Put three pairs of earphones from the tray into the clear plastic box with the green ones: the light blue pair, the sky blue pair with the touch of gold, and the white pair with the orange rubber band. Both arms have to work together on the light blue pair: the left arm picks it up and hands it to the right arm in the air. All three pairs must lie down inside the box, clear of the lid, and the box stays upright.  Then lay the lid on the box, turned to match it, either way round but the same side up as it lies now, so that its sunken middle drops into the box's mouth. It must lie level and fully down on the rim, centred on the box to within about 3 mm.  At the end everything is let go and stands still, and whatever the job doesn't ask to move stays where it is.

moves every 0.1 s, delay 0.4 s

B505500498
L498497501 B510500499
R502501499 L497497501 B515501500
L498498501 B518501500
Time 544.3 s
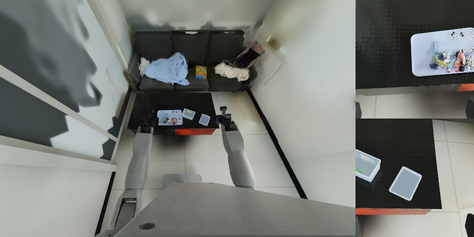C559 R587682368509562578599486500089e578651218 L442687364492564576599513499089e451651214 E500560

B519501500
B519501500
B519502500
B520502500
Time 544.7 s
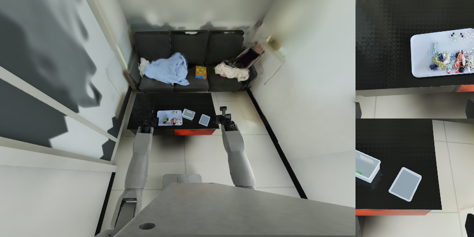C559 R587682369509562578599486500089e578651218 L442687365492564576599513499089e451651215 E500560

B520502500
B520502500
B520502500
B519502500
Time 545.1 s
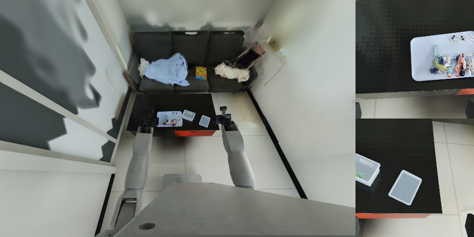C560 R588683362509562578599486500089e577652211 L443688358493564576599513498089e451652208 E500560

B519502500
B519502500
B520502500
B520502500
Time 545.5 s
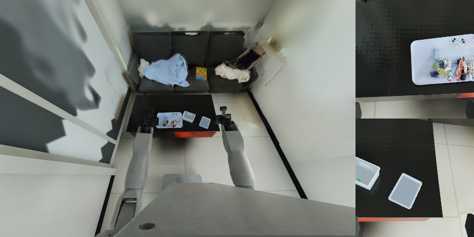C560 R592681364508562578599486501089e583650213 L447686359491564576599513500089e457650209 E500560

B520502500
B520503500
B519503500
B519503500
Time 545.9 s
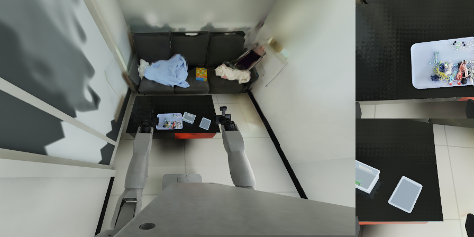C560 R588683366509562578599486500089e578652215 L443687362493564576599513498089e451652212 E500560

B519502500
B519502500
B520502500
B520502500
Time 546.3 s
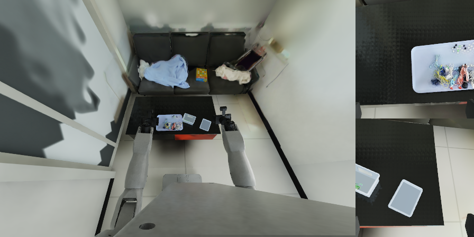C560 R588682364509562578599486500089e578650213 L443686361493564576599513498089e451650211 E500560

B520502500
B520502500
B520502500
B519502500
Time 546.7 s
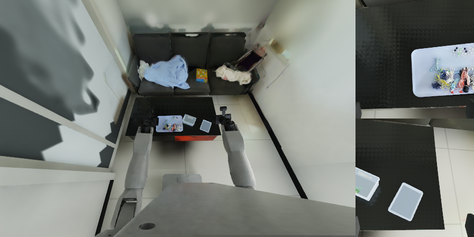C560 R587681367508562578599486501089e578649216 L442685362492564576599513499089e452649212 E500560

B519502500
B519502500
B519502500
B520503500
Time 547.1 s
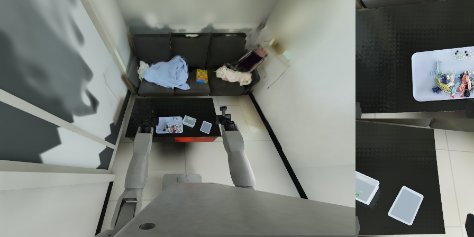C560 R590682361509562578599486500089e581651210 L445686356492564576599513499089e454651206 E500560

B520503500
B520503500
B520502500
B520502500
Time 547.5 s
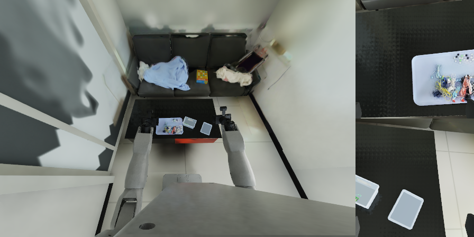C560 R592680365509562578599486500089e582649215 L447685361492564576599513499089e456649211 E500560

B519502500
B519502500
B519502500
B520502500
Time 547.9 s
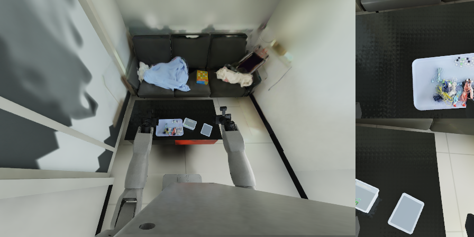C560 R589681364508562578599486501089e581650213 L444686358491564576599513500089e454650208 E500560

B520502500
B520502500
B520502500
B519502500
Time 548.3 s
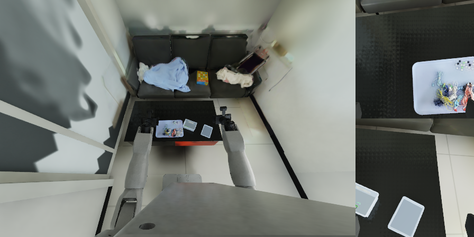C560 R591682366509562578599486500089e580651216 L446686363493564576599513498089e453651213 E500560

B519502500
B519502500
B520503500
B520503500
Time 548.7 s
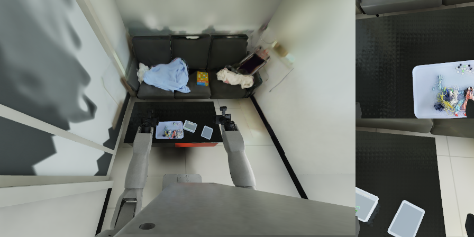C560 R592678364510562578599486499089e580647214 L447683362493564576599513497089e453647212 E500560

B520503500
B520502500
B519502500
B519502500
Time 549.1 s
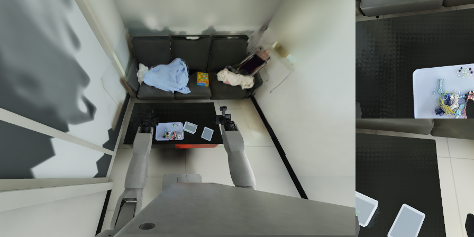C559 R586680368510562578599486499089e575648217 L441684365493564576599513498089e448648215 E500560

B519502500
B520502500
B520502500
B520502500
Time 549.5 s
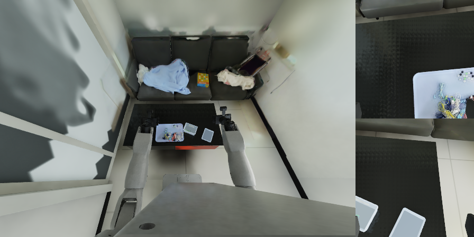C560 R587681365508562578599486501089e579650214 L442686360492564576599513500089e452650210 E500560

B520502500
B519502500
B519502500
B519502500
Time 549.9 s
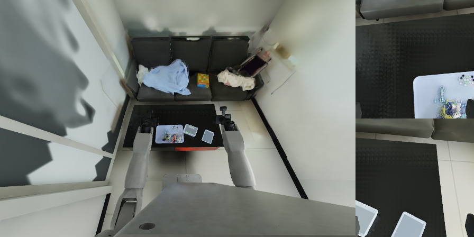C559 R587682361509562578599486500089e576650210 L442686358493564576599513498089e450650208 E500560

B519502500
B520503500
B520503500
B520503500
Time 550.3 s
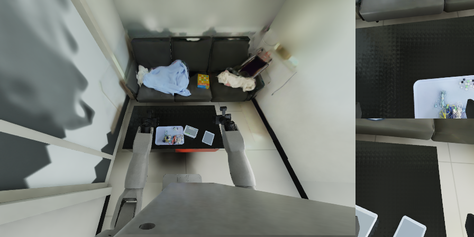C559 R588677363509562578599486500089e578646213 L443682360493564576599513498089e451646210 E500560

B520502500
B520502500
B519502500
B519502500
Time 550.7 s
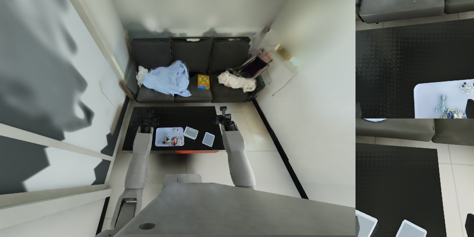C559 R591680363510562578599486499089e579649213 L446685361493564576599513498089e452649211 E500560

B519502500
B519502500
B520502500
B520502500
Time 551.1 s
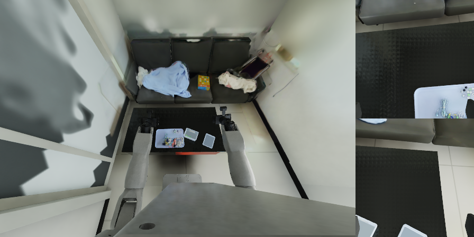C560 R585683360509562578599486499089e575651209 L440687357493564576599513498089e448651207 E500560

B520502500
B520502500
B520502500
B519503500
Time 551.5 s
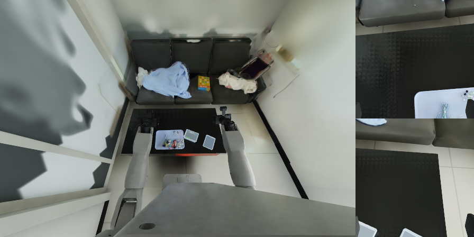C560 R593682365509562578599486500089e582651214 L448686361493564576599513498089e455651211 E500560

B519503500
B519503500
B519502500
B520502500
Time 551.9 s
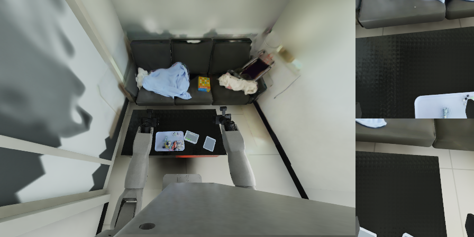C560 R589683362509562578599486499089e578651211 L444687358493564576599513498089e452651208 E500560

B520502500
B520502500
B520502500
B520502500
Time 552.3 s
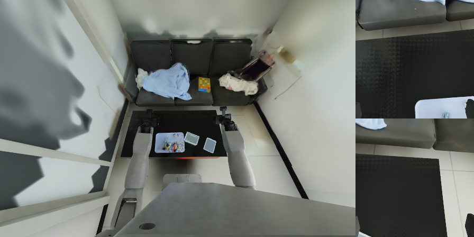C560 R586682363509562578599486500089e577650212 L442686359492564576599513499089e450650209 E500560

B519502500
B519502500
B519502500
B519502500
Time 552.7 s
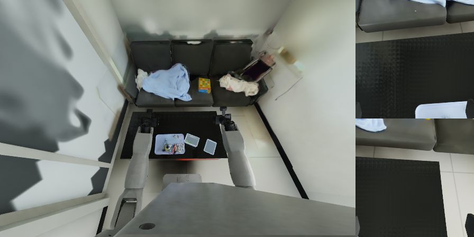C560 R587683362509562578599486500089e576652211 L442688358492564576599513499089e450652208 E500560

B520502499
B520502500
B520503500
B520503500
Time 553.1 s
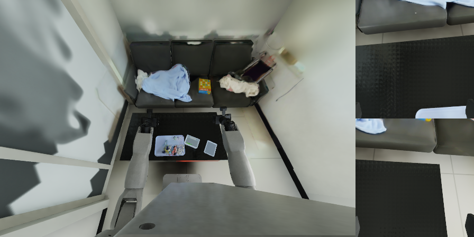C560 R591679364508562578599486501089e582648213 L446683359492564576599513499089e455648209 E500560

B520503500
B519502500
B519502500
B519502500
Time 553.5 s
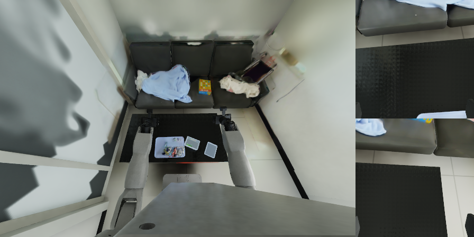C560 R588680362508562578599486500089e579649212 L443684358492564576599513499089e452649208 E500560

B519502500
B520502500
B520502500
B520502500
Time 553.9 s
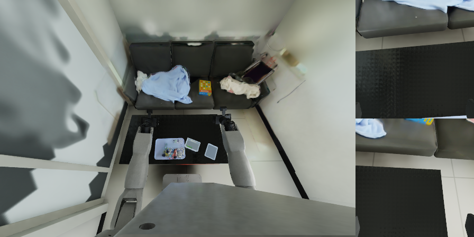C560 R591681366509562578599486500089e581649215 L446685362492564576599513499089e454649212 E500560

B520502500
B520502500
B514502500
B509502500
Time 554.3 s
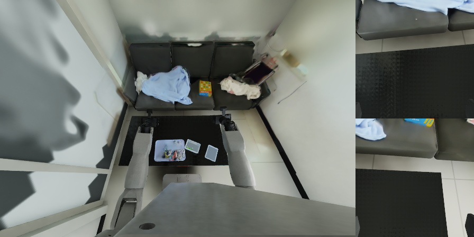C560 R588681362509562578599486500089e578650212 L443686359492564576599513498089e451650209 E500560

B505502500
hold
hold
hold
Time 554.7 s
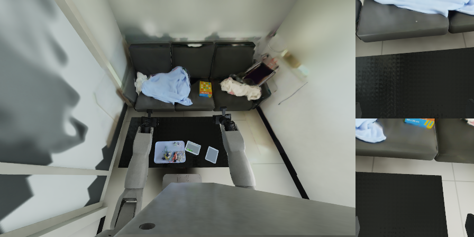C560 R585682363509562578599486499089e574650212 L440686360493564576599513498089e447650210 E500560

hold
R493510495499500500500 L502510500498500500500
R487519490497500501500 L504520499496500500500
R481528484496501501500 L504528499494500499500
R477533481495501502500 L505529500494500499500
R476534481495500502500 L506528501494500499500
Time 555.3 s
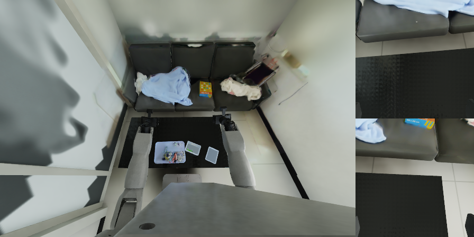C560 R585682363510562578599486499089e573650212 L440686360493565576599513498089e447650210 E500560

R485522488497500501500 L505517501496500500500
R488521488497501501500 L505518501496501500500
R485525486496501501500 L505524500495501499500
R480530483495501501500 L505529501495500499500
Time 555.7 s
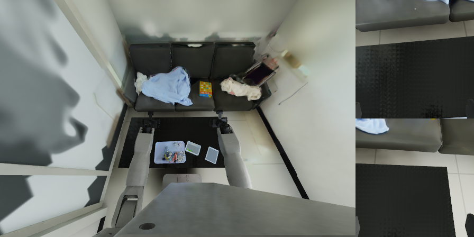C560 R579691358509566575599487499089e570651209 L440697359493570571599513497089e448650212 E500560

R484523487497500501500 L503518500497500499500
R484522487497500501460 L505518500496500500460
R484525486496500501460 L505523501495500500460
R481530483495501501460e496500494 L507528502494500499465
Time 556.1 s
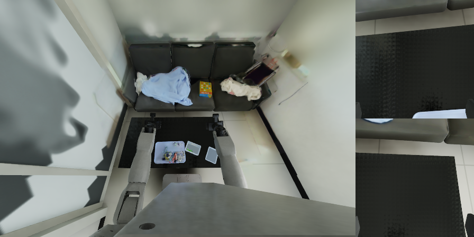C560 R573699354509569572599488499089e566651207 L442706359494575566599512496089e449650215 E500560

R484521487497500501462e500500495 L505518501496500499485
R485522487497500502478 L505517501497500499500
R488525486497501501492 L505522501496500499500
R483531483495501501500 L507529500494501499500
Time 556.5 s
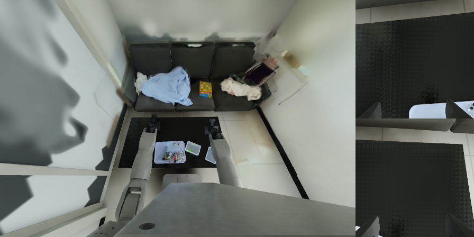C560 R567708349509572568599489498047e562651204 L443715359494579561599511495048e450650219 E500560

R483522486496500501500 L506518501496501500500
R482521487497500501500e500500497 L505517502496500500500
R483524486497501501500e502500498 L505522502495500499500
R482530483496500501500 L506528502494500499500
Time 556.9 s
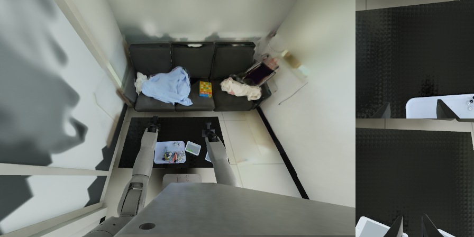C560 R562716344508575565600491498016e560650203 L444724358494583556599510495039e451650223 E500560

R492520489497500500500 L505517502497500500500
R490520489497501501500 L506517502497500499500
R483525486496501501500 L506522502496501499500
R477530482495501502500e496500502 L506529500494501500500
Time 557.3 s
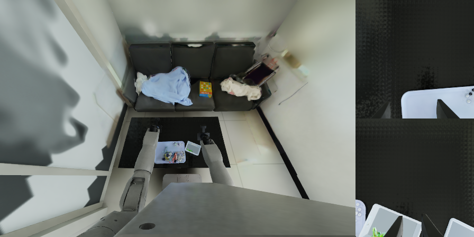C560 R553725339506578562600493499016e558650202 L446733358495587550599509494039e452649228 E500560

R482520488497500502500e503500502 L504516503497500500500
R487519490497500501500 L505515503497500499500
R493523489497501499500 L506521503496500499500
R485528486496501500500 L506528501494500499500
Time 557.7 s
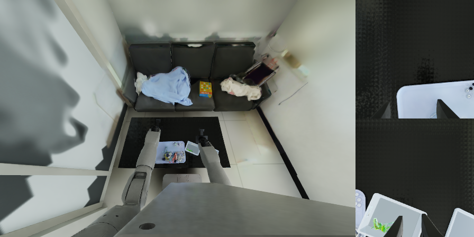C560 R549734334507581558600493498016e556650202 L447742357496590544599508493039e453648234 E500560

R486519489 L506516503496501499500
R481518489497500502500e501501505 L507515504496501499500
R481522489497500502500e502501508 L505521504496500500500
R482528487496500501500 L506528502494500500500
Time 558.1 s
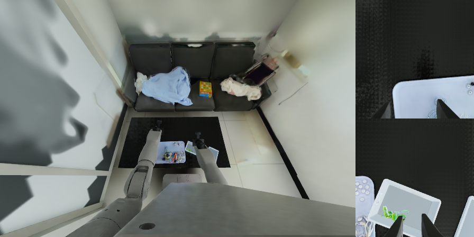C560 R544743328506584554600494497016e555650203 L448751357496592539599507493039e455646241 E500560

R495519491 L506515504497501499500
R489518490497501501500 L506513506497501499500
R481522489497500502500e498510504 L505519506496500500500
R484517492e505511504 L503519499495500500500e505493530
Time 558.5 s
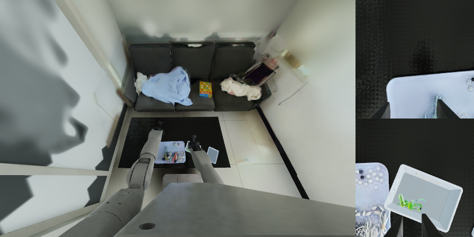C560 R534752323504586550600497498016e553650204 L449760356497595532600506492039e456643252 E500560

R494510497e512510503 L505506506e502501512
R499516495498501499500 L504510507499500499500
R505514497 L501515499
R499511498e508510502 L501513496e503499515
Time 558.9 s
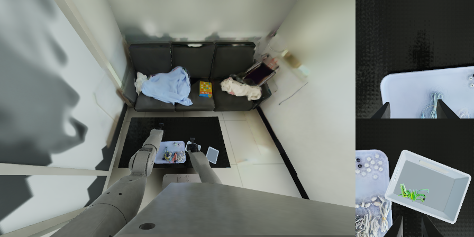C560 R529759319503588547600498497016e552650206 L450767355497596526600505492039e459637265 E500560

R490516492498500501500 L505511502498501500500
R493514494 L506510505
R502510498e508514499 L506510501e501512501
R494516494498500500500 L504516500498500499500
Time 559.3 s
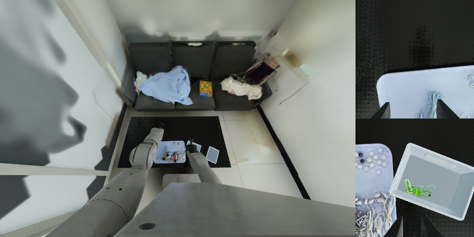C560 R529758316504589545600497496016e555650205 L452767354497597524600505492039e461632271 E500560

R495514494 L502515499
R500511497e508514499 L502510500e501505510
R492516494499501501500 L505512505499500500500
R493514493 L504512504497500500500
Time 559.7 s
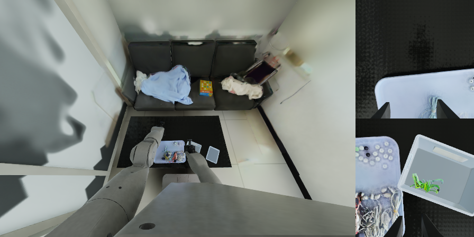C559 R528756317503590543600499497016e559648209 L456763360498597523599505491039e464627277 E500560

R500511497 L504511502
R500506498e509508502 L502506503e500507500
R492516492498500500500 L503512499
R495514494 L503513500498500499500
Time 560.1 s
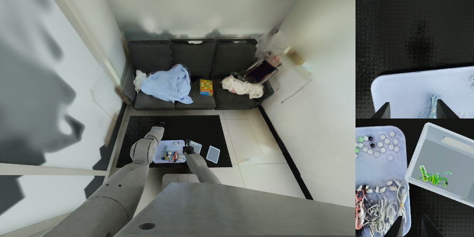C559 R524754312502591541600499497016e560646206 L455761355498598520600504492039e464623277 E500560

R502509500e507514501 L503511501e500513502
R501505501e513509504 L502506502e500508501
R494515495498500501500 L503512500499500500500
R500514498 L503512501498500500500
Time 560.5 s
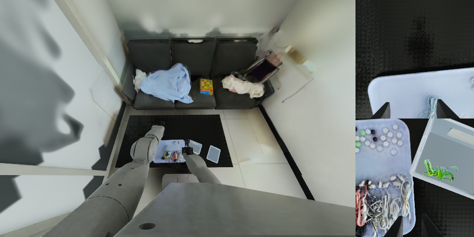C559 R524755312502592540600499497016e564648207 L458762358498598518600504492039e466624280 E500560

R500510500e506514501 L503510501e501512502
R500506499e511508504 L502505502e500507501
R494514494499500500500 L503512499498500499500
R499512498 L503513500497500499500
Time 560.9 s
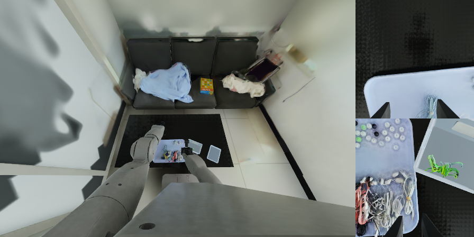C560 R521757310502592538600500496016e563651206 L457765357498599515600503491039e464627280 E500560

R498510500 L503511502
R499505501e506508502 L502506503e501508500
R496518495499500500500 L503512500499500500500
R497517496 L503514500497500500500
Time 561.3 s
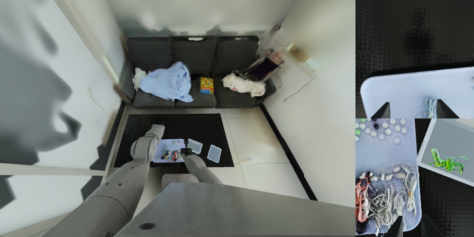C560 R522756305502593537600500496016e567650204 L459763354499599513600503491039e467625277 E500560

R501511500e506514502 L503511501e501512502
R497520497499500500500 L504515501
R498518497 L504513502498501499500
R500511500e504514502 L503510501e501512502
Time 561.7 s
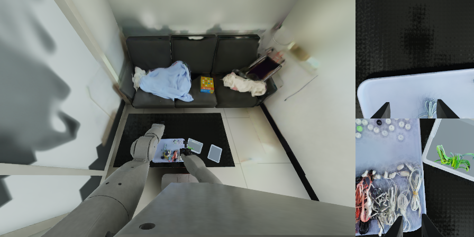C560 R518756304501593536600500496016e568651205 L458764354499599511600502492039e466626278 E500560

R497520496499501500500 L504514502
R497517497 L502513502498500500500
R499512499 L502511501
R501507499e505508501 L502505502e501508501
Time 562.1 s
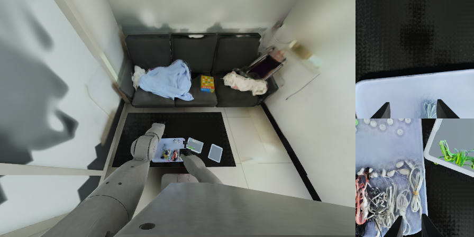C560 R515754305501593536600500496016e566649206 L457760355499600508600501491039e464624280 E500560

R499516499 L503511501499500500500
R499515500 L503512501498500500500
R502521502 L504518501496500499500
R502525501 L504520501496500499500
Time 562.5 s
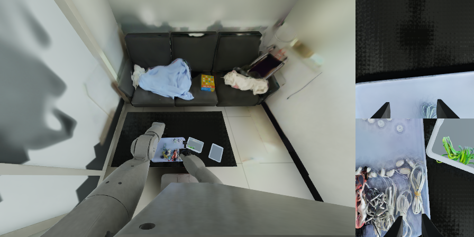C559 R517752305502594535600500494016e567649206 L461759356499600505599501490039e466623282 E500560

R501527499499500500500 L504521502497501500500
R501519500e504519501 L503515501e502517502
R501515500 L504513500498500500500
R503509501 L503508500
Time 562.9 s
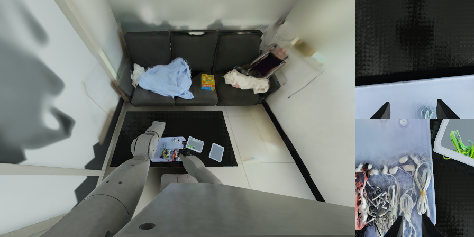C560 R514756302501594535600500495016e567652204 L459760354500600502600500491039e465625280 E500560

R502511501 L502505502
R502511501 L502502501
R501511501
R501510501
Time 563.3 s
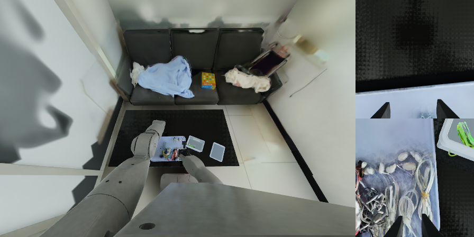C559 R515753305501594534600500496016e569650209 L461757357500600499600500491039e467622284 E500560

R500508501
R500508501
R498508502
R498506502
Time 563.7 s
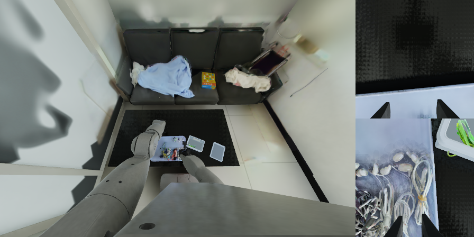C559 R517755305501594534600500495016e569649210 L461756357500600499600500491039e467622285 E500560

R498503501
R498501501
R498501501
R498501501
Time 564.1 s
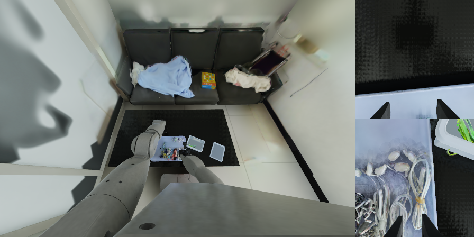C559 R517758305502594534600500495016e569649211 L461756358500600499600500491039e467621285 E500560

R498501501
R499501501 L500502500
L500502500
L499502500
L500502499
L500502500
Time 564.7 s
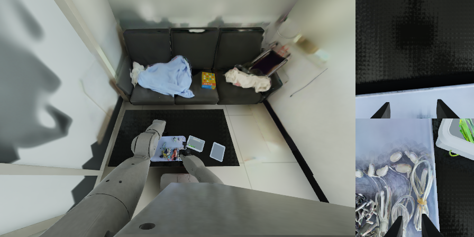C559 R517758306501594534600500496016e569650212 L461756358500600499600500491039e467621285 E500560

hold
hold
hold
R500502500
R500502500
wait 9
L499502500e499503499
L496503500e497505496
L491504500502500501500e495508493
R501502499 L487506498503499501500e493512488
L483508494502499502500e491515483
L475510491502499503500e489516482
L471508491503499504500e488518478
L475504497505499503500e487521472
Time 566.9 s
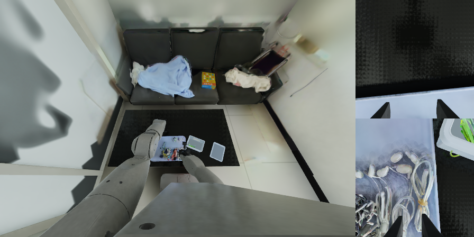C559 R517758306501594534600500496016e568649212 L462755360500600501600500491039e467623283 E500560

L481507489504499502500e487523468
L486509482503500502500e486523465
L486508480503501502500e485522463
L490506481503502501500e484520463
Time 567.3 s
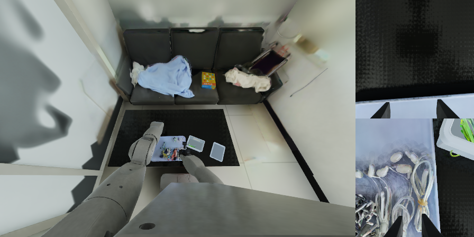C559 R517758306501594534600500496016e568649212 L455757359497600506600503493039e463628276 E500560

L492503480503502501500e482518463
L496502479503502501500e482517461
L501502476503502500500e482516460
L506502472502503499500e483514460
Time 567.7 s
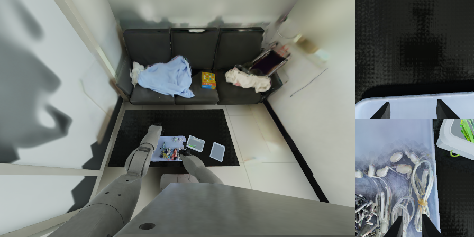C559 R517758306501594534600500496016e568649212 L451759354496599512600505493039e458636264 E500560

L508502469502504498500e483512460
L510501470501504498500e484510462
L512500470501504498500e485507466
L514499471501503498500e486506468
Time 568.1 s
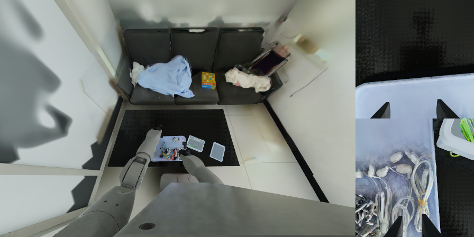C559 R517758306501594534600500496016e568649212 L451759348496598517599505491039e451642250 E500560

L514498474501503498500e488504472
L512499476500503498500e489503476
L510499480500503498500e491502481
L507499485e493501486
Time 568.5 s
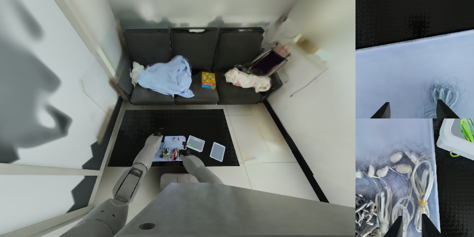C559 R517758306501594534600500496016e568649212 L457759337500598519599502486039e446646236 E500560

L503499490e495501491
L501500495e498501496
hold
hold
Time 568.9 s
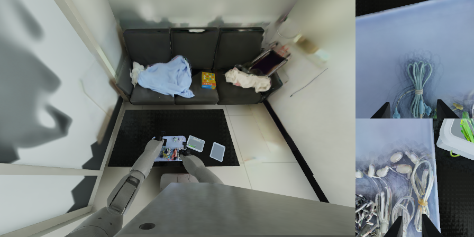C559 R517758306501594534600500496016e568649212 L462758329504598520598499483039e443647228 E500560

hold
hold
R504506501 L499511502499502500500
R507512502500499501500 L500522504
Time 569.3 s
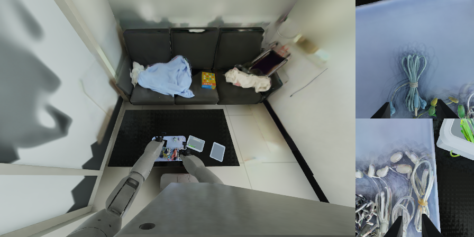C559 R517758306501594534600500496016e568649212 L463758327505598520598499482039e442647227 E500560

R507509502 L500527509500502500500
R504502503 L501525514
R505506503 L506517512
R505513504 L509510509
R505514506 L506505507
R502511506 L503505503
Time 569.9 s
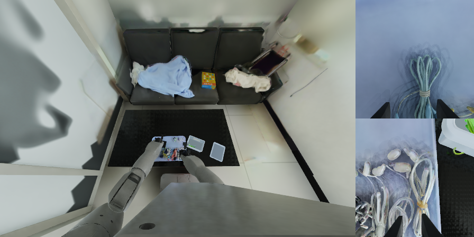C559 R517761305500594534600502496016e568649213 L460767327504598518598500480039e444646232 E500560

R497506506 L502503502
R495504505 L502503501
R497504503 L503503501
R499504503 L504502502
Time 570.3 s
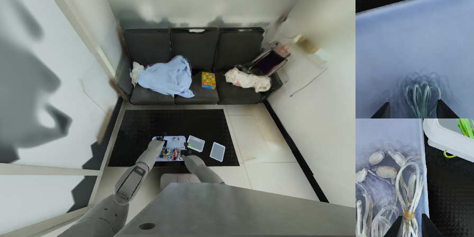C559 R521766307501594534600500496016e568649216 L462771331504598519598500480039e448645240 E500560

R499501502500500500495 L504501503501500500495
R498499502500499500495 L504500503502500500495
R498499501500499500495 L504500503502501499495
R498499501500500500495 L506500502501501498495
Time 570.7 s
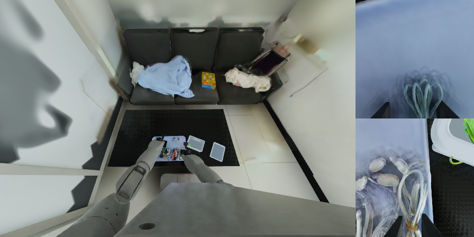C559 R520768308500594534600501496016e566649218 L461773330504598518598500480039e449645241 E500560

R499499502500500500495 L506500502501500498495
R498499501500500500495 L506500502501500498495
R499499501500500500495 L506501501501500499495
R499500500500500500495 L507501501501500499495
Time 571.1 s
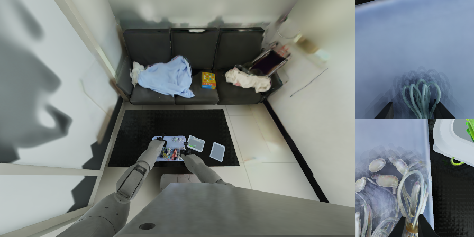C559 R520768308501594534600501497009e566649219 L460773330502598518598501480033e449645242 E500560

R500500500500500500507 L508500500501500498495
L508500500501501498495
L505500499500501498495
L502499500500500499495
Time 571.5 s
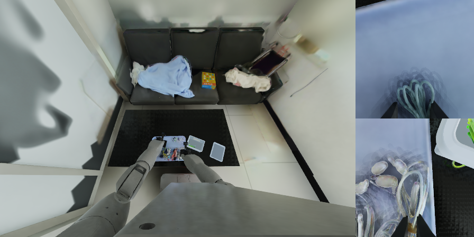C559 R519768308500594534600501497007e566649219 L460773331502598518598502480026e449645242 E500560

L502499500500500499495
L502500500500500499495
L502500500500500500495
L501500500500500500495
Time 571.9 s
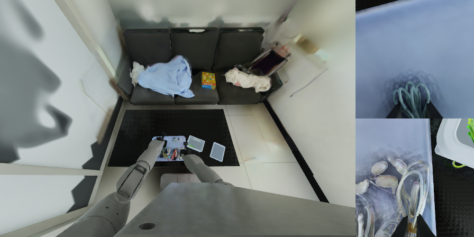C559 R519768308500594534600501497007e566649219 L461773331503598519598501480019e449645242 E500560

R500489496 L501488500500500500507
R500477492 L501477500
R499461491500495501500 L505465499502500496500
R503456486499490500500 L504460496503500493500
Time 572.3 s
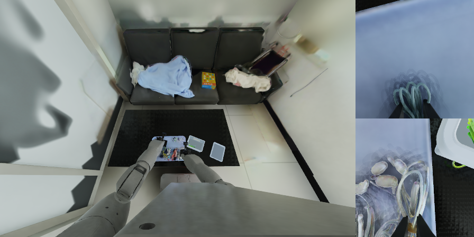C559 R519768308500594534600501497007e566649219 L462772331504598519598500480016e449645241 E500560

R510458491499486499500 L503468495504499490500e468499472
R511462498499484499500 L507479495505500487500e473497480
R510474501500488499500 L505490496504501491500
R516481512501488499500 L503487499504499491500
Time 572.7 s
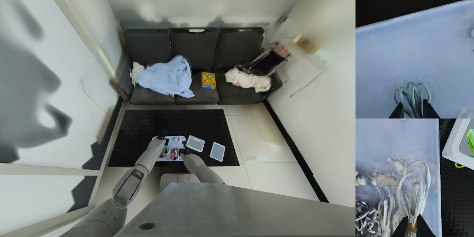C559 R516756308498594534600501502007e571649214 L468761333509597521598495479016e445646235 E500560

R520485519500484499500 L513483499505499487500
R529490527500482499500 L517480500506500485500
R539493537501484497500 L515483497506500486500
R533496531501489497500 L509489497504500490500
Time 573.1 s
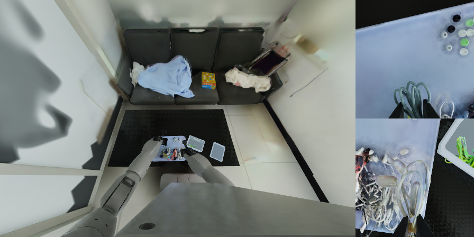C559 R519744305492595531598501521007e584648211 L469753331523594526596482479016e436645226 E500560

R530497528501489498500e533485538 L505490498504499491500
R527499524500486499500e534481542 L509486500505499489500
R523500520499488499500e528483536 L507488500504499491500
R531497528501491497500 L508490498503500492500e494498496
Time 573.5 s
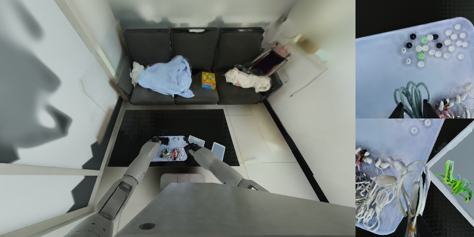C559 R526740314485595528590502543007e597645222 L478746332542584534590464477016e434645222 E500560

R528495530502492498500 L507491499503500492500
R520497522501492499500 L505491500503500493500
R516499515500493499500 L503493500502500495500
R513500510500495499500e512488519 L503494500502500496500
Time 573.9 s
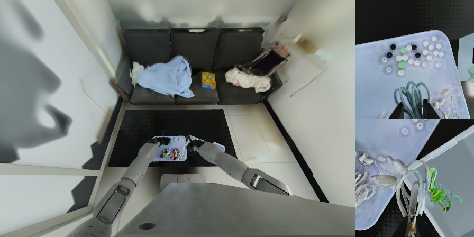C559 R532741319481595523582503558007e607640234 L482741332553575539585453476016e432645219 E500560

R513499509500496499500e511489517 L502495500502500497500
R513498510500497499500 L501496500501500497500
R513497514501498499500 L501497500501500497500
R510499510501497499500 L501496500501499497500
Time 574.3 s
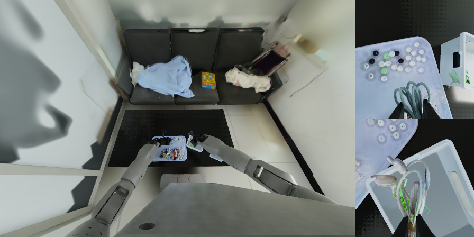C559 R538740327479595522575501566007e612636244 L485737332560569541580446474016e431645218 E500560

R508501505500496500500 L500496500501499497500
R508500504 L501498499
R508499504
R506499503e505495506
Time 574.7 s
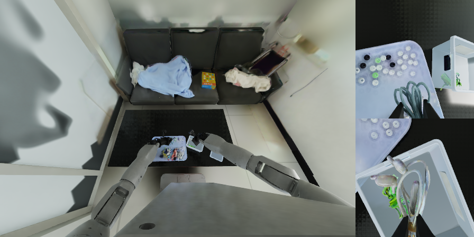C559 R541740330479595521572501570007e614633248 L486736332563565543577443473016e431645217 E500560

R504500501e504496505
R504499502
R504499502
R504500501
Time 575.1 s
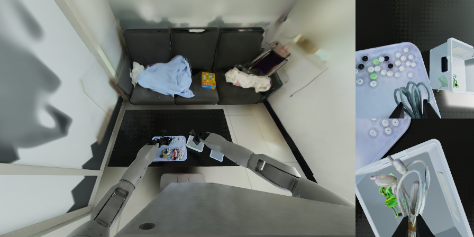C559 R542740330478595519569502572007e615632250 L486735332564564543576441473016e431645217 E500560

R504501500
R502501499
hold
hold
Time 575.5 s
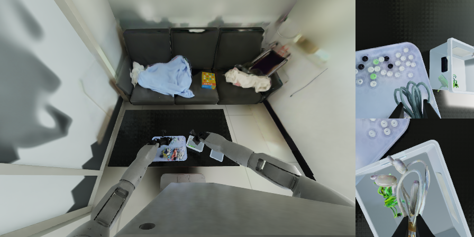C559 R542740331478595520570502572006e616631251 L486735332564564543576441473016e431645217 E500560

hold
R503509502
R506519505
R506530504499500498500
R498534503499500498500
R490527502499500499500
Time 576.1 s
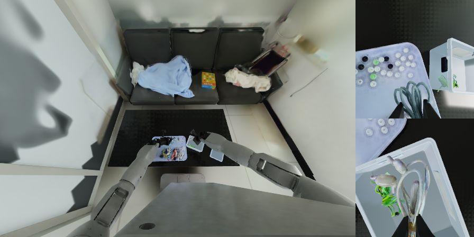C559 R543741331478595520570501572006e615631251 L486735332564564543576441473016e431645217 E500560

R488527501499499499500
R493531501
R495528502499500499500
R494517500
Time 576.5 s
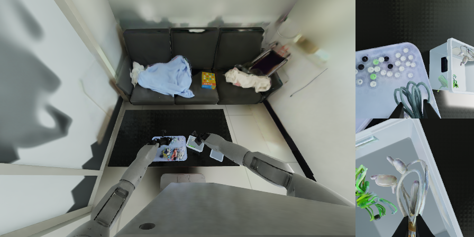C559 R549753332481596519570500571006e610633253 L486735332564564543576441473016e431645217 E500560

R493508501
R495504502
R496502502
R496501501500500500516
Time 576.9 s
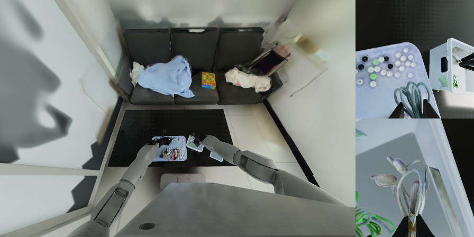C559 R548764332482597517570500571006e599636256 L486735332564564543576441473016e431645217 E500560

R496500500500500500516
R495499501500500501511
R495499500
R495499500
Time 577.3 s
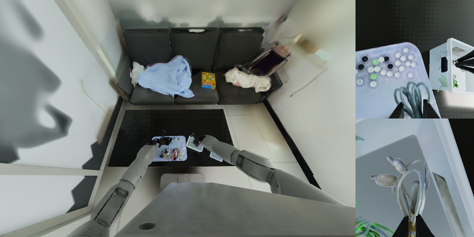C559 R547765332482597517570500571009e596636257 L486735332564564543576441473016e431645217 E500560

R496500500
R497499500
R499487500
R501476500
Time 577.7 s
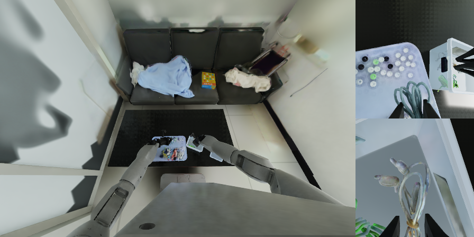C559 R547766332482597517570500571021e596636257 L486735332564564543576441473016e431645217 E500560

R502459500
R510451500
R503450497501503504500
R493456492501505508500
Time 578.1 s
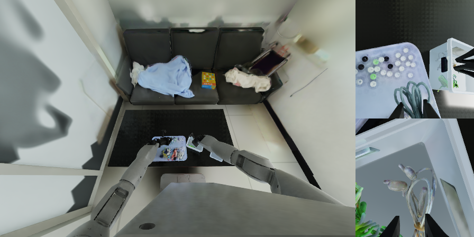C559 R543762332481597517570501572021e598636256 L486735332564564543576441473016e431645217 E500560

R480475483499507512500
R474492480499508515500
R468499480499508516515
R467500480499508516515
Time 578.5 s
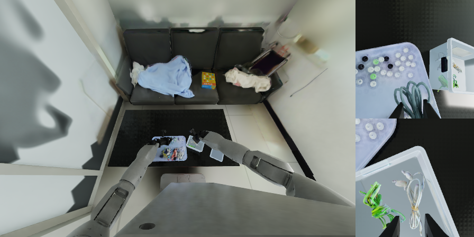C559 R543742335478595521572502569021e611632253 L486735332564564543576441473016e431645217 E500560

R465497483500509517509
R465496485500509517500
R466497483500509517500e485514473
R466498483500509517500e482514472
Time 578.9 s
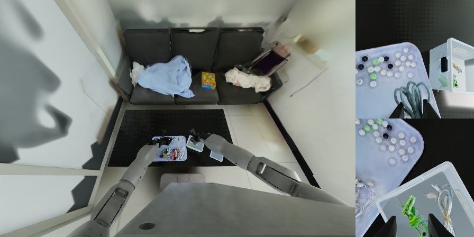C559 R533737331462589524578517561031e614634245 L486735332564564543576441473016e431645217 E500560

R464499481500509517500
R463499480499508517500
R465498483499508516500
R470498487500508515500
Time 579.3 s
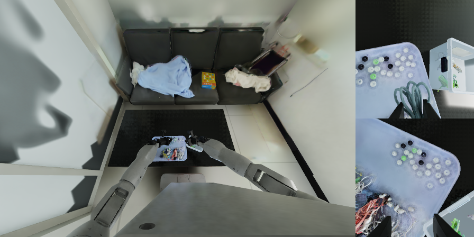C559 R521734328445577532579535551035e610639237 L486735332564564543576441473016e431645217 E500560

R481499491500506510500
R484500491499505508500
R486499493499505508500
R486499494500504507500
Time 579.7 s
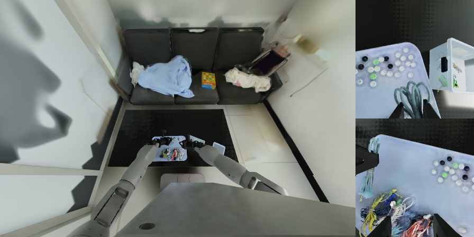C559 R506732323432562540574553543035e603643229 L486735332564564543576441473016e431645217 E500560

R487500492500503506500
R490501493499503505500
R492501494499503504500
R493501496500502504500
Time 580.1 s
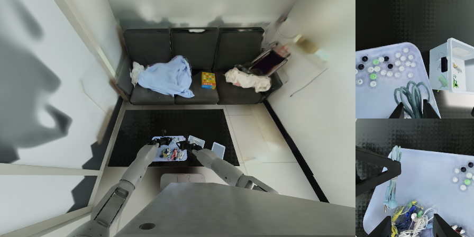C559 R500730321428554545570561538035e598645225 L486735332564564543576441473016e431645217 E500560

R493500496500502504500
R493501496499503504500e489503491
R495500496499502503500e491503491
R496502494
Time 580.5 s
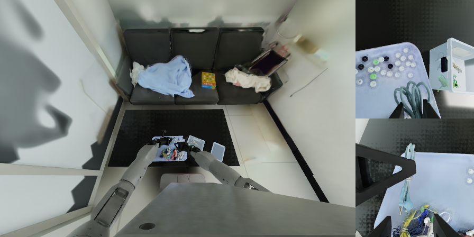C559 R496730319427549547567566535035e595646222 L486735332564564543576441473016e431645217 E500560

R498502495
R500502498
R501502498
R500501498
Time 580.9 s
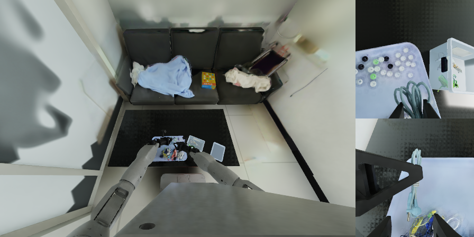C559 R494729319426545550564569533035e592647220 L486735332564564543576441473016e431645217 E500560

hold
hold
R492508504
R485513508501499500500
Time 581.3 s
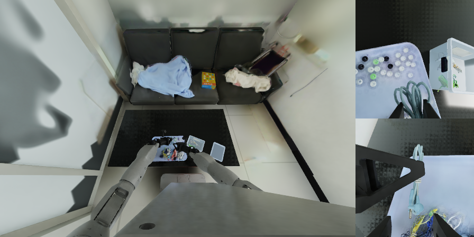C559 R494730319426545549564569533035e591647220 L486735332564564543576441473016e431645217 E500560

R482512508
R483503513
R487501514
R490504511
R493504508
R492502506
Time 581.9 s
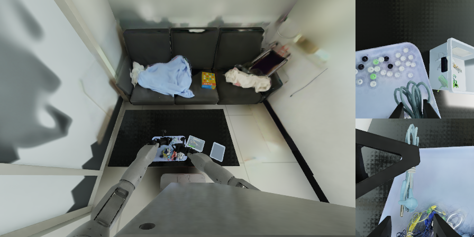C559 R489735318425546548564569533035e586648223 L486735332564564543576441473016e431645217 E500560

R493501506
R494500506
R494500506
R494501506
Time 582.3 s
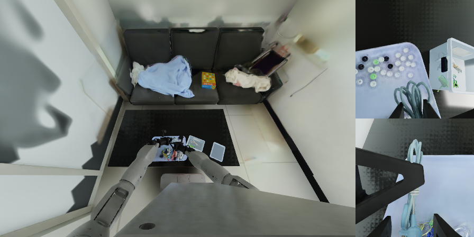C559 R486737322425546549564569534035e581648226 L486735332564564543576441473016e431645217 E500560

R496500505501500500495
R498499504501500500495
R499498503501500501495
R500499502501500500495
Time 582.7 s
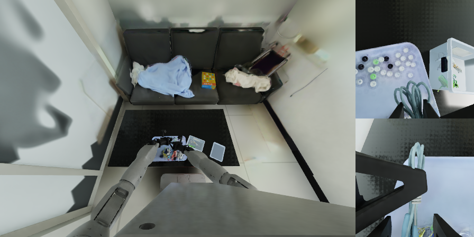C559 R484738323425546549564569534035e578648228 L486735332564564543576441473016e431645217 E500560

R500499502501500500495
R499498502500500500495
R500499502500500500495
R500499502500500500495
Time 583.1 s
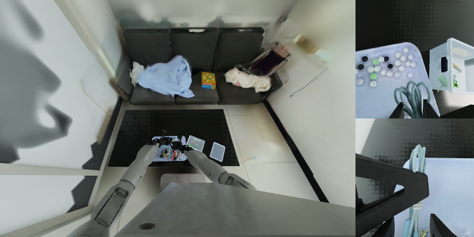C559 R483738324425545549564569534029e577648229 L486735332564564543576441473016e431645217 E500560

R500499501500500500495
R499499500500500500495
R500499500500500500495
R500500499500500500495
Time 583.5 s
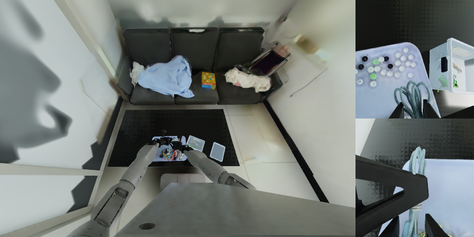C559 R483738324425545549564569534021e577648229 L486735332564564543576441473016e431645217 E500560

R500500499500500500495
R500500499500500500495
R500500499500500501507
hold
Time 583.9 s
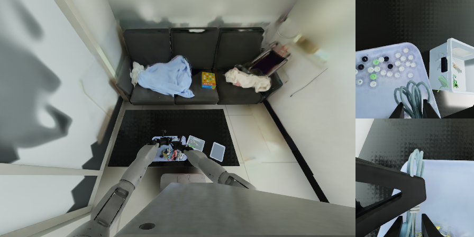C559 R483738325426545549564568534015e577648229 L486735332564564543576441473016e431645217 E500560

hold
hold
hold
L500500500500500500520
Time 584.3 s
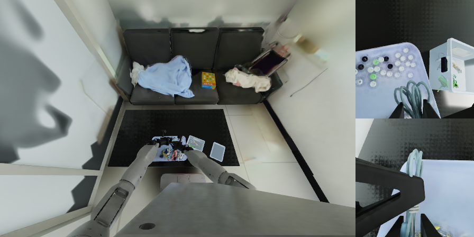C559 R483738324426545549564569534014e577648229 L486735332564564543576441473016e431645217 E500560

L500500500500500500520
L500499500500500500512
hold
L494494496
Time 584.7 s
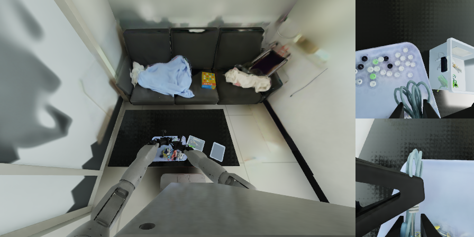C559 R483738324425545549564569534014e577648229 L486735332564564543576441473019e431645217 E500560

L488488492
R508500500498502497500 L479483484500501501500
R516499500497504494500 L473482479500501503500
R514497499498503496500 L479488482500501503500
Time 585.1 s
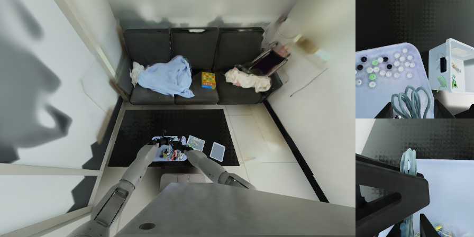C559 R483738324425544549563569535013e577648229 L487734332564563543576441473034e430645216 E500560

R528503497496505494500 L489501481499503507500
R539504496493508490500 L497509479499506511500
R531501496495506493500 L504505485500505507500
R530500495495505493500 L503505487500504507500
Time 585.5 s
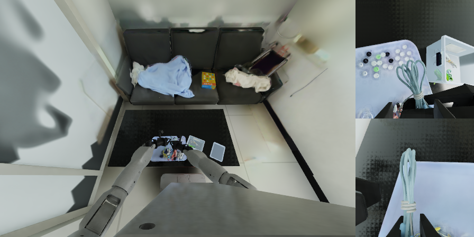C559 R484736325428548551567567532013e579648228 L480727327564563544577442472034e424643210 E500560

R535501496493507490500 L499510484500505511500
R524497497495505493500 L501508486500505508500
R528500496495505493500e508499486 L501508485499505508495
R535501496493508490500e507499484 L497509485500505511495
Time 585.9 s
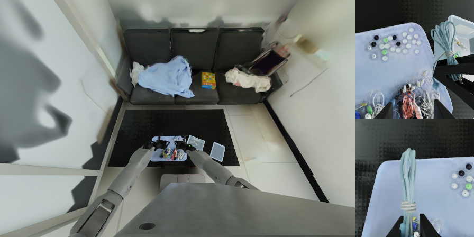C559 R496737325439559553577561520013e585648223 L478728321559570540581451467034e420641206 E500560

R527500495495506493500 L498506488500504508495
R525500494495505493500 L501506487500505508495
R533500496493507491500 L500510484500506511495
R527499498495505493500 L500507487500505508495
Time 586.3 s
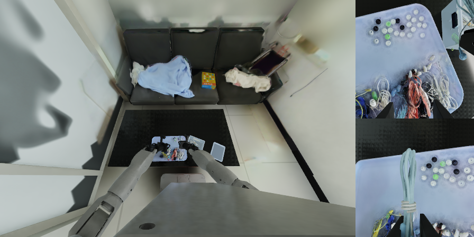C559 R507737325452570553585552508013e589648219 L479733315552577536584461462032e419640204 E500560

R529499498496505493500 L500507488500504508495
R535500496494508490500 L498509485500505511500
R525499496495506493500e499500490 L499507488500505508500
R526499496495505493500 L502507486500505508500
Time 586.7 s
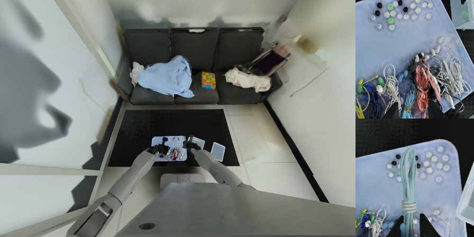C559 R518736324466579551591542496013e591647215 L480736310545583533585472456024e418640204 E500560

R532499496493507491500 L499509485500505511500
R522499497495505493500 L499506489500504508500
R522498498495505494500 L502512486500505507500
R528498497494507491500 L500519486500505510500
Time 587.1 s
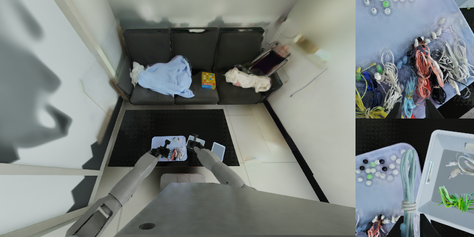C559 R530736324480586548594531485013e592647212 L480739305537588530585482450021e417639203 E500560

R523498498495506493500e490502494 L500515489500504508500
R518499499496504495500e488502494 L500517494499502504500e502502508
R514500496496504495500 L500519499500501503500e504503510
R513500495496504495500 L499518503
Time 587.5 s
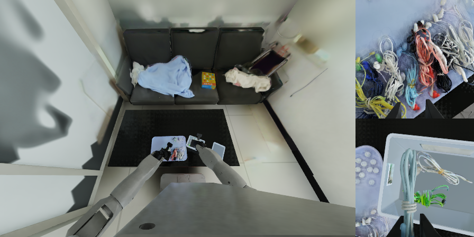C559 R541736323495591542595517474013e592647211 L480743299527592529583493445021e417639202 E500560

R513499498497504496500 L499515502501501502500
R512499500498503497500e487502495 L500511500
R507503499e484502495 L501509501
R500508496499501499500 L501507502
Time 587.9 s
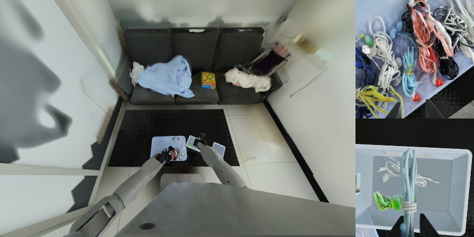C559 R550736322506593536594507466013e588648210 L480751295522594526581497442021e418640204 E500560

R497510494 L500507502
R502509496498500499500 L501506501
R505507500e487501499 L502506501
R505507500499501499500e483502498 L502506501
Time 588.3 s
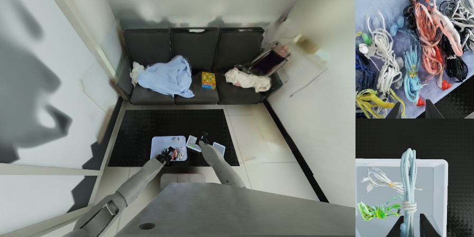C559 R555735324511593535593503462013e585648209 L479755295520594526581499441021e420641206 E500560

R499505498 L501504502
R494504496 L501501501
R499502497
R502501498
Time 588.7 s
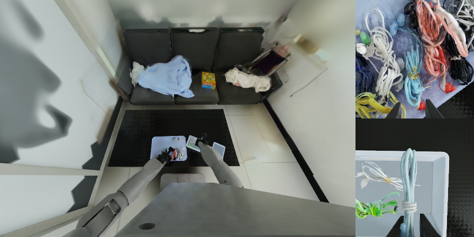C559 R557738323513593533593500462013e582649209 L479758295520594527581499441021e422642207 E500560

R502501498
R502501498
hold
hold
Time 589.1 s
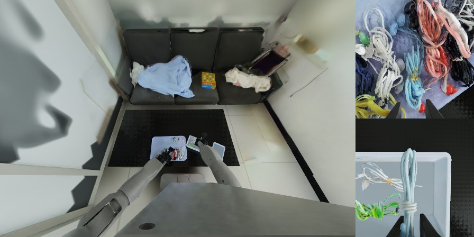C559 R555739323513594533592501462013e579649209 L479759295520594527581499441021e422642207 E500560

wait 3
R500510498 L502506502
R500521496 L504513504500498501500
R501532496494500501500 L506516505
R500535499488500504500e481501526 L507515505
R498520507492501504500e481501523 L504509505
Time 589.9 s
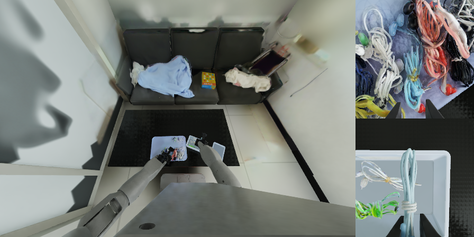C559 R555740322512594532592501462013e579649209 L479759295520594527581499441021e423642207 E500560

R495519510496501502500 L500507504
R491528505496500503500 L500507503
R497530499495500501500 L500507503
R501516503 L500506502
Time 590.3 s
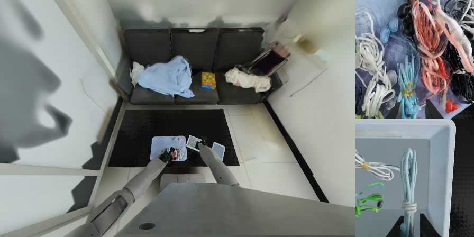C559 R558753318510597521592499462013e576649214 L481765296519594527582500442021e428644210 E500560

R500507505 L502506502
R498502506 L502506502
R497501505 L503506502
R498501503500500500514 L502506502501500500495
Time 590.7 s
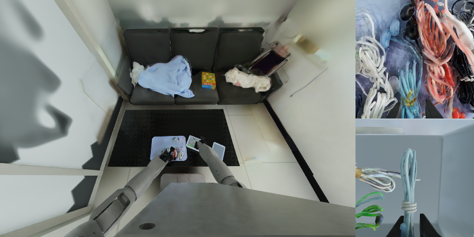C559 R556763318507599515592500461013e573649222 L481767298519594527582500443021e429645212 E500560

R498500502500500500511 L502505502501500500495
R498498503501500500507 L502504499502500500495e506502503
R498498503 L503503498501500499495
R498499502 L503503497500500499495e505501502
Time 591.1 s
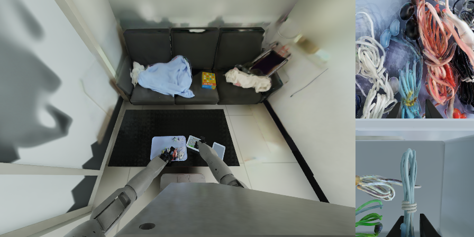C559 R556765319507599516592500461015e572649224 L481767298519595526582499442019e430645212 E500560

R499499502 L502501499501500499495e507502505
R498499502 L502500498500500499495
R498499502 L502501497500500499495e506502505
L502502497e506502505
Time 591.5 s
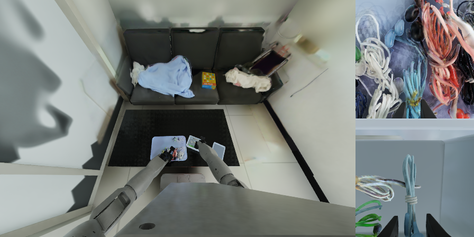C559 R556765319507599516592500461024e572649224 L481767299519595527582500442011e430645212 E500560

L501502497e506502505
L500501497e505501505
L499501498e505501505
R500488500 L499489494e491497492
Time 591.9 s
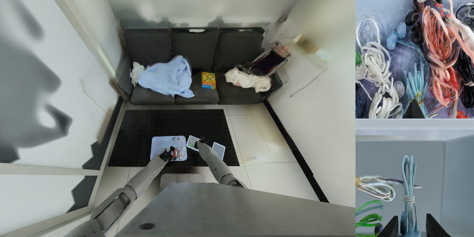C559 R556765319507598516592500461024e572649224 L481767299520594528582500442000e430645212 E500560

R500477500 L499477491e483494485
R500461500 L501460490500505500500
R501454495 L495451491500510501500
R515458492 L496449499501515501500
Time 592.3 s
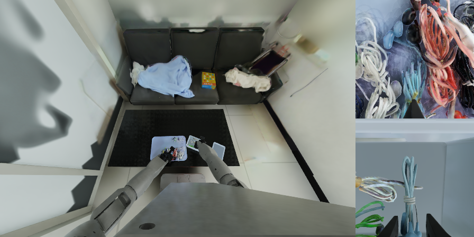C559 R556764320507598516592499461024e572649224 L482767298520594527582499442000e429644211 E500560

R528465492e509500473 L501452504502518500500
R541482493e515499481 L515467515502514500500
R543496492500501498500 L524482522502510500500
R537503492 L533490523502508500500
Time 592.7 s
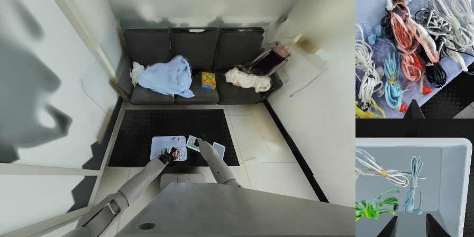C559 R554747322507598517592501461024e573649217 L485752293524594524576497435000e420641207 E500560

R538503492500500499510 L539493518501508499500
R540501494500500499510 L536495520501507499500
R541501494500500499506 L533498521501507500500
R541502494 L533497523501507500500e518504532
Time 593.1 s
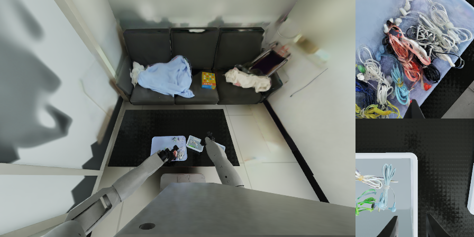C559 R568741321507598518592501461024e578649211 L490741297527594521562499422000e413637214 E500560

R540502494500500499500e534493497 L535496523501507500500
R540502494e535492497 L535495523501506499500
R537501495 L535495523501506499500
R530501495500501499500 L535496521501507499500
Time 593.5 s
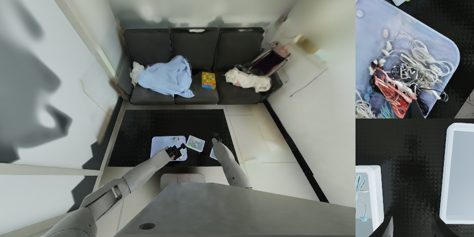C559 R581741319507598519592501461032e587648209 L504740302530594517553499415000e420640223 E500560

R522501495 L536497520501507500500
R512502495e519494500 L536496521502507500500
R506503495e518494501 L537495521501507499500
R507501497 L536495521501507499500
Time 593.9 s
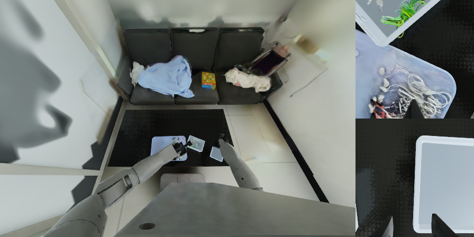C559 R594741319508598520592501461032e597646209 L517740308532594514544498410000e428642234 E500560

R510499500 L534496521501506499500
R506499500 L531496519501506499500
R503499500e511496503 L527496515501505499500
R502500500e513495503 L521497513501504500500
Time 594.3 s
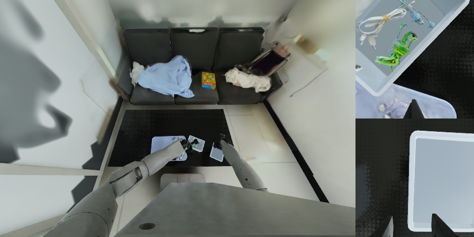C559 R596742316506598519592502461032e602644208 L531740314534593511535498406000e438642244 E500560

R505499501 L516498510501503500500
R505498502 L512498508
L510498507501502500500
R497501498 L508499506
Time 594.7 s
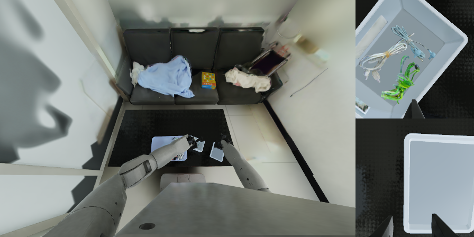C559 R597742316507598519592501460032e604644208 L542740319536593509527499404000e447641251 E500560

Re512496503 L508498506500502500500
Re513495503 L508498506
R504498501 L508498507501502500500
R504498502 L507498506
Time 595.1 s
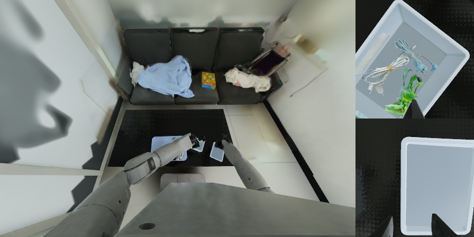C559 R598742317508598519592501460032e606643209 L547740321536593508524499403000e452641255 E500560

R497501500 L505498503
R496502498 L502498502
R498501499
hold
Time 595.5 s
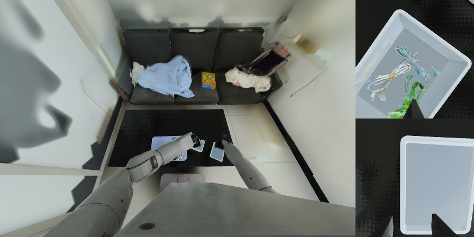C559 R599742317508598519592501460032e608642210 L549740323536593507522499402000e455640257 E500560

L499499502
hold
hold
hold
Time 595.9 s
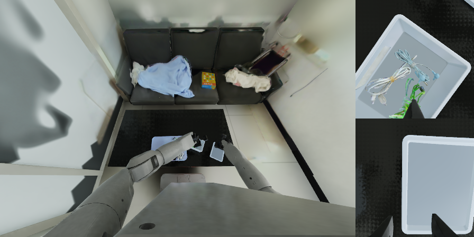C559 R598742317507598519592501460032e608642210 L550739323536593507522499402000e456640257 E500560

hold
hold
hold
L489501496500497500520
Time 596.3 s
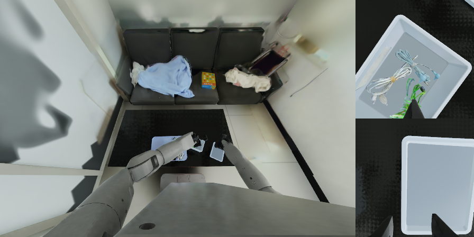C559 R598742317508598519592501460032e609642210 L550739323536593508522500402000e455640257 E500560

L478501491499493500520
L468502486499490500514
L458509480499490501500
L456511478499490501500
L460508478498490501500
L463505480498489501500
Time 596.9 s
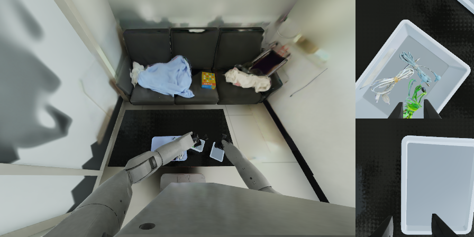C559 R598742317508598519592501460032e609642210 L549736324537592511527500404018e452641254 E500560

L465504481499489501500
L464504481499490500500
L464506478499490500500
L462506479499490501500
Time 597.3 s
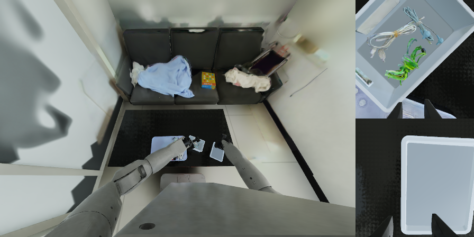C559 R598742317508598519592501460032e609642210 L532739317534593514540500409019e440643243 E500560

L462506479498490501500
L463506479498490501500
L464504481499490501500
L465505479499490501500
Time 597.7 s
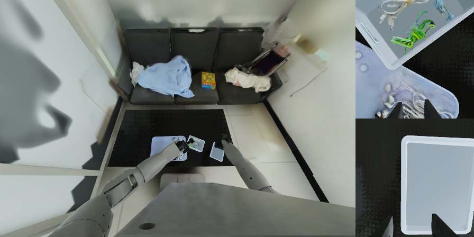C559 R598742317508598519592501460032e609642210 L519739312532593520553500415019e432644232 E500560

L464505478499490500500
L464505478498490500500e480492475
L464506479498490501500e480492478
L463507481499490501500
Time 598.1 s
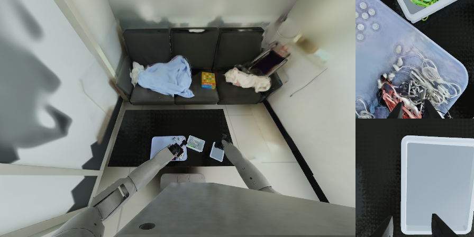C559 R598742317508598519592501460032e609642210 L505740307528593523565499424019e425643221 E500560

L464506485500490501500
L476517485499493500500
L487527486499497500500
L493527491
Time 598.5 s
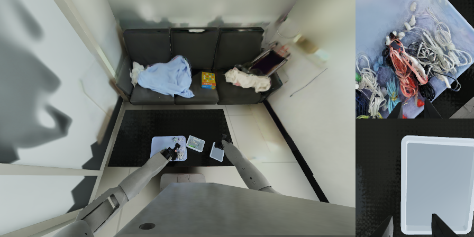C559 R598742317508598519592501460032e609642210 L491742300523594525575498434019e419640211 E500560

L499520495499498500500
L500513500
L501510501
L500509502
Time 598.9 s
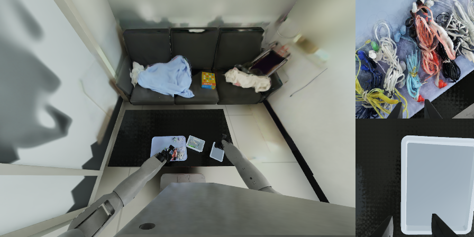C559 R598742317508598519592501460032e609642210 L480749296520594527581500441019e417639206 E500560

L500509501
L501508499
L502507499e501500505
L502508499
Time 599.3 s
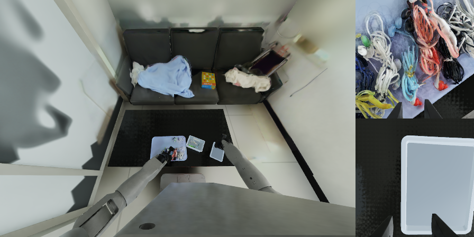C559 R598742317508598519592501460032e609642210 L480754295520594527582499442019e419641207 E500560

L500507501
L498503503
hold
hold
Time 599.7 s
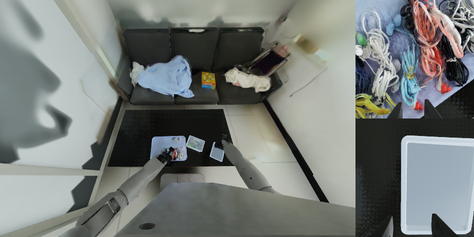C559 R598742317508598519592501460032e609642210 L480758294520594526581499442019e421641208 E500560

hold
hold
hold
hold
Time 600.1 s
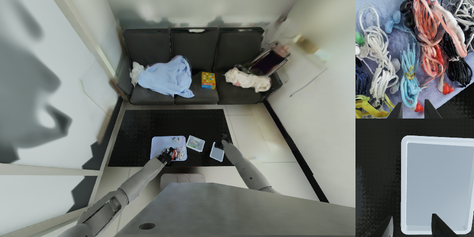C559 R598742317508598519592501460032e609642210 L480759295520594526581499442019e421641209 E500560

hold
L502506504
L504512509501499500500
L505514510
L507512507
L505511504
L503509502
L502508502
L502507501
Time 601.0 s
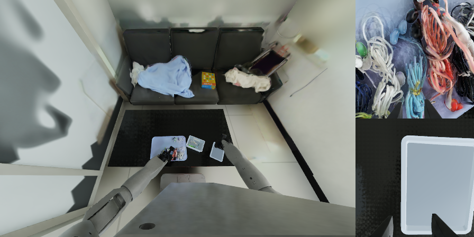C559 R598742317508598519592501460032e609642210 L481763298519594528582500443019e425643212 E500560

L502506501
L502505501
L502505501
L502504500
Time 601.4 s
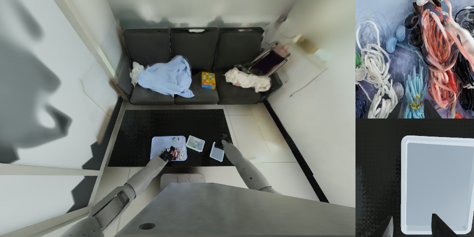C559 R598742317508598519592501460032e609642210 L481767299519594528582500443019e428644214 E500560

L502502499
hold
hold
hold
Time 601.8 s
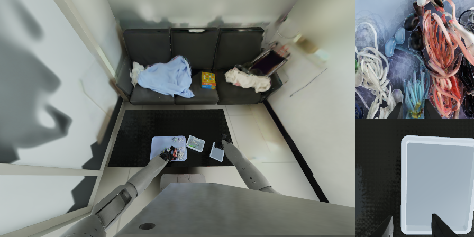C559 R598742317508598519592501460032e609642210 L482769300519594528582500443019e430645216 E500560

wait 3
L500500501500500500495
L499500501499500500495
L500488497499500500495
L500477493500499500495
L502459493501504499495
L496453487500510500495
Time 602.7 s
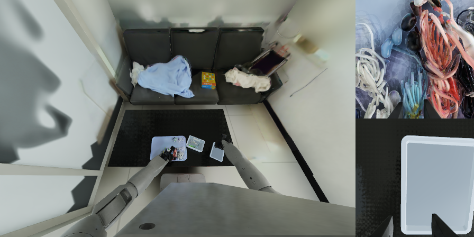C559 R598742317508598519592501460032e609642210 L482769300520594527582500443016e429644216 E500560

L495452493500515501495
L500453501501518501495
L500500500500500500500
L500500500500500500500
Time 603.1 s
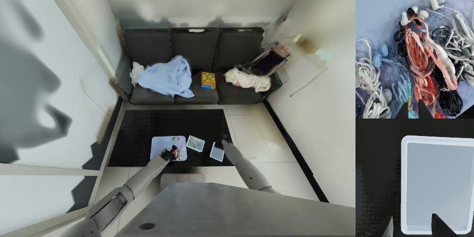C559 R598742317508598519592501460032e609642210 L486757299523594527580498440007e424643213 E500560

L505503489
L513497484497504498500
L496499502
L493500504
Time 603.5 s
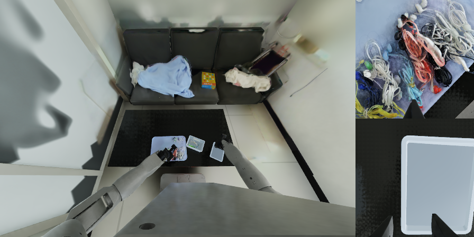C559 R598742317508598519592501460032e609642210 L484746300524594525571500430000e412637213 E500560

L496499503
hold
hold
hold
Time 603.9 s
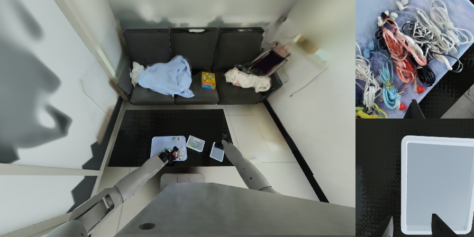C559 R598742317508598519592501460032e609642210 L488747295527594522569497428000e414638212 E500560

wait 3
L497500501500497500520
L494500502501494501520
L491502502501490501515
L491506497499488500500
L498515493499491499500
L503520493499496500500
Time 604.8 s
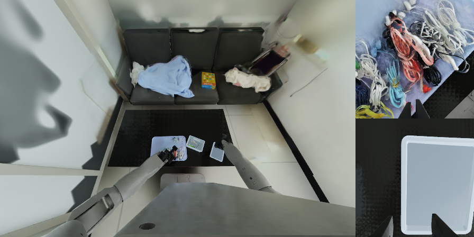C559 R598742317508598519592501460032e609642210 L486746297525594524571498430011e414638212 E500560

L503520495499498500500
L502515499500498500500
L502511500
L503508500
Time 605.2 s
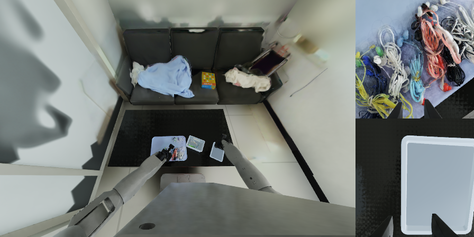C559 R598742317508598519592501460032e609642210 L480749298520594527580500440018e416639209 E500560

L503507501
L503507500
L504508499
L504508499
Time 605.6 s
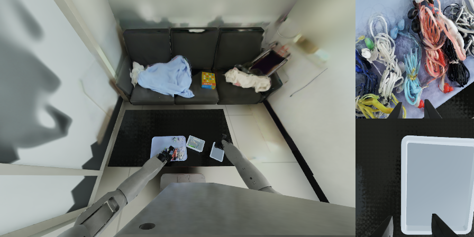C559 R598742317508598519592501460032e609642210 L480755297519595527582500443018e420641209 E500560

L505505499
L504502500
L504500500
L504500499
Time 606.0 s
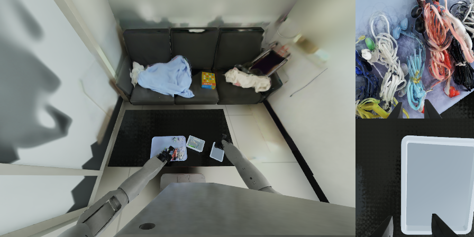C559 R598742317508598519592501460032e609642210 L479758297518594527582501443018e421641210 E500560

L504500499
L504500499
L503500499
hold
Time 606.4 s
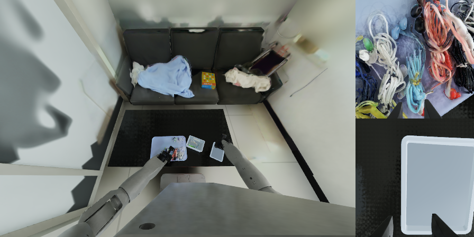C559 R598742317508598519592501460032e609642210 L479759297518594527582501443018e422642210 E500560

hold
hold
L501506502
L502513503500499499500
L504515505
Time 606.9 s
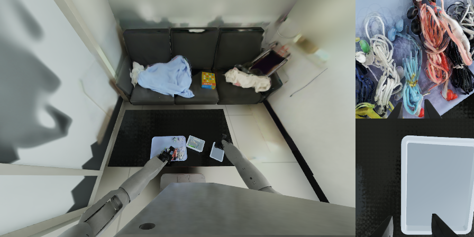C559 R598742317508598519592501460032e609642210 L480759297519594527582500442018e422642210 E500560

L505512505
L504509504
L503507504
L502507503
L502506503
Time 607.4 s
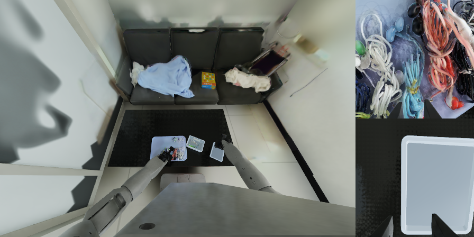C559 R598742317508598519592501460032e609642210 L480764298519594527582500443018e425643212 E500560

L502505503
L502505503
L502504502
L502503502
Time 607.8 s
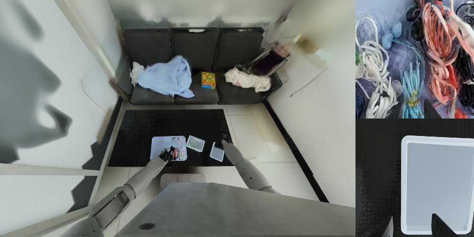C559 R598742317508598519592501460032e609642210 L481767299519594527582500443018e428644214 E500560

L501501501500500500495
L501500501500500500495
L500500501500500500495
L500500501500500500495
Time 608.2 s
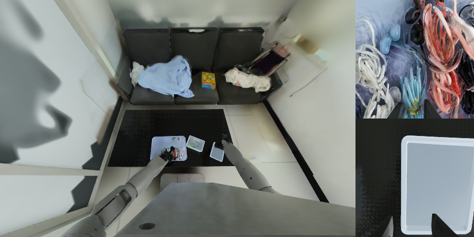C559 R598742317508598519592501460032e609642210 L482769299519594527582499443018e430645215 E500560

L501499501500500500495
L500499500500500500495
L499500500500500500495
L499500500500500500495
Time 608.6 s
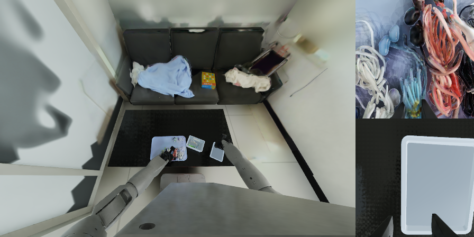C559 R598742317508598519592501460032e609642210 L482769300519594527582499443012e430645216 E500560

L500500500500500500507
hold
hold
hold
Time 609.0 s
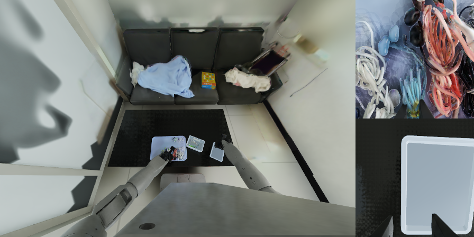C559 R598742317508598519592501460032e609642210 L482769300520594527582499443010e430645216 E500560

hold
L500488497
L499476493500501500500
L501459492500506500500
L495452489499510500500
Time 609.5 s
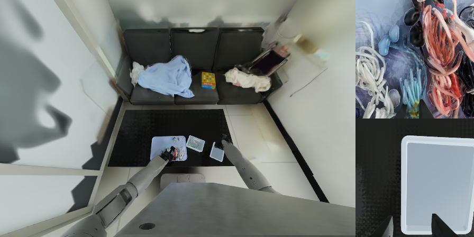C559 R598742317508598519592501460032e609642210 L482769300520594527582499443010e429644215 E500560

L496450496500515500500
L501452502501518501500
L515467512502515501500
L525481520502511500500
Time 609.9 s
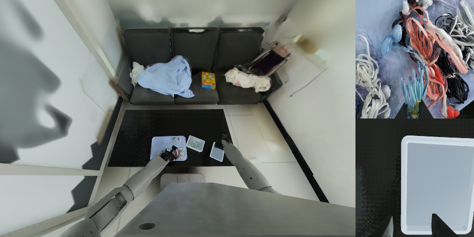C559 R598742317508598519592501460032e609642210 L486758298523594526579498439009e423642213 E500560

L534490520501508499500
L538494516501508498500
L536496518501507499500
L534499517500507500500
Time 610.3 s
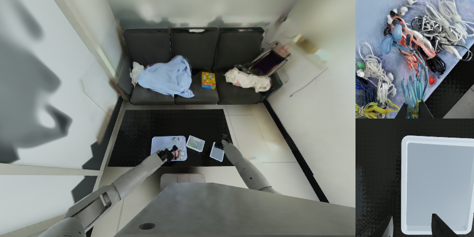C559 R598742317508598519592501460032e609642210 L487743298526594521564499423009e411637216 E500560

L536497519501507499500
L537496520501507499500
L535497519501507499500
L536497518501507499500
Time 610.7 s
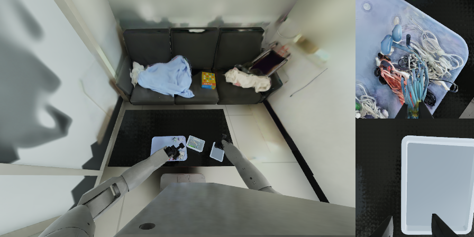C559 R598742317508598519592501460032e609642210 L501742303530594518555499416009e418639225 E500560

L536497518501507500500
L536497518500507500500
L538496518500507499500e526498530
L538495520501507499500
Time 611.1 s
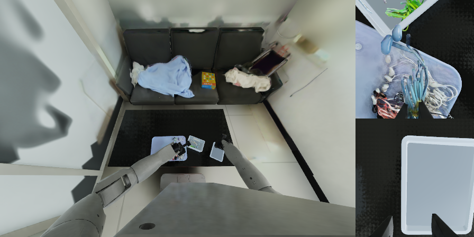C559 R598742317508598519592501460032e609642210 L514742309532594515546499411008e426641235 E500560

L536496520501506499500
L535496519501506499500
L532497515501506499500
L527497511500505499500
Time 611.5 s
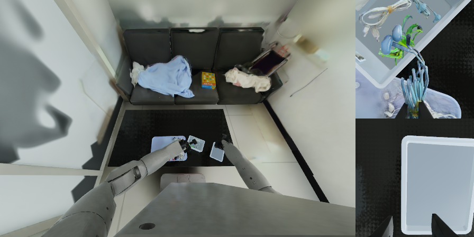C559 R598742317508598519592501460032e609642210 L528742314533594511536499407008e436641245 E500560

L521497510500504499500
L516498508500503500500
L512499507501502500500
L511499505500502500500
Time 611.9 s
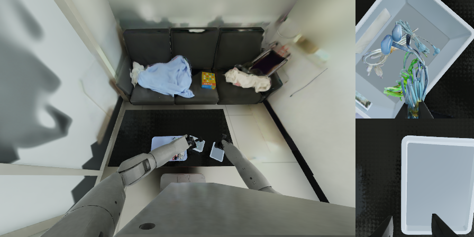C559 R598742317508598519592501460032e609642210 L541741320535593509528499404008e446640253 E500560

L510500503
L509499503500502500500
L509498504
L508499503500502500500
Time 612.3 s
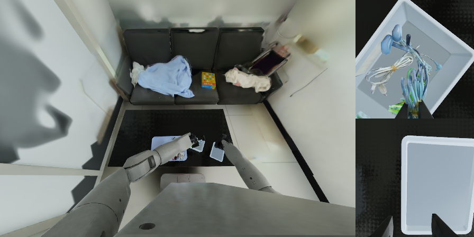C559 R598742317508598519592501460032e609642210 L546741323535593508525499403008e452639257 E500560

L507499503
L505499502
L502499501
hold
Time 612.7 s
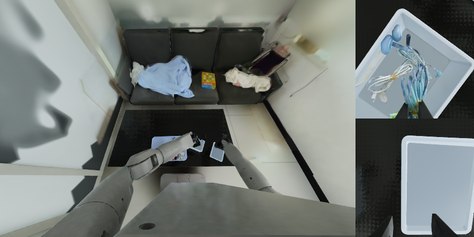C559 R598742317508598519592501460032e609642210 L549741324536593507522499403008e455639259 E500560

hold
hold
R497510500 L499508501500500500506
R495521500500501499500 L498515502
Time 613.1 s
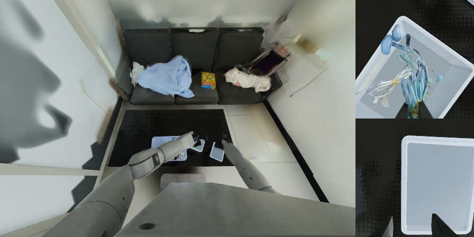C559 R598742317508598519592501460032e608642210 L551740324536593507521499402008e457638260 E500560

R492531501 L497522502500500502500
R488535502500502501500 L500524501499500503500
R486531503 L503521500499500504500
R491531503 L505519501500500503500
R495534503 L504521501500500503500
R497531502 L504520501499500503500
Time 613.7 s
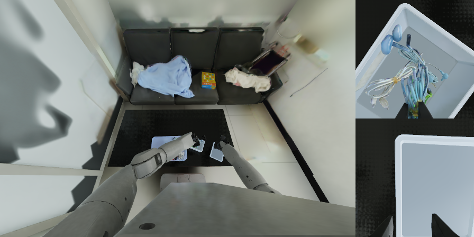C559 R598751316509598519591499459032e606643214 L549748325534594507521499402008e461638260 E500560

R496521502 L503515501
R495513502 L504510502
R496508503 L503507501
R496506502 L502507500
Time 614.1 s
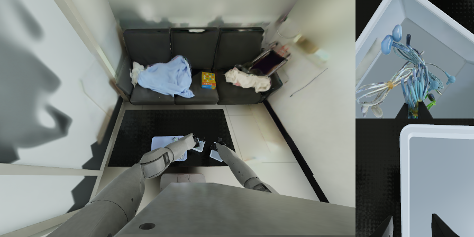C559 R596765316509598518591500458032e601645221 L549757325530595505522499402008e472637261 E500560

R497505501 L502505500
R496504500 L502503500
R496502501501500500495 L501501501501500500514
R495501501501500500495 L502500500501500500514
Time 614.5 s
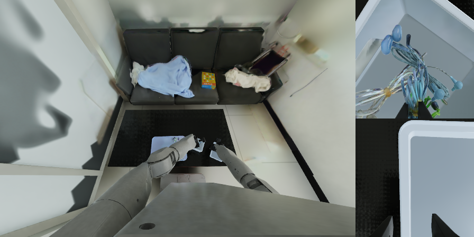C559 R596770317509598519591500458032e598645225 L549761325529596505522499402008e480636261 E500560

R495501500500500500492 L501500500500500500509
R496501500500500500492
R496500500500500501492
R497500501500500501492
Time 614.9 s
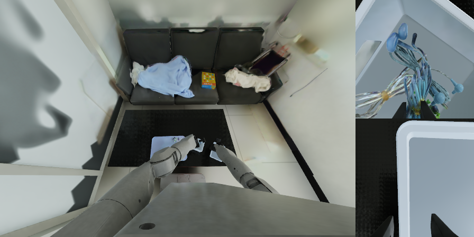C559 R596771317509598519591500457030e597645226 L550762325529596505521499402016e483635262 E500560

R498500500500500500492
R499499500500500500493
R499500500500500500495
R500500499500500500495
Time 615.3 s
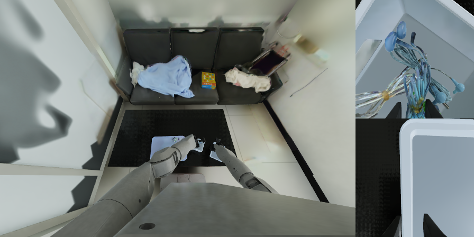C559 R595771317509598519590500457017e596645226 L549763325529596505522499402020e483635261 E500560

R500500499500500500495
R500488499500500500506 L499489500
R500476500 L500478500
R498469498500494501500 L499463501
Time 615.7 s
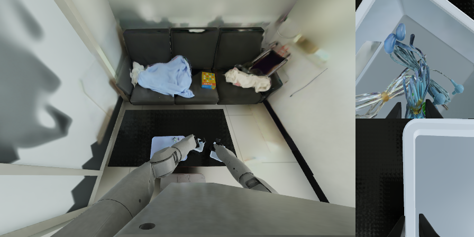C559 R595771317509598519591500457011e596645226 L550762325529596505521499402020e483635261 E500560

R503470491500488499500 L489458501
R507481489500486498500 L480459501501499498500
R506491490500486498500 L479463501502499494500
R503496492499488499500 L478474499501499495500
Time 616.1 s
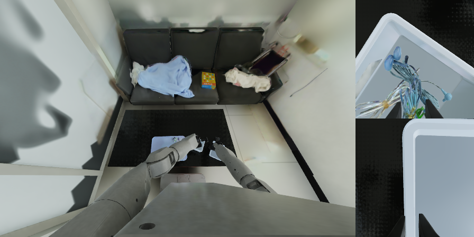C559 R591765319507598520591502459011e598645223 L555755325530595506520499402020e476636261 E500560

R501494495500487499500 L471481497501499493500
R502494496501486499500 L467482498502499489500
R505495496500489499500 L469486497502498490500
R506494496500489499500 L464489498502498491540
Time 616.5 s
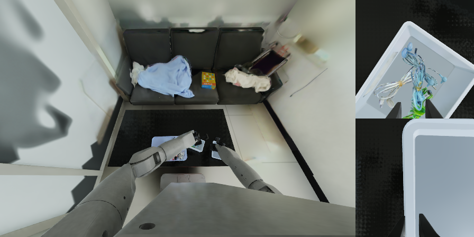C559 R591759315505598521597501476012e607643217 L551738326535593508520500402020e456638261 E500560

R502494496500486499500 L465486497502498489540
R502494498501488499500 L472487496502499490540
R504493499501489499500 L470487497502499490520
R502492498501487499500 L467484498502499488509
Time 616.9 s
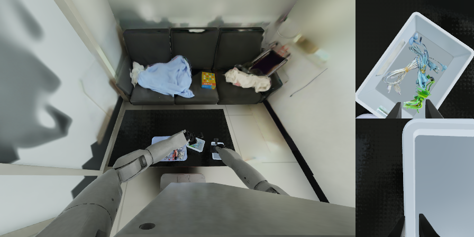C559 R590758312501598521600501493012e613640216 L540731327547588511522500402027e439638256 E500560

R503493499501488499500 L472486497502499490500
R504493499501488499500e521487509 L467488497502498491500
R503493498500487499500e522486511 L467485497502498489500
R505491502501489499500 L473486496501499490500
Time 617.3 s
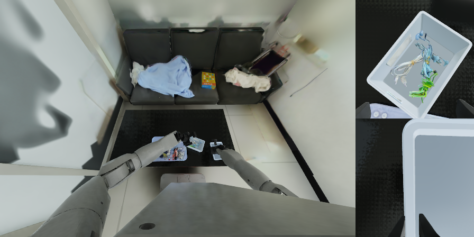C559 R588756309497598521599501511012e619637217 L531724327561578515523500403073e426636250 E500560

R506490504502488498500 L475491496501499493500
R502491499501484499500 L478490498502499493500
R499492495501482499500 L485495498501500496500
R501491497501482499500 L493500496
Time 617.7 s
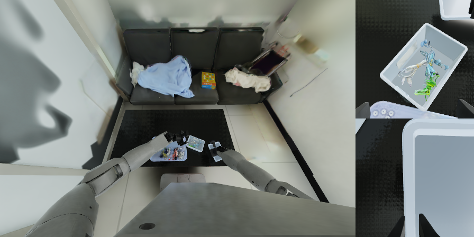C559 R586755305493598519596501529012e626633219 L520716327572566519525500403073e415633244 E500560

R502490499501482499500 L498501498
R502489501502482499500
R502489501502482499500
R500490499501482500500
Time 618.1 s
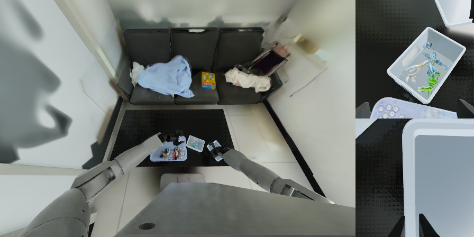C559 R585753303489598517587501550012e632629222 L513714327577561521526500403073e409631241 E500560

R500490499501482499500
R501490501502484499500
R502492503502490500500
R502494502501491500500
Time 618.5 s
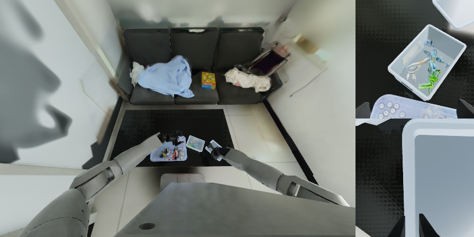C559 R583751300485598514571500571012e637625226 L512714327577561521526500403073e408631241 E500560

R501495498500489499500
R499493498501488500500
R500493501501490500500
R502494500501491500500
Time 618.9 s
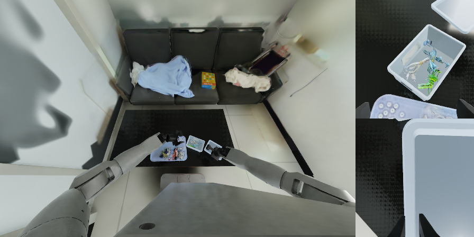C559 R582748299483598512555499583012e640621230 L512714327577561521526500403073e408631241 E500560

R503495502501495500500
R503497502
R503498502
R502499501
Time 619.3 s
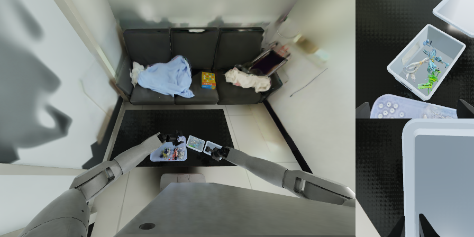C559 R581747297481598509542499591012e642619232 L512714326577561521526500403073e408631241 E500560

R502499501
R502499501
R502499501
R502499501
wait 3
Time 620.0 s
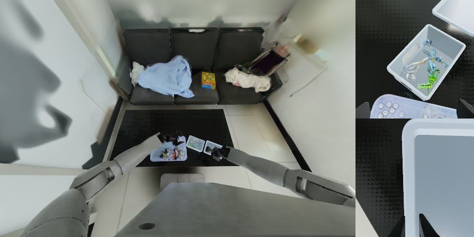C559 R581746297481598509539499592012e643618232 L512714326577561521526500403073e408631241 E500560

hold
R488499504500500500504
R476499509
R466498513499500500500
R456497516
R456498516498499502500
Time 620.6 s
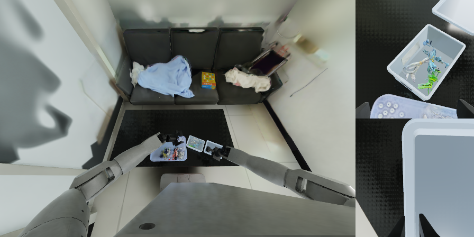C559 R582746297481598509539499592012e642618233 L512714326577561521526500403073e408631241 E500560

R473499510
R476500511
R472500512
R466500514499500499500
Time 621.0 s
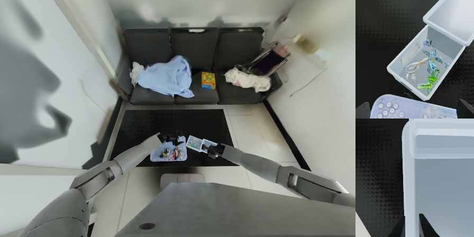C559 R570745302481598508539500592012e638622236 L512714326577561521526500403073e408631241 E500560

R471498511
R468497511499500502500
R469499511
R470500512
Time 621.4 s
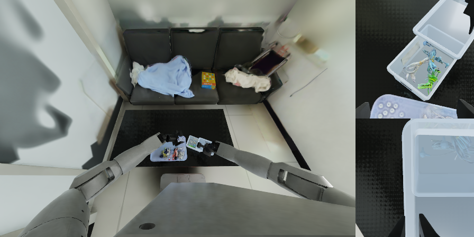C559 R561745306481598506539502592012e632625241 L512714326577561521526500403073e408631241 E500560

R473498510499500500500
R475498508
R480499507
R485500506
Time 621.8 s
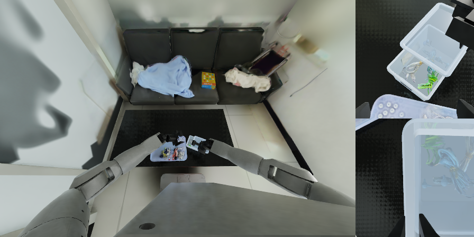C559 R550745310480598505539503592012e625628245 L512714326577561521526500403073e408631241 E500560

R487500504
R492504501
R496508500
R499509499
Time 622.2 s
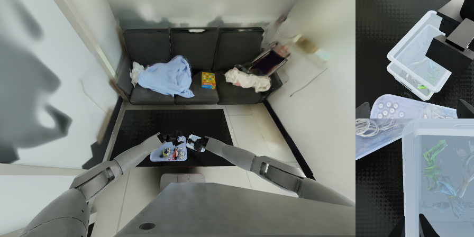C559 R542744313480598504539504592012e619631248 L512714326577561521526500403073e408631241 E500560

R499508499
R497508500
R497509499
R497506498
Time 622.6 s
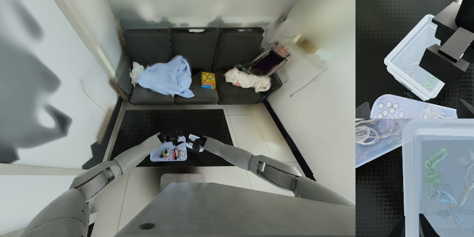C559 R540745314480598504539504592012e616632249 L512714326577561521526500403073e408631241 E500560

R497502499
R498501499
R498501499
R498501499
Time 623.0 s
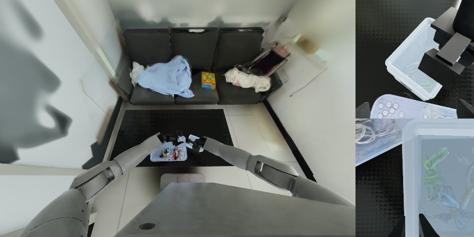C559 R540748314480598504539504592012e615632250 L512714326577561521526500403073e408631241 E500560

R498501499
hold
hold
hold
hold
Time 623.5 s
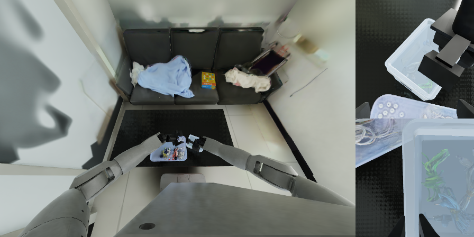C559 R539748314480598504539504592011e614632250 L512714326577561521526500403073e408631241 E500560

R501504500498500501500
R501508500497500502500
R501509500
R499505503
R498502505
R499500506
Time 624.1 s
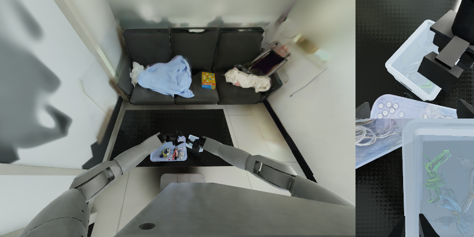C559 R540749314479598503539506592011e613633250 L512714326577561521526500403073e408631241 E500560

R501502504502500500500
R501503502503500499500
R500505500504500499500
R499506498504500499500
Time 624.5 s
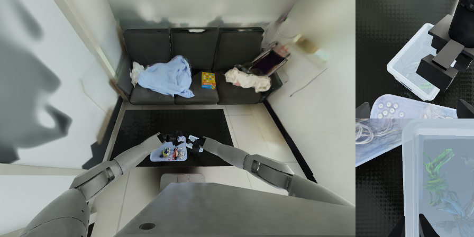C559 R540752314479598502539507592011e612633251 L512714326577561521526500403073e408631241 E500560

R499506496503500499500
R499505496
R499502498
hold
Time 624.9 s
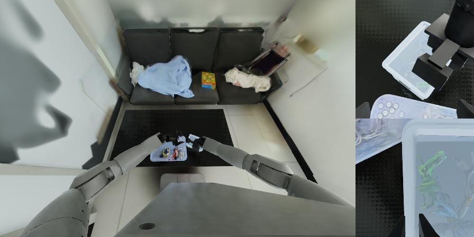C559 R540753317480598507539502592011e611634251 L512714326577561521526500403073e408631241 E500560

hold
hold
R499500499500500500521
R500501499500500500521
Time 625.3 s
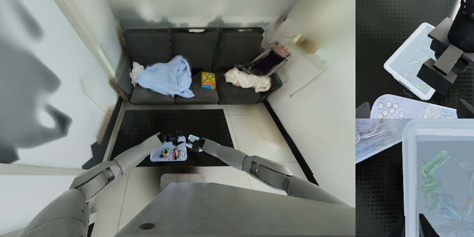C559 R540754316481598509539499592011e610634249 L512714326577561521526500403073e408631241 E500560

R500500499500500500515
hold
hold
hold
hold
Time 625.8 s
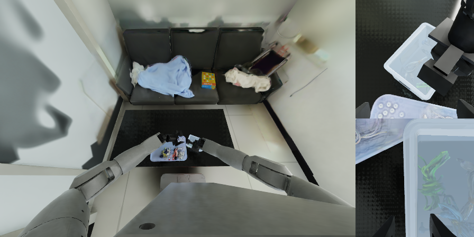C559 R540754316481598509539499592030e610634249 L512714326577561521526500403073e408631241 E500560

R501488500
R500476500
R506462493
R519457487
R528468480
R528483478
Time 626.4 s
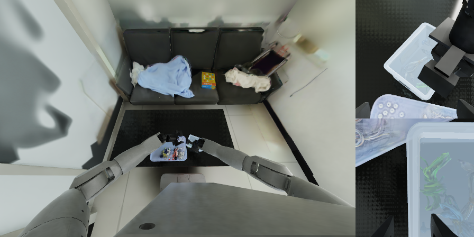C559 R538752315480598509539499592031e612634249 L512714326577561521526500403073e408631241 E500560

R522491478
R515493481
R511493486
R510493491
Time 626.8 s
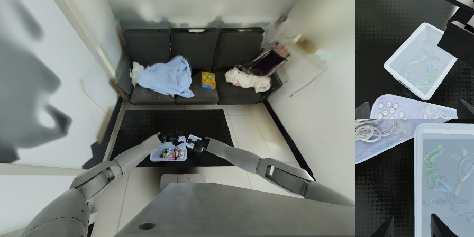C559 R543737311480597510539498592031e624629245 L512714326577561521526500403073e408631241 E500560

R509494492
R509496493
R508497493
R506497494
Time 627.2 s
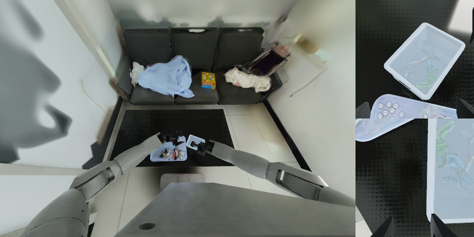C559 R548735305480598509538499592031e631626240 L512714326577561521526500403073e408631241 E500560

R506496494e509492501
R506496495e508492503
R505498497
R504497504
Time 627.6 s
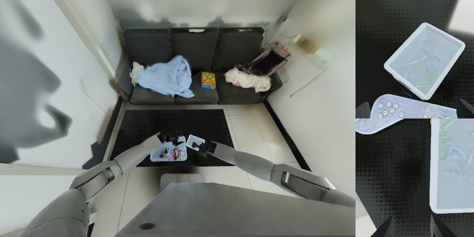C559 R550733302480598509538499592031e634624239 L512714326577561521526500403073e408631241 E500560

R502497504
R502498502
R502499501
R502499501
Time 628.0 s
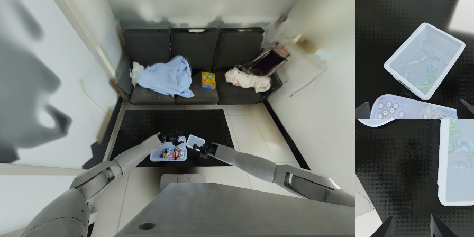C559 R552733299480598508539500592031e636623238 L512714326577561521526500403073e408631241 E500560

R501498502
hold
hold
hold
hold
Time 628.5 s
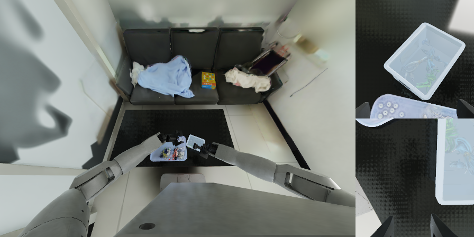C559 R552733300481598509539500592031e636622239 L512714326577561521526500403073e408631241 E500560

hold
hold
hold
hold
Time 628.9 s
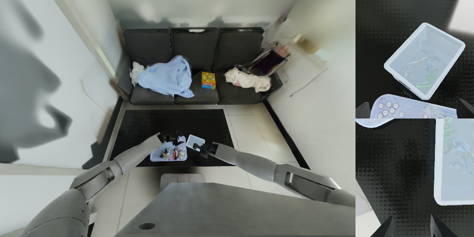C559 R552732300480598509539500592031e636622239 L512714326577561521526500403073e408631241 E500560

hold
hold
hold
hold
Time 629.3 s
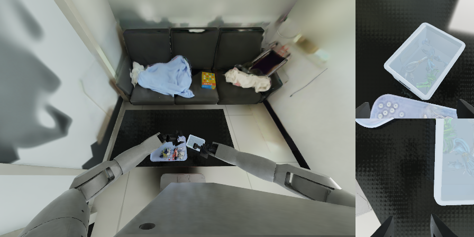C559 R552732300480598509539500592031e636622239 L512714326577561521526500403073e408631241 E500560

hold
hold
hold
hold
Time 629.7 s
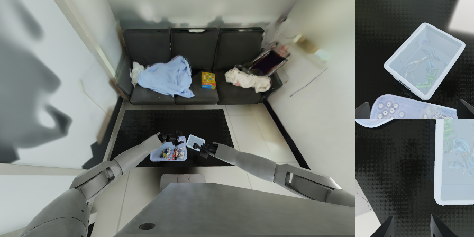C559 R552732300480598509539500592031e636622239 L512714326577561521526500403073e408631241 E500560

done
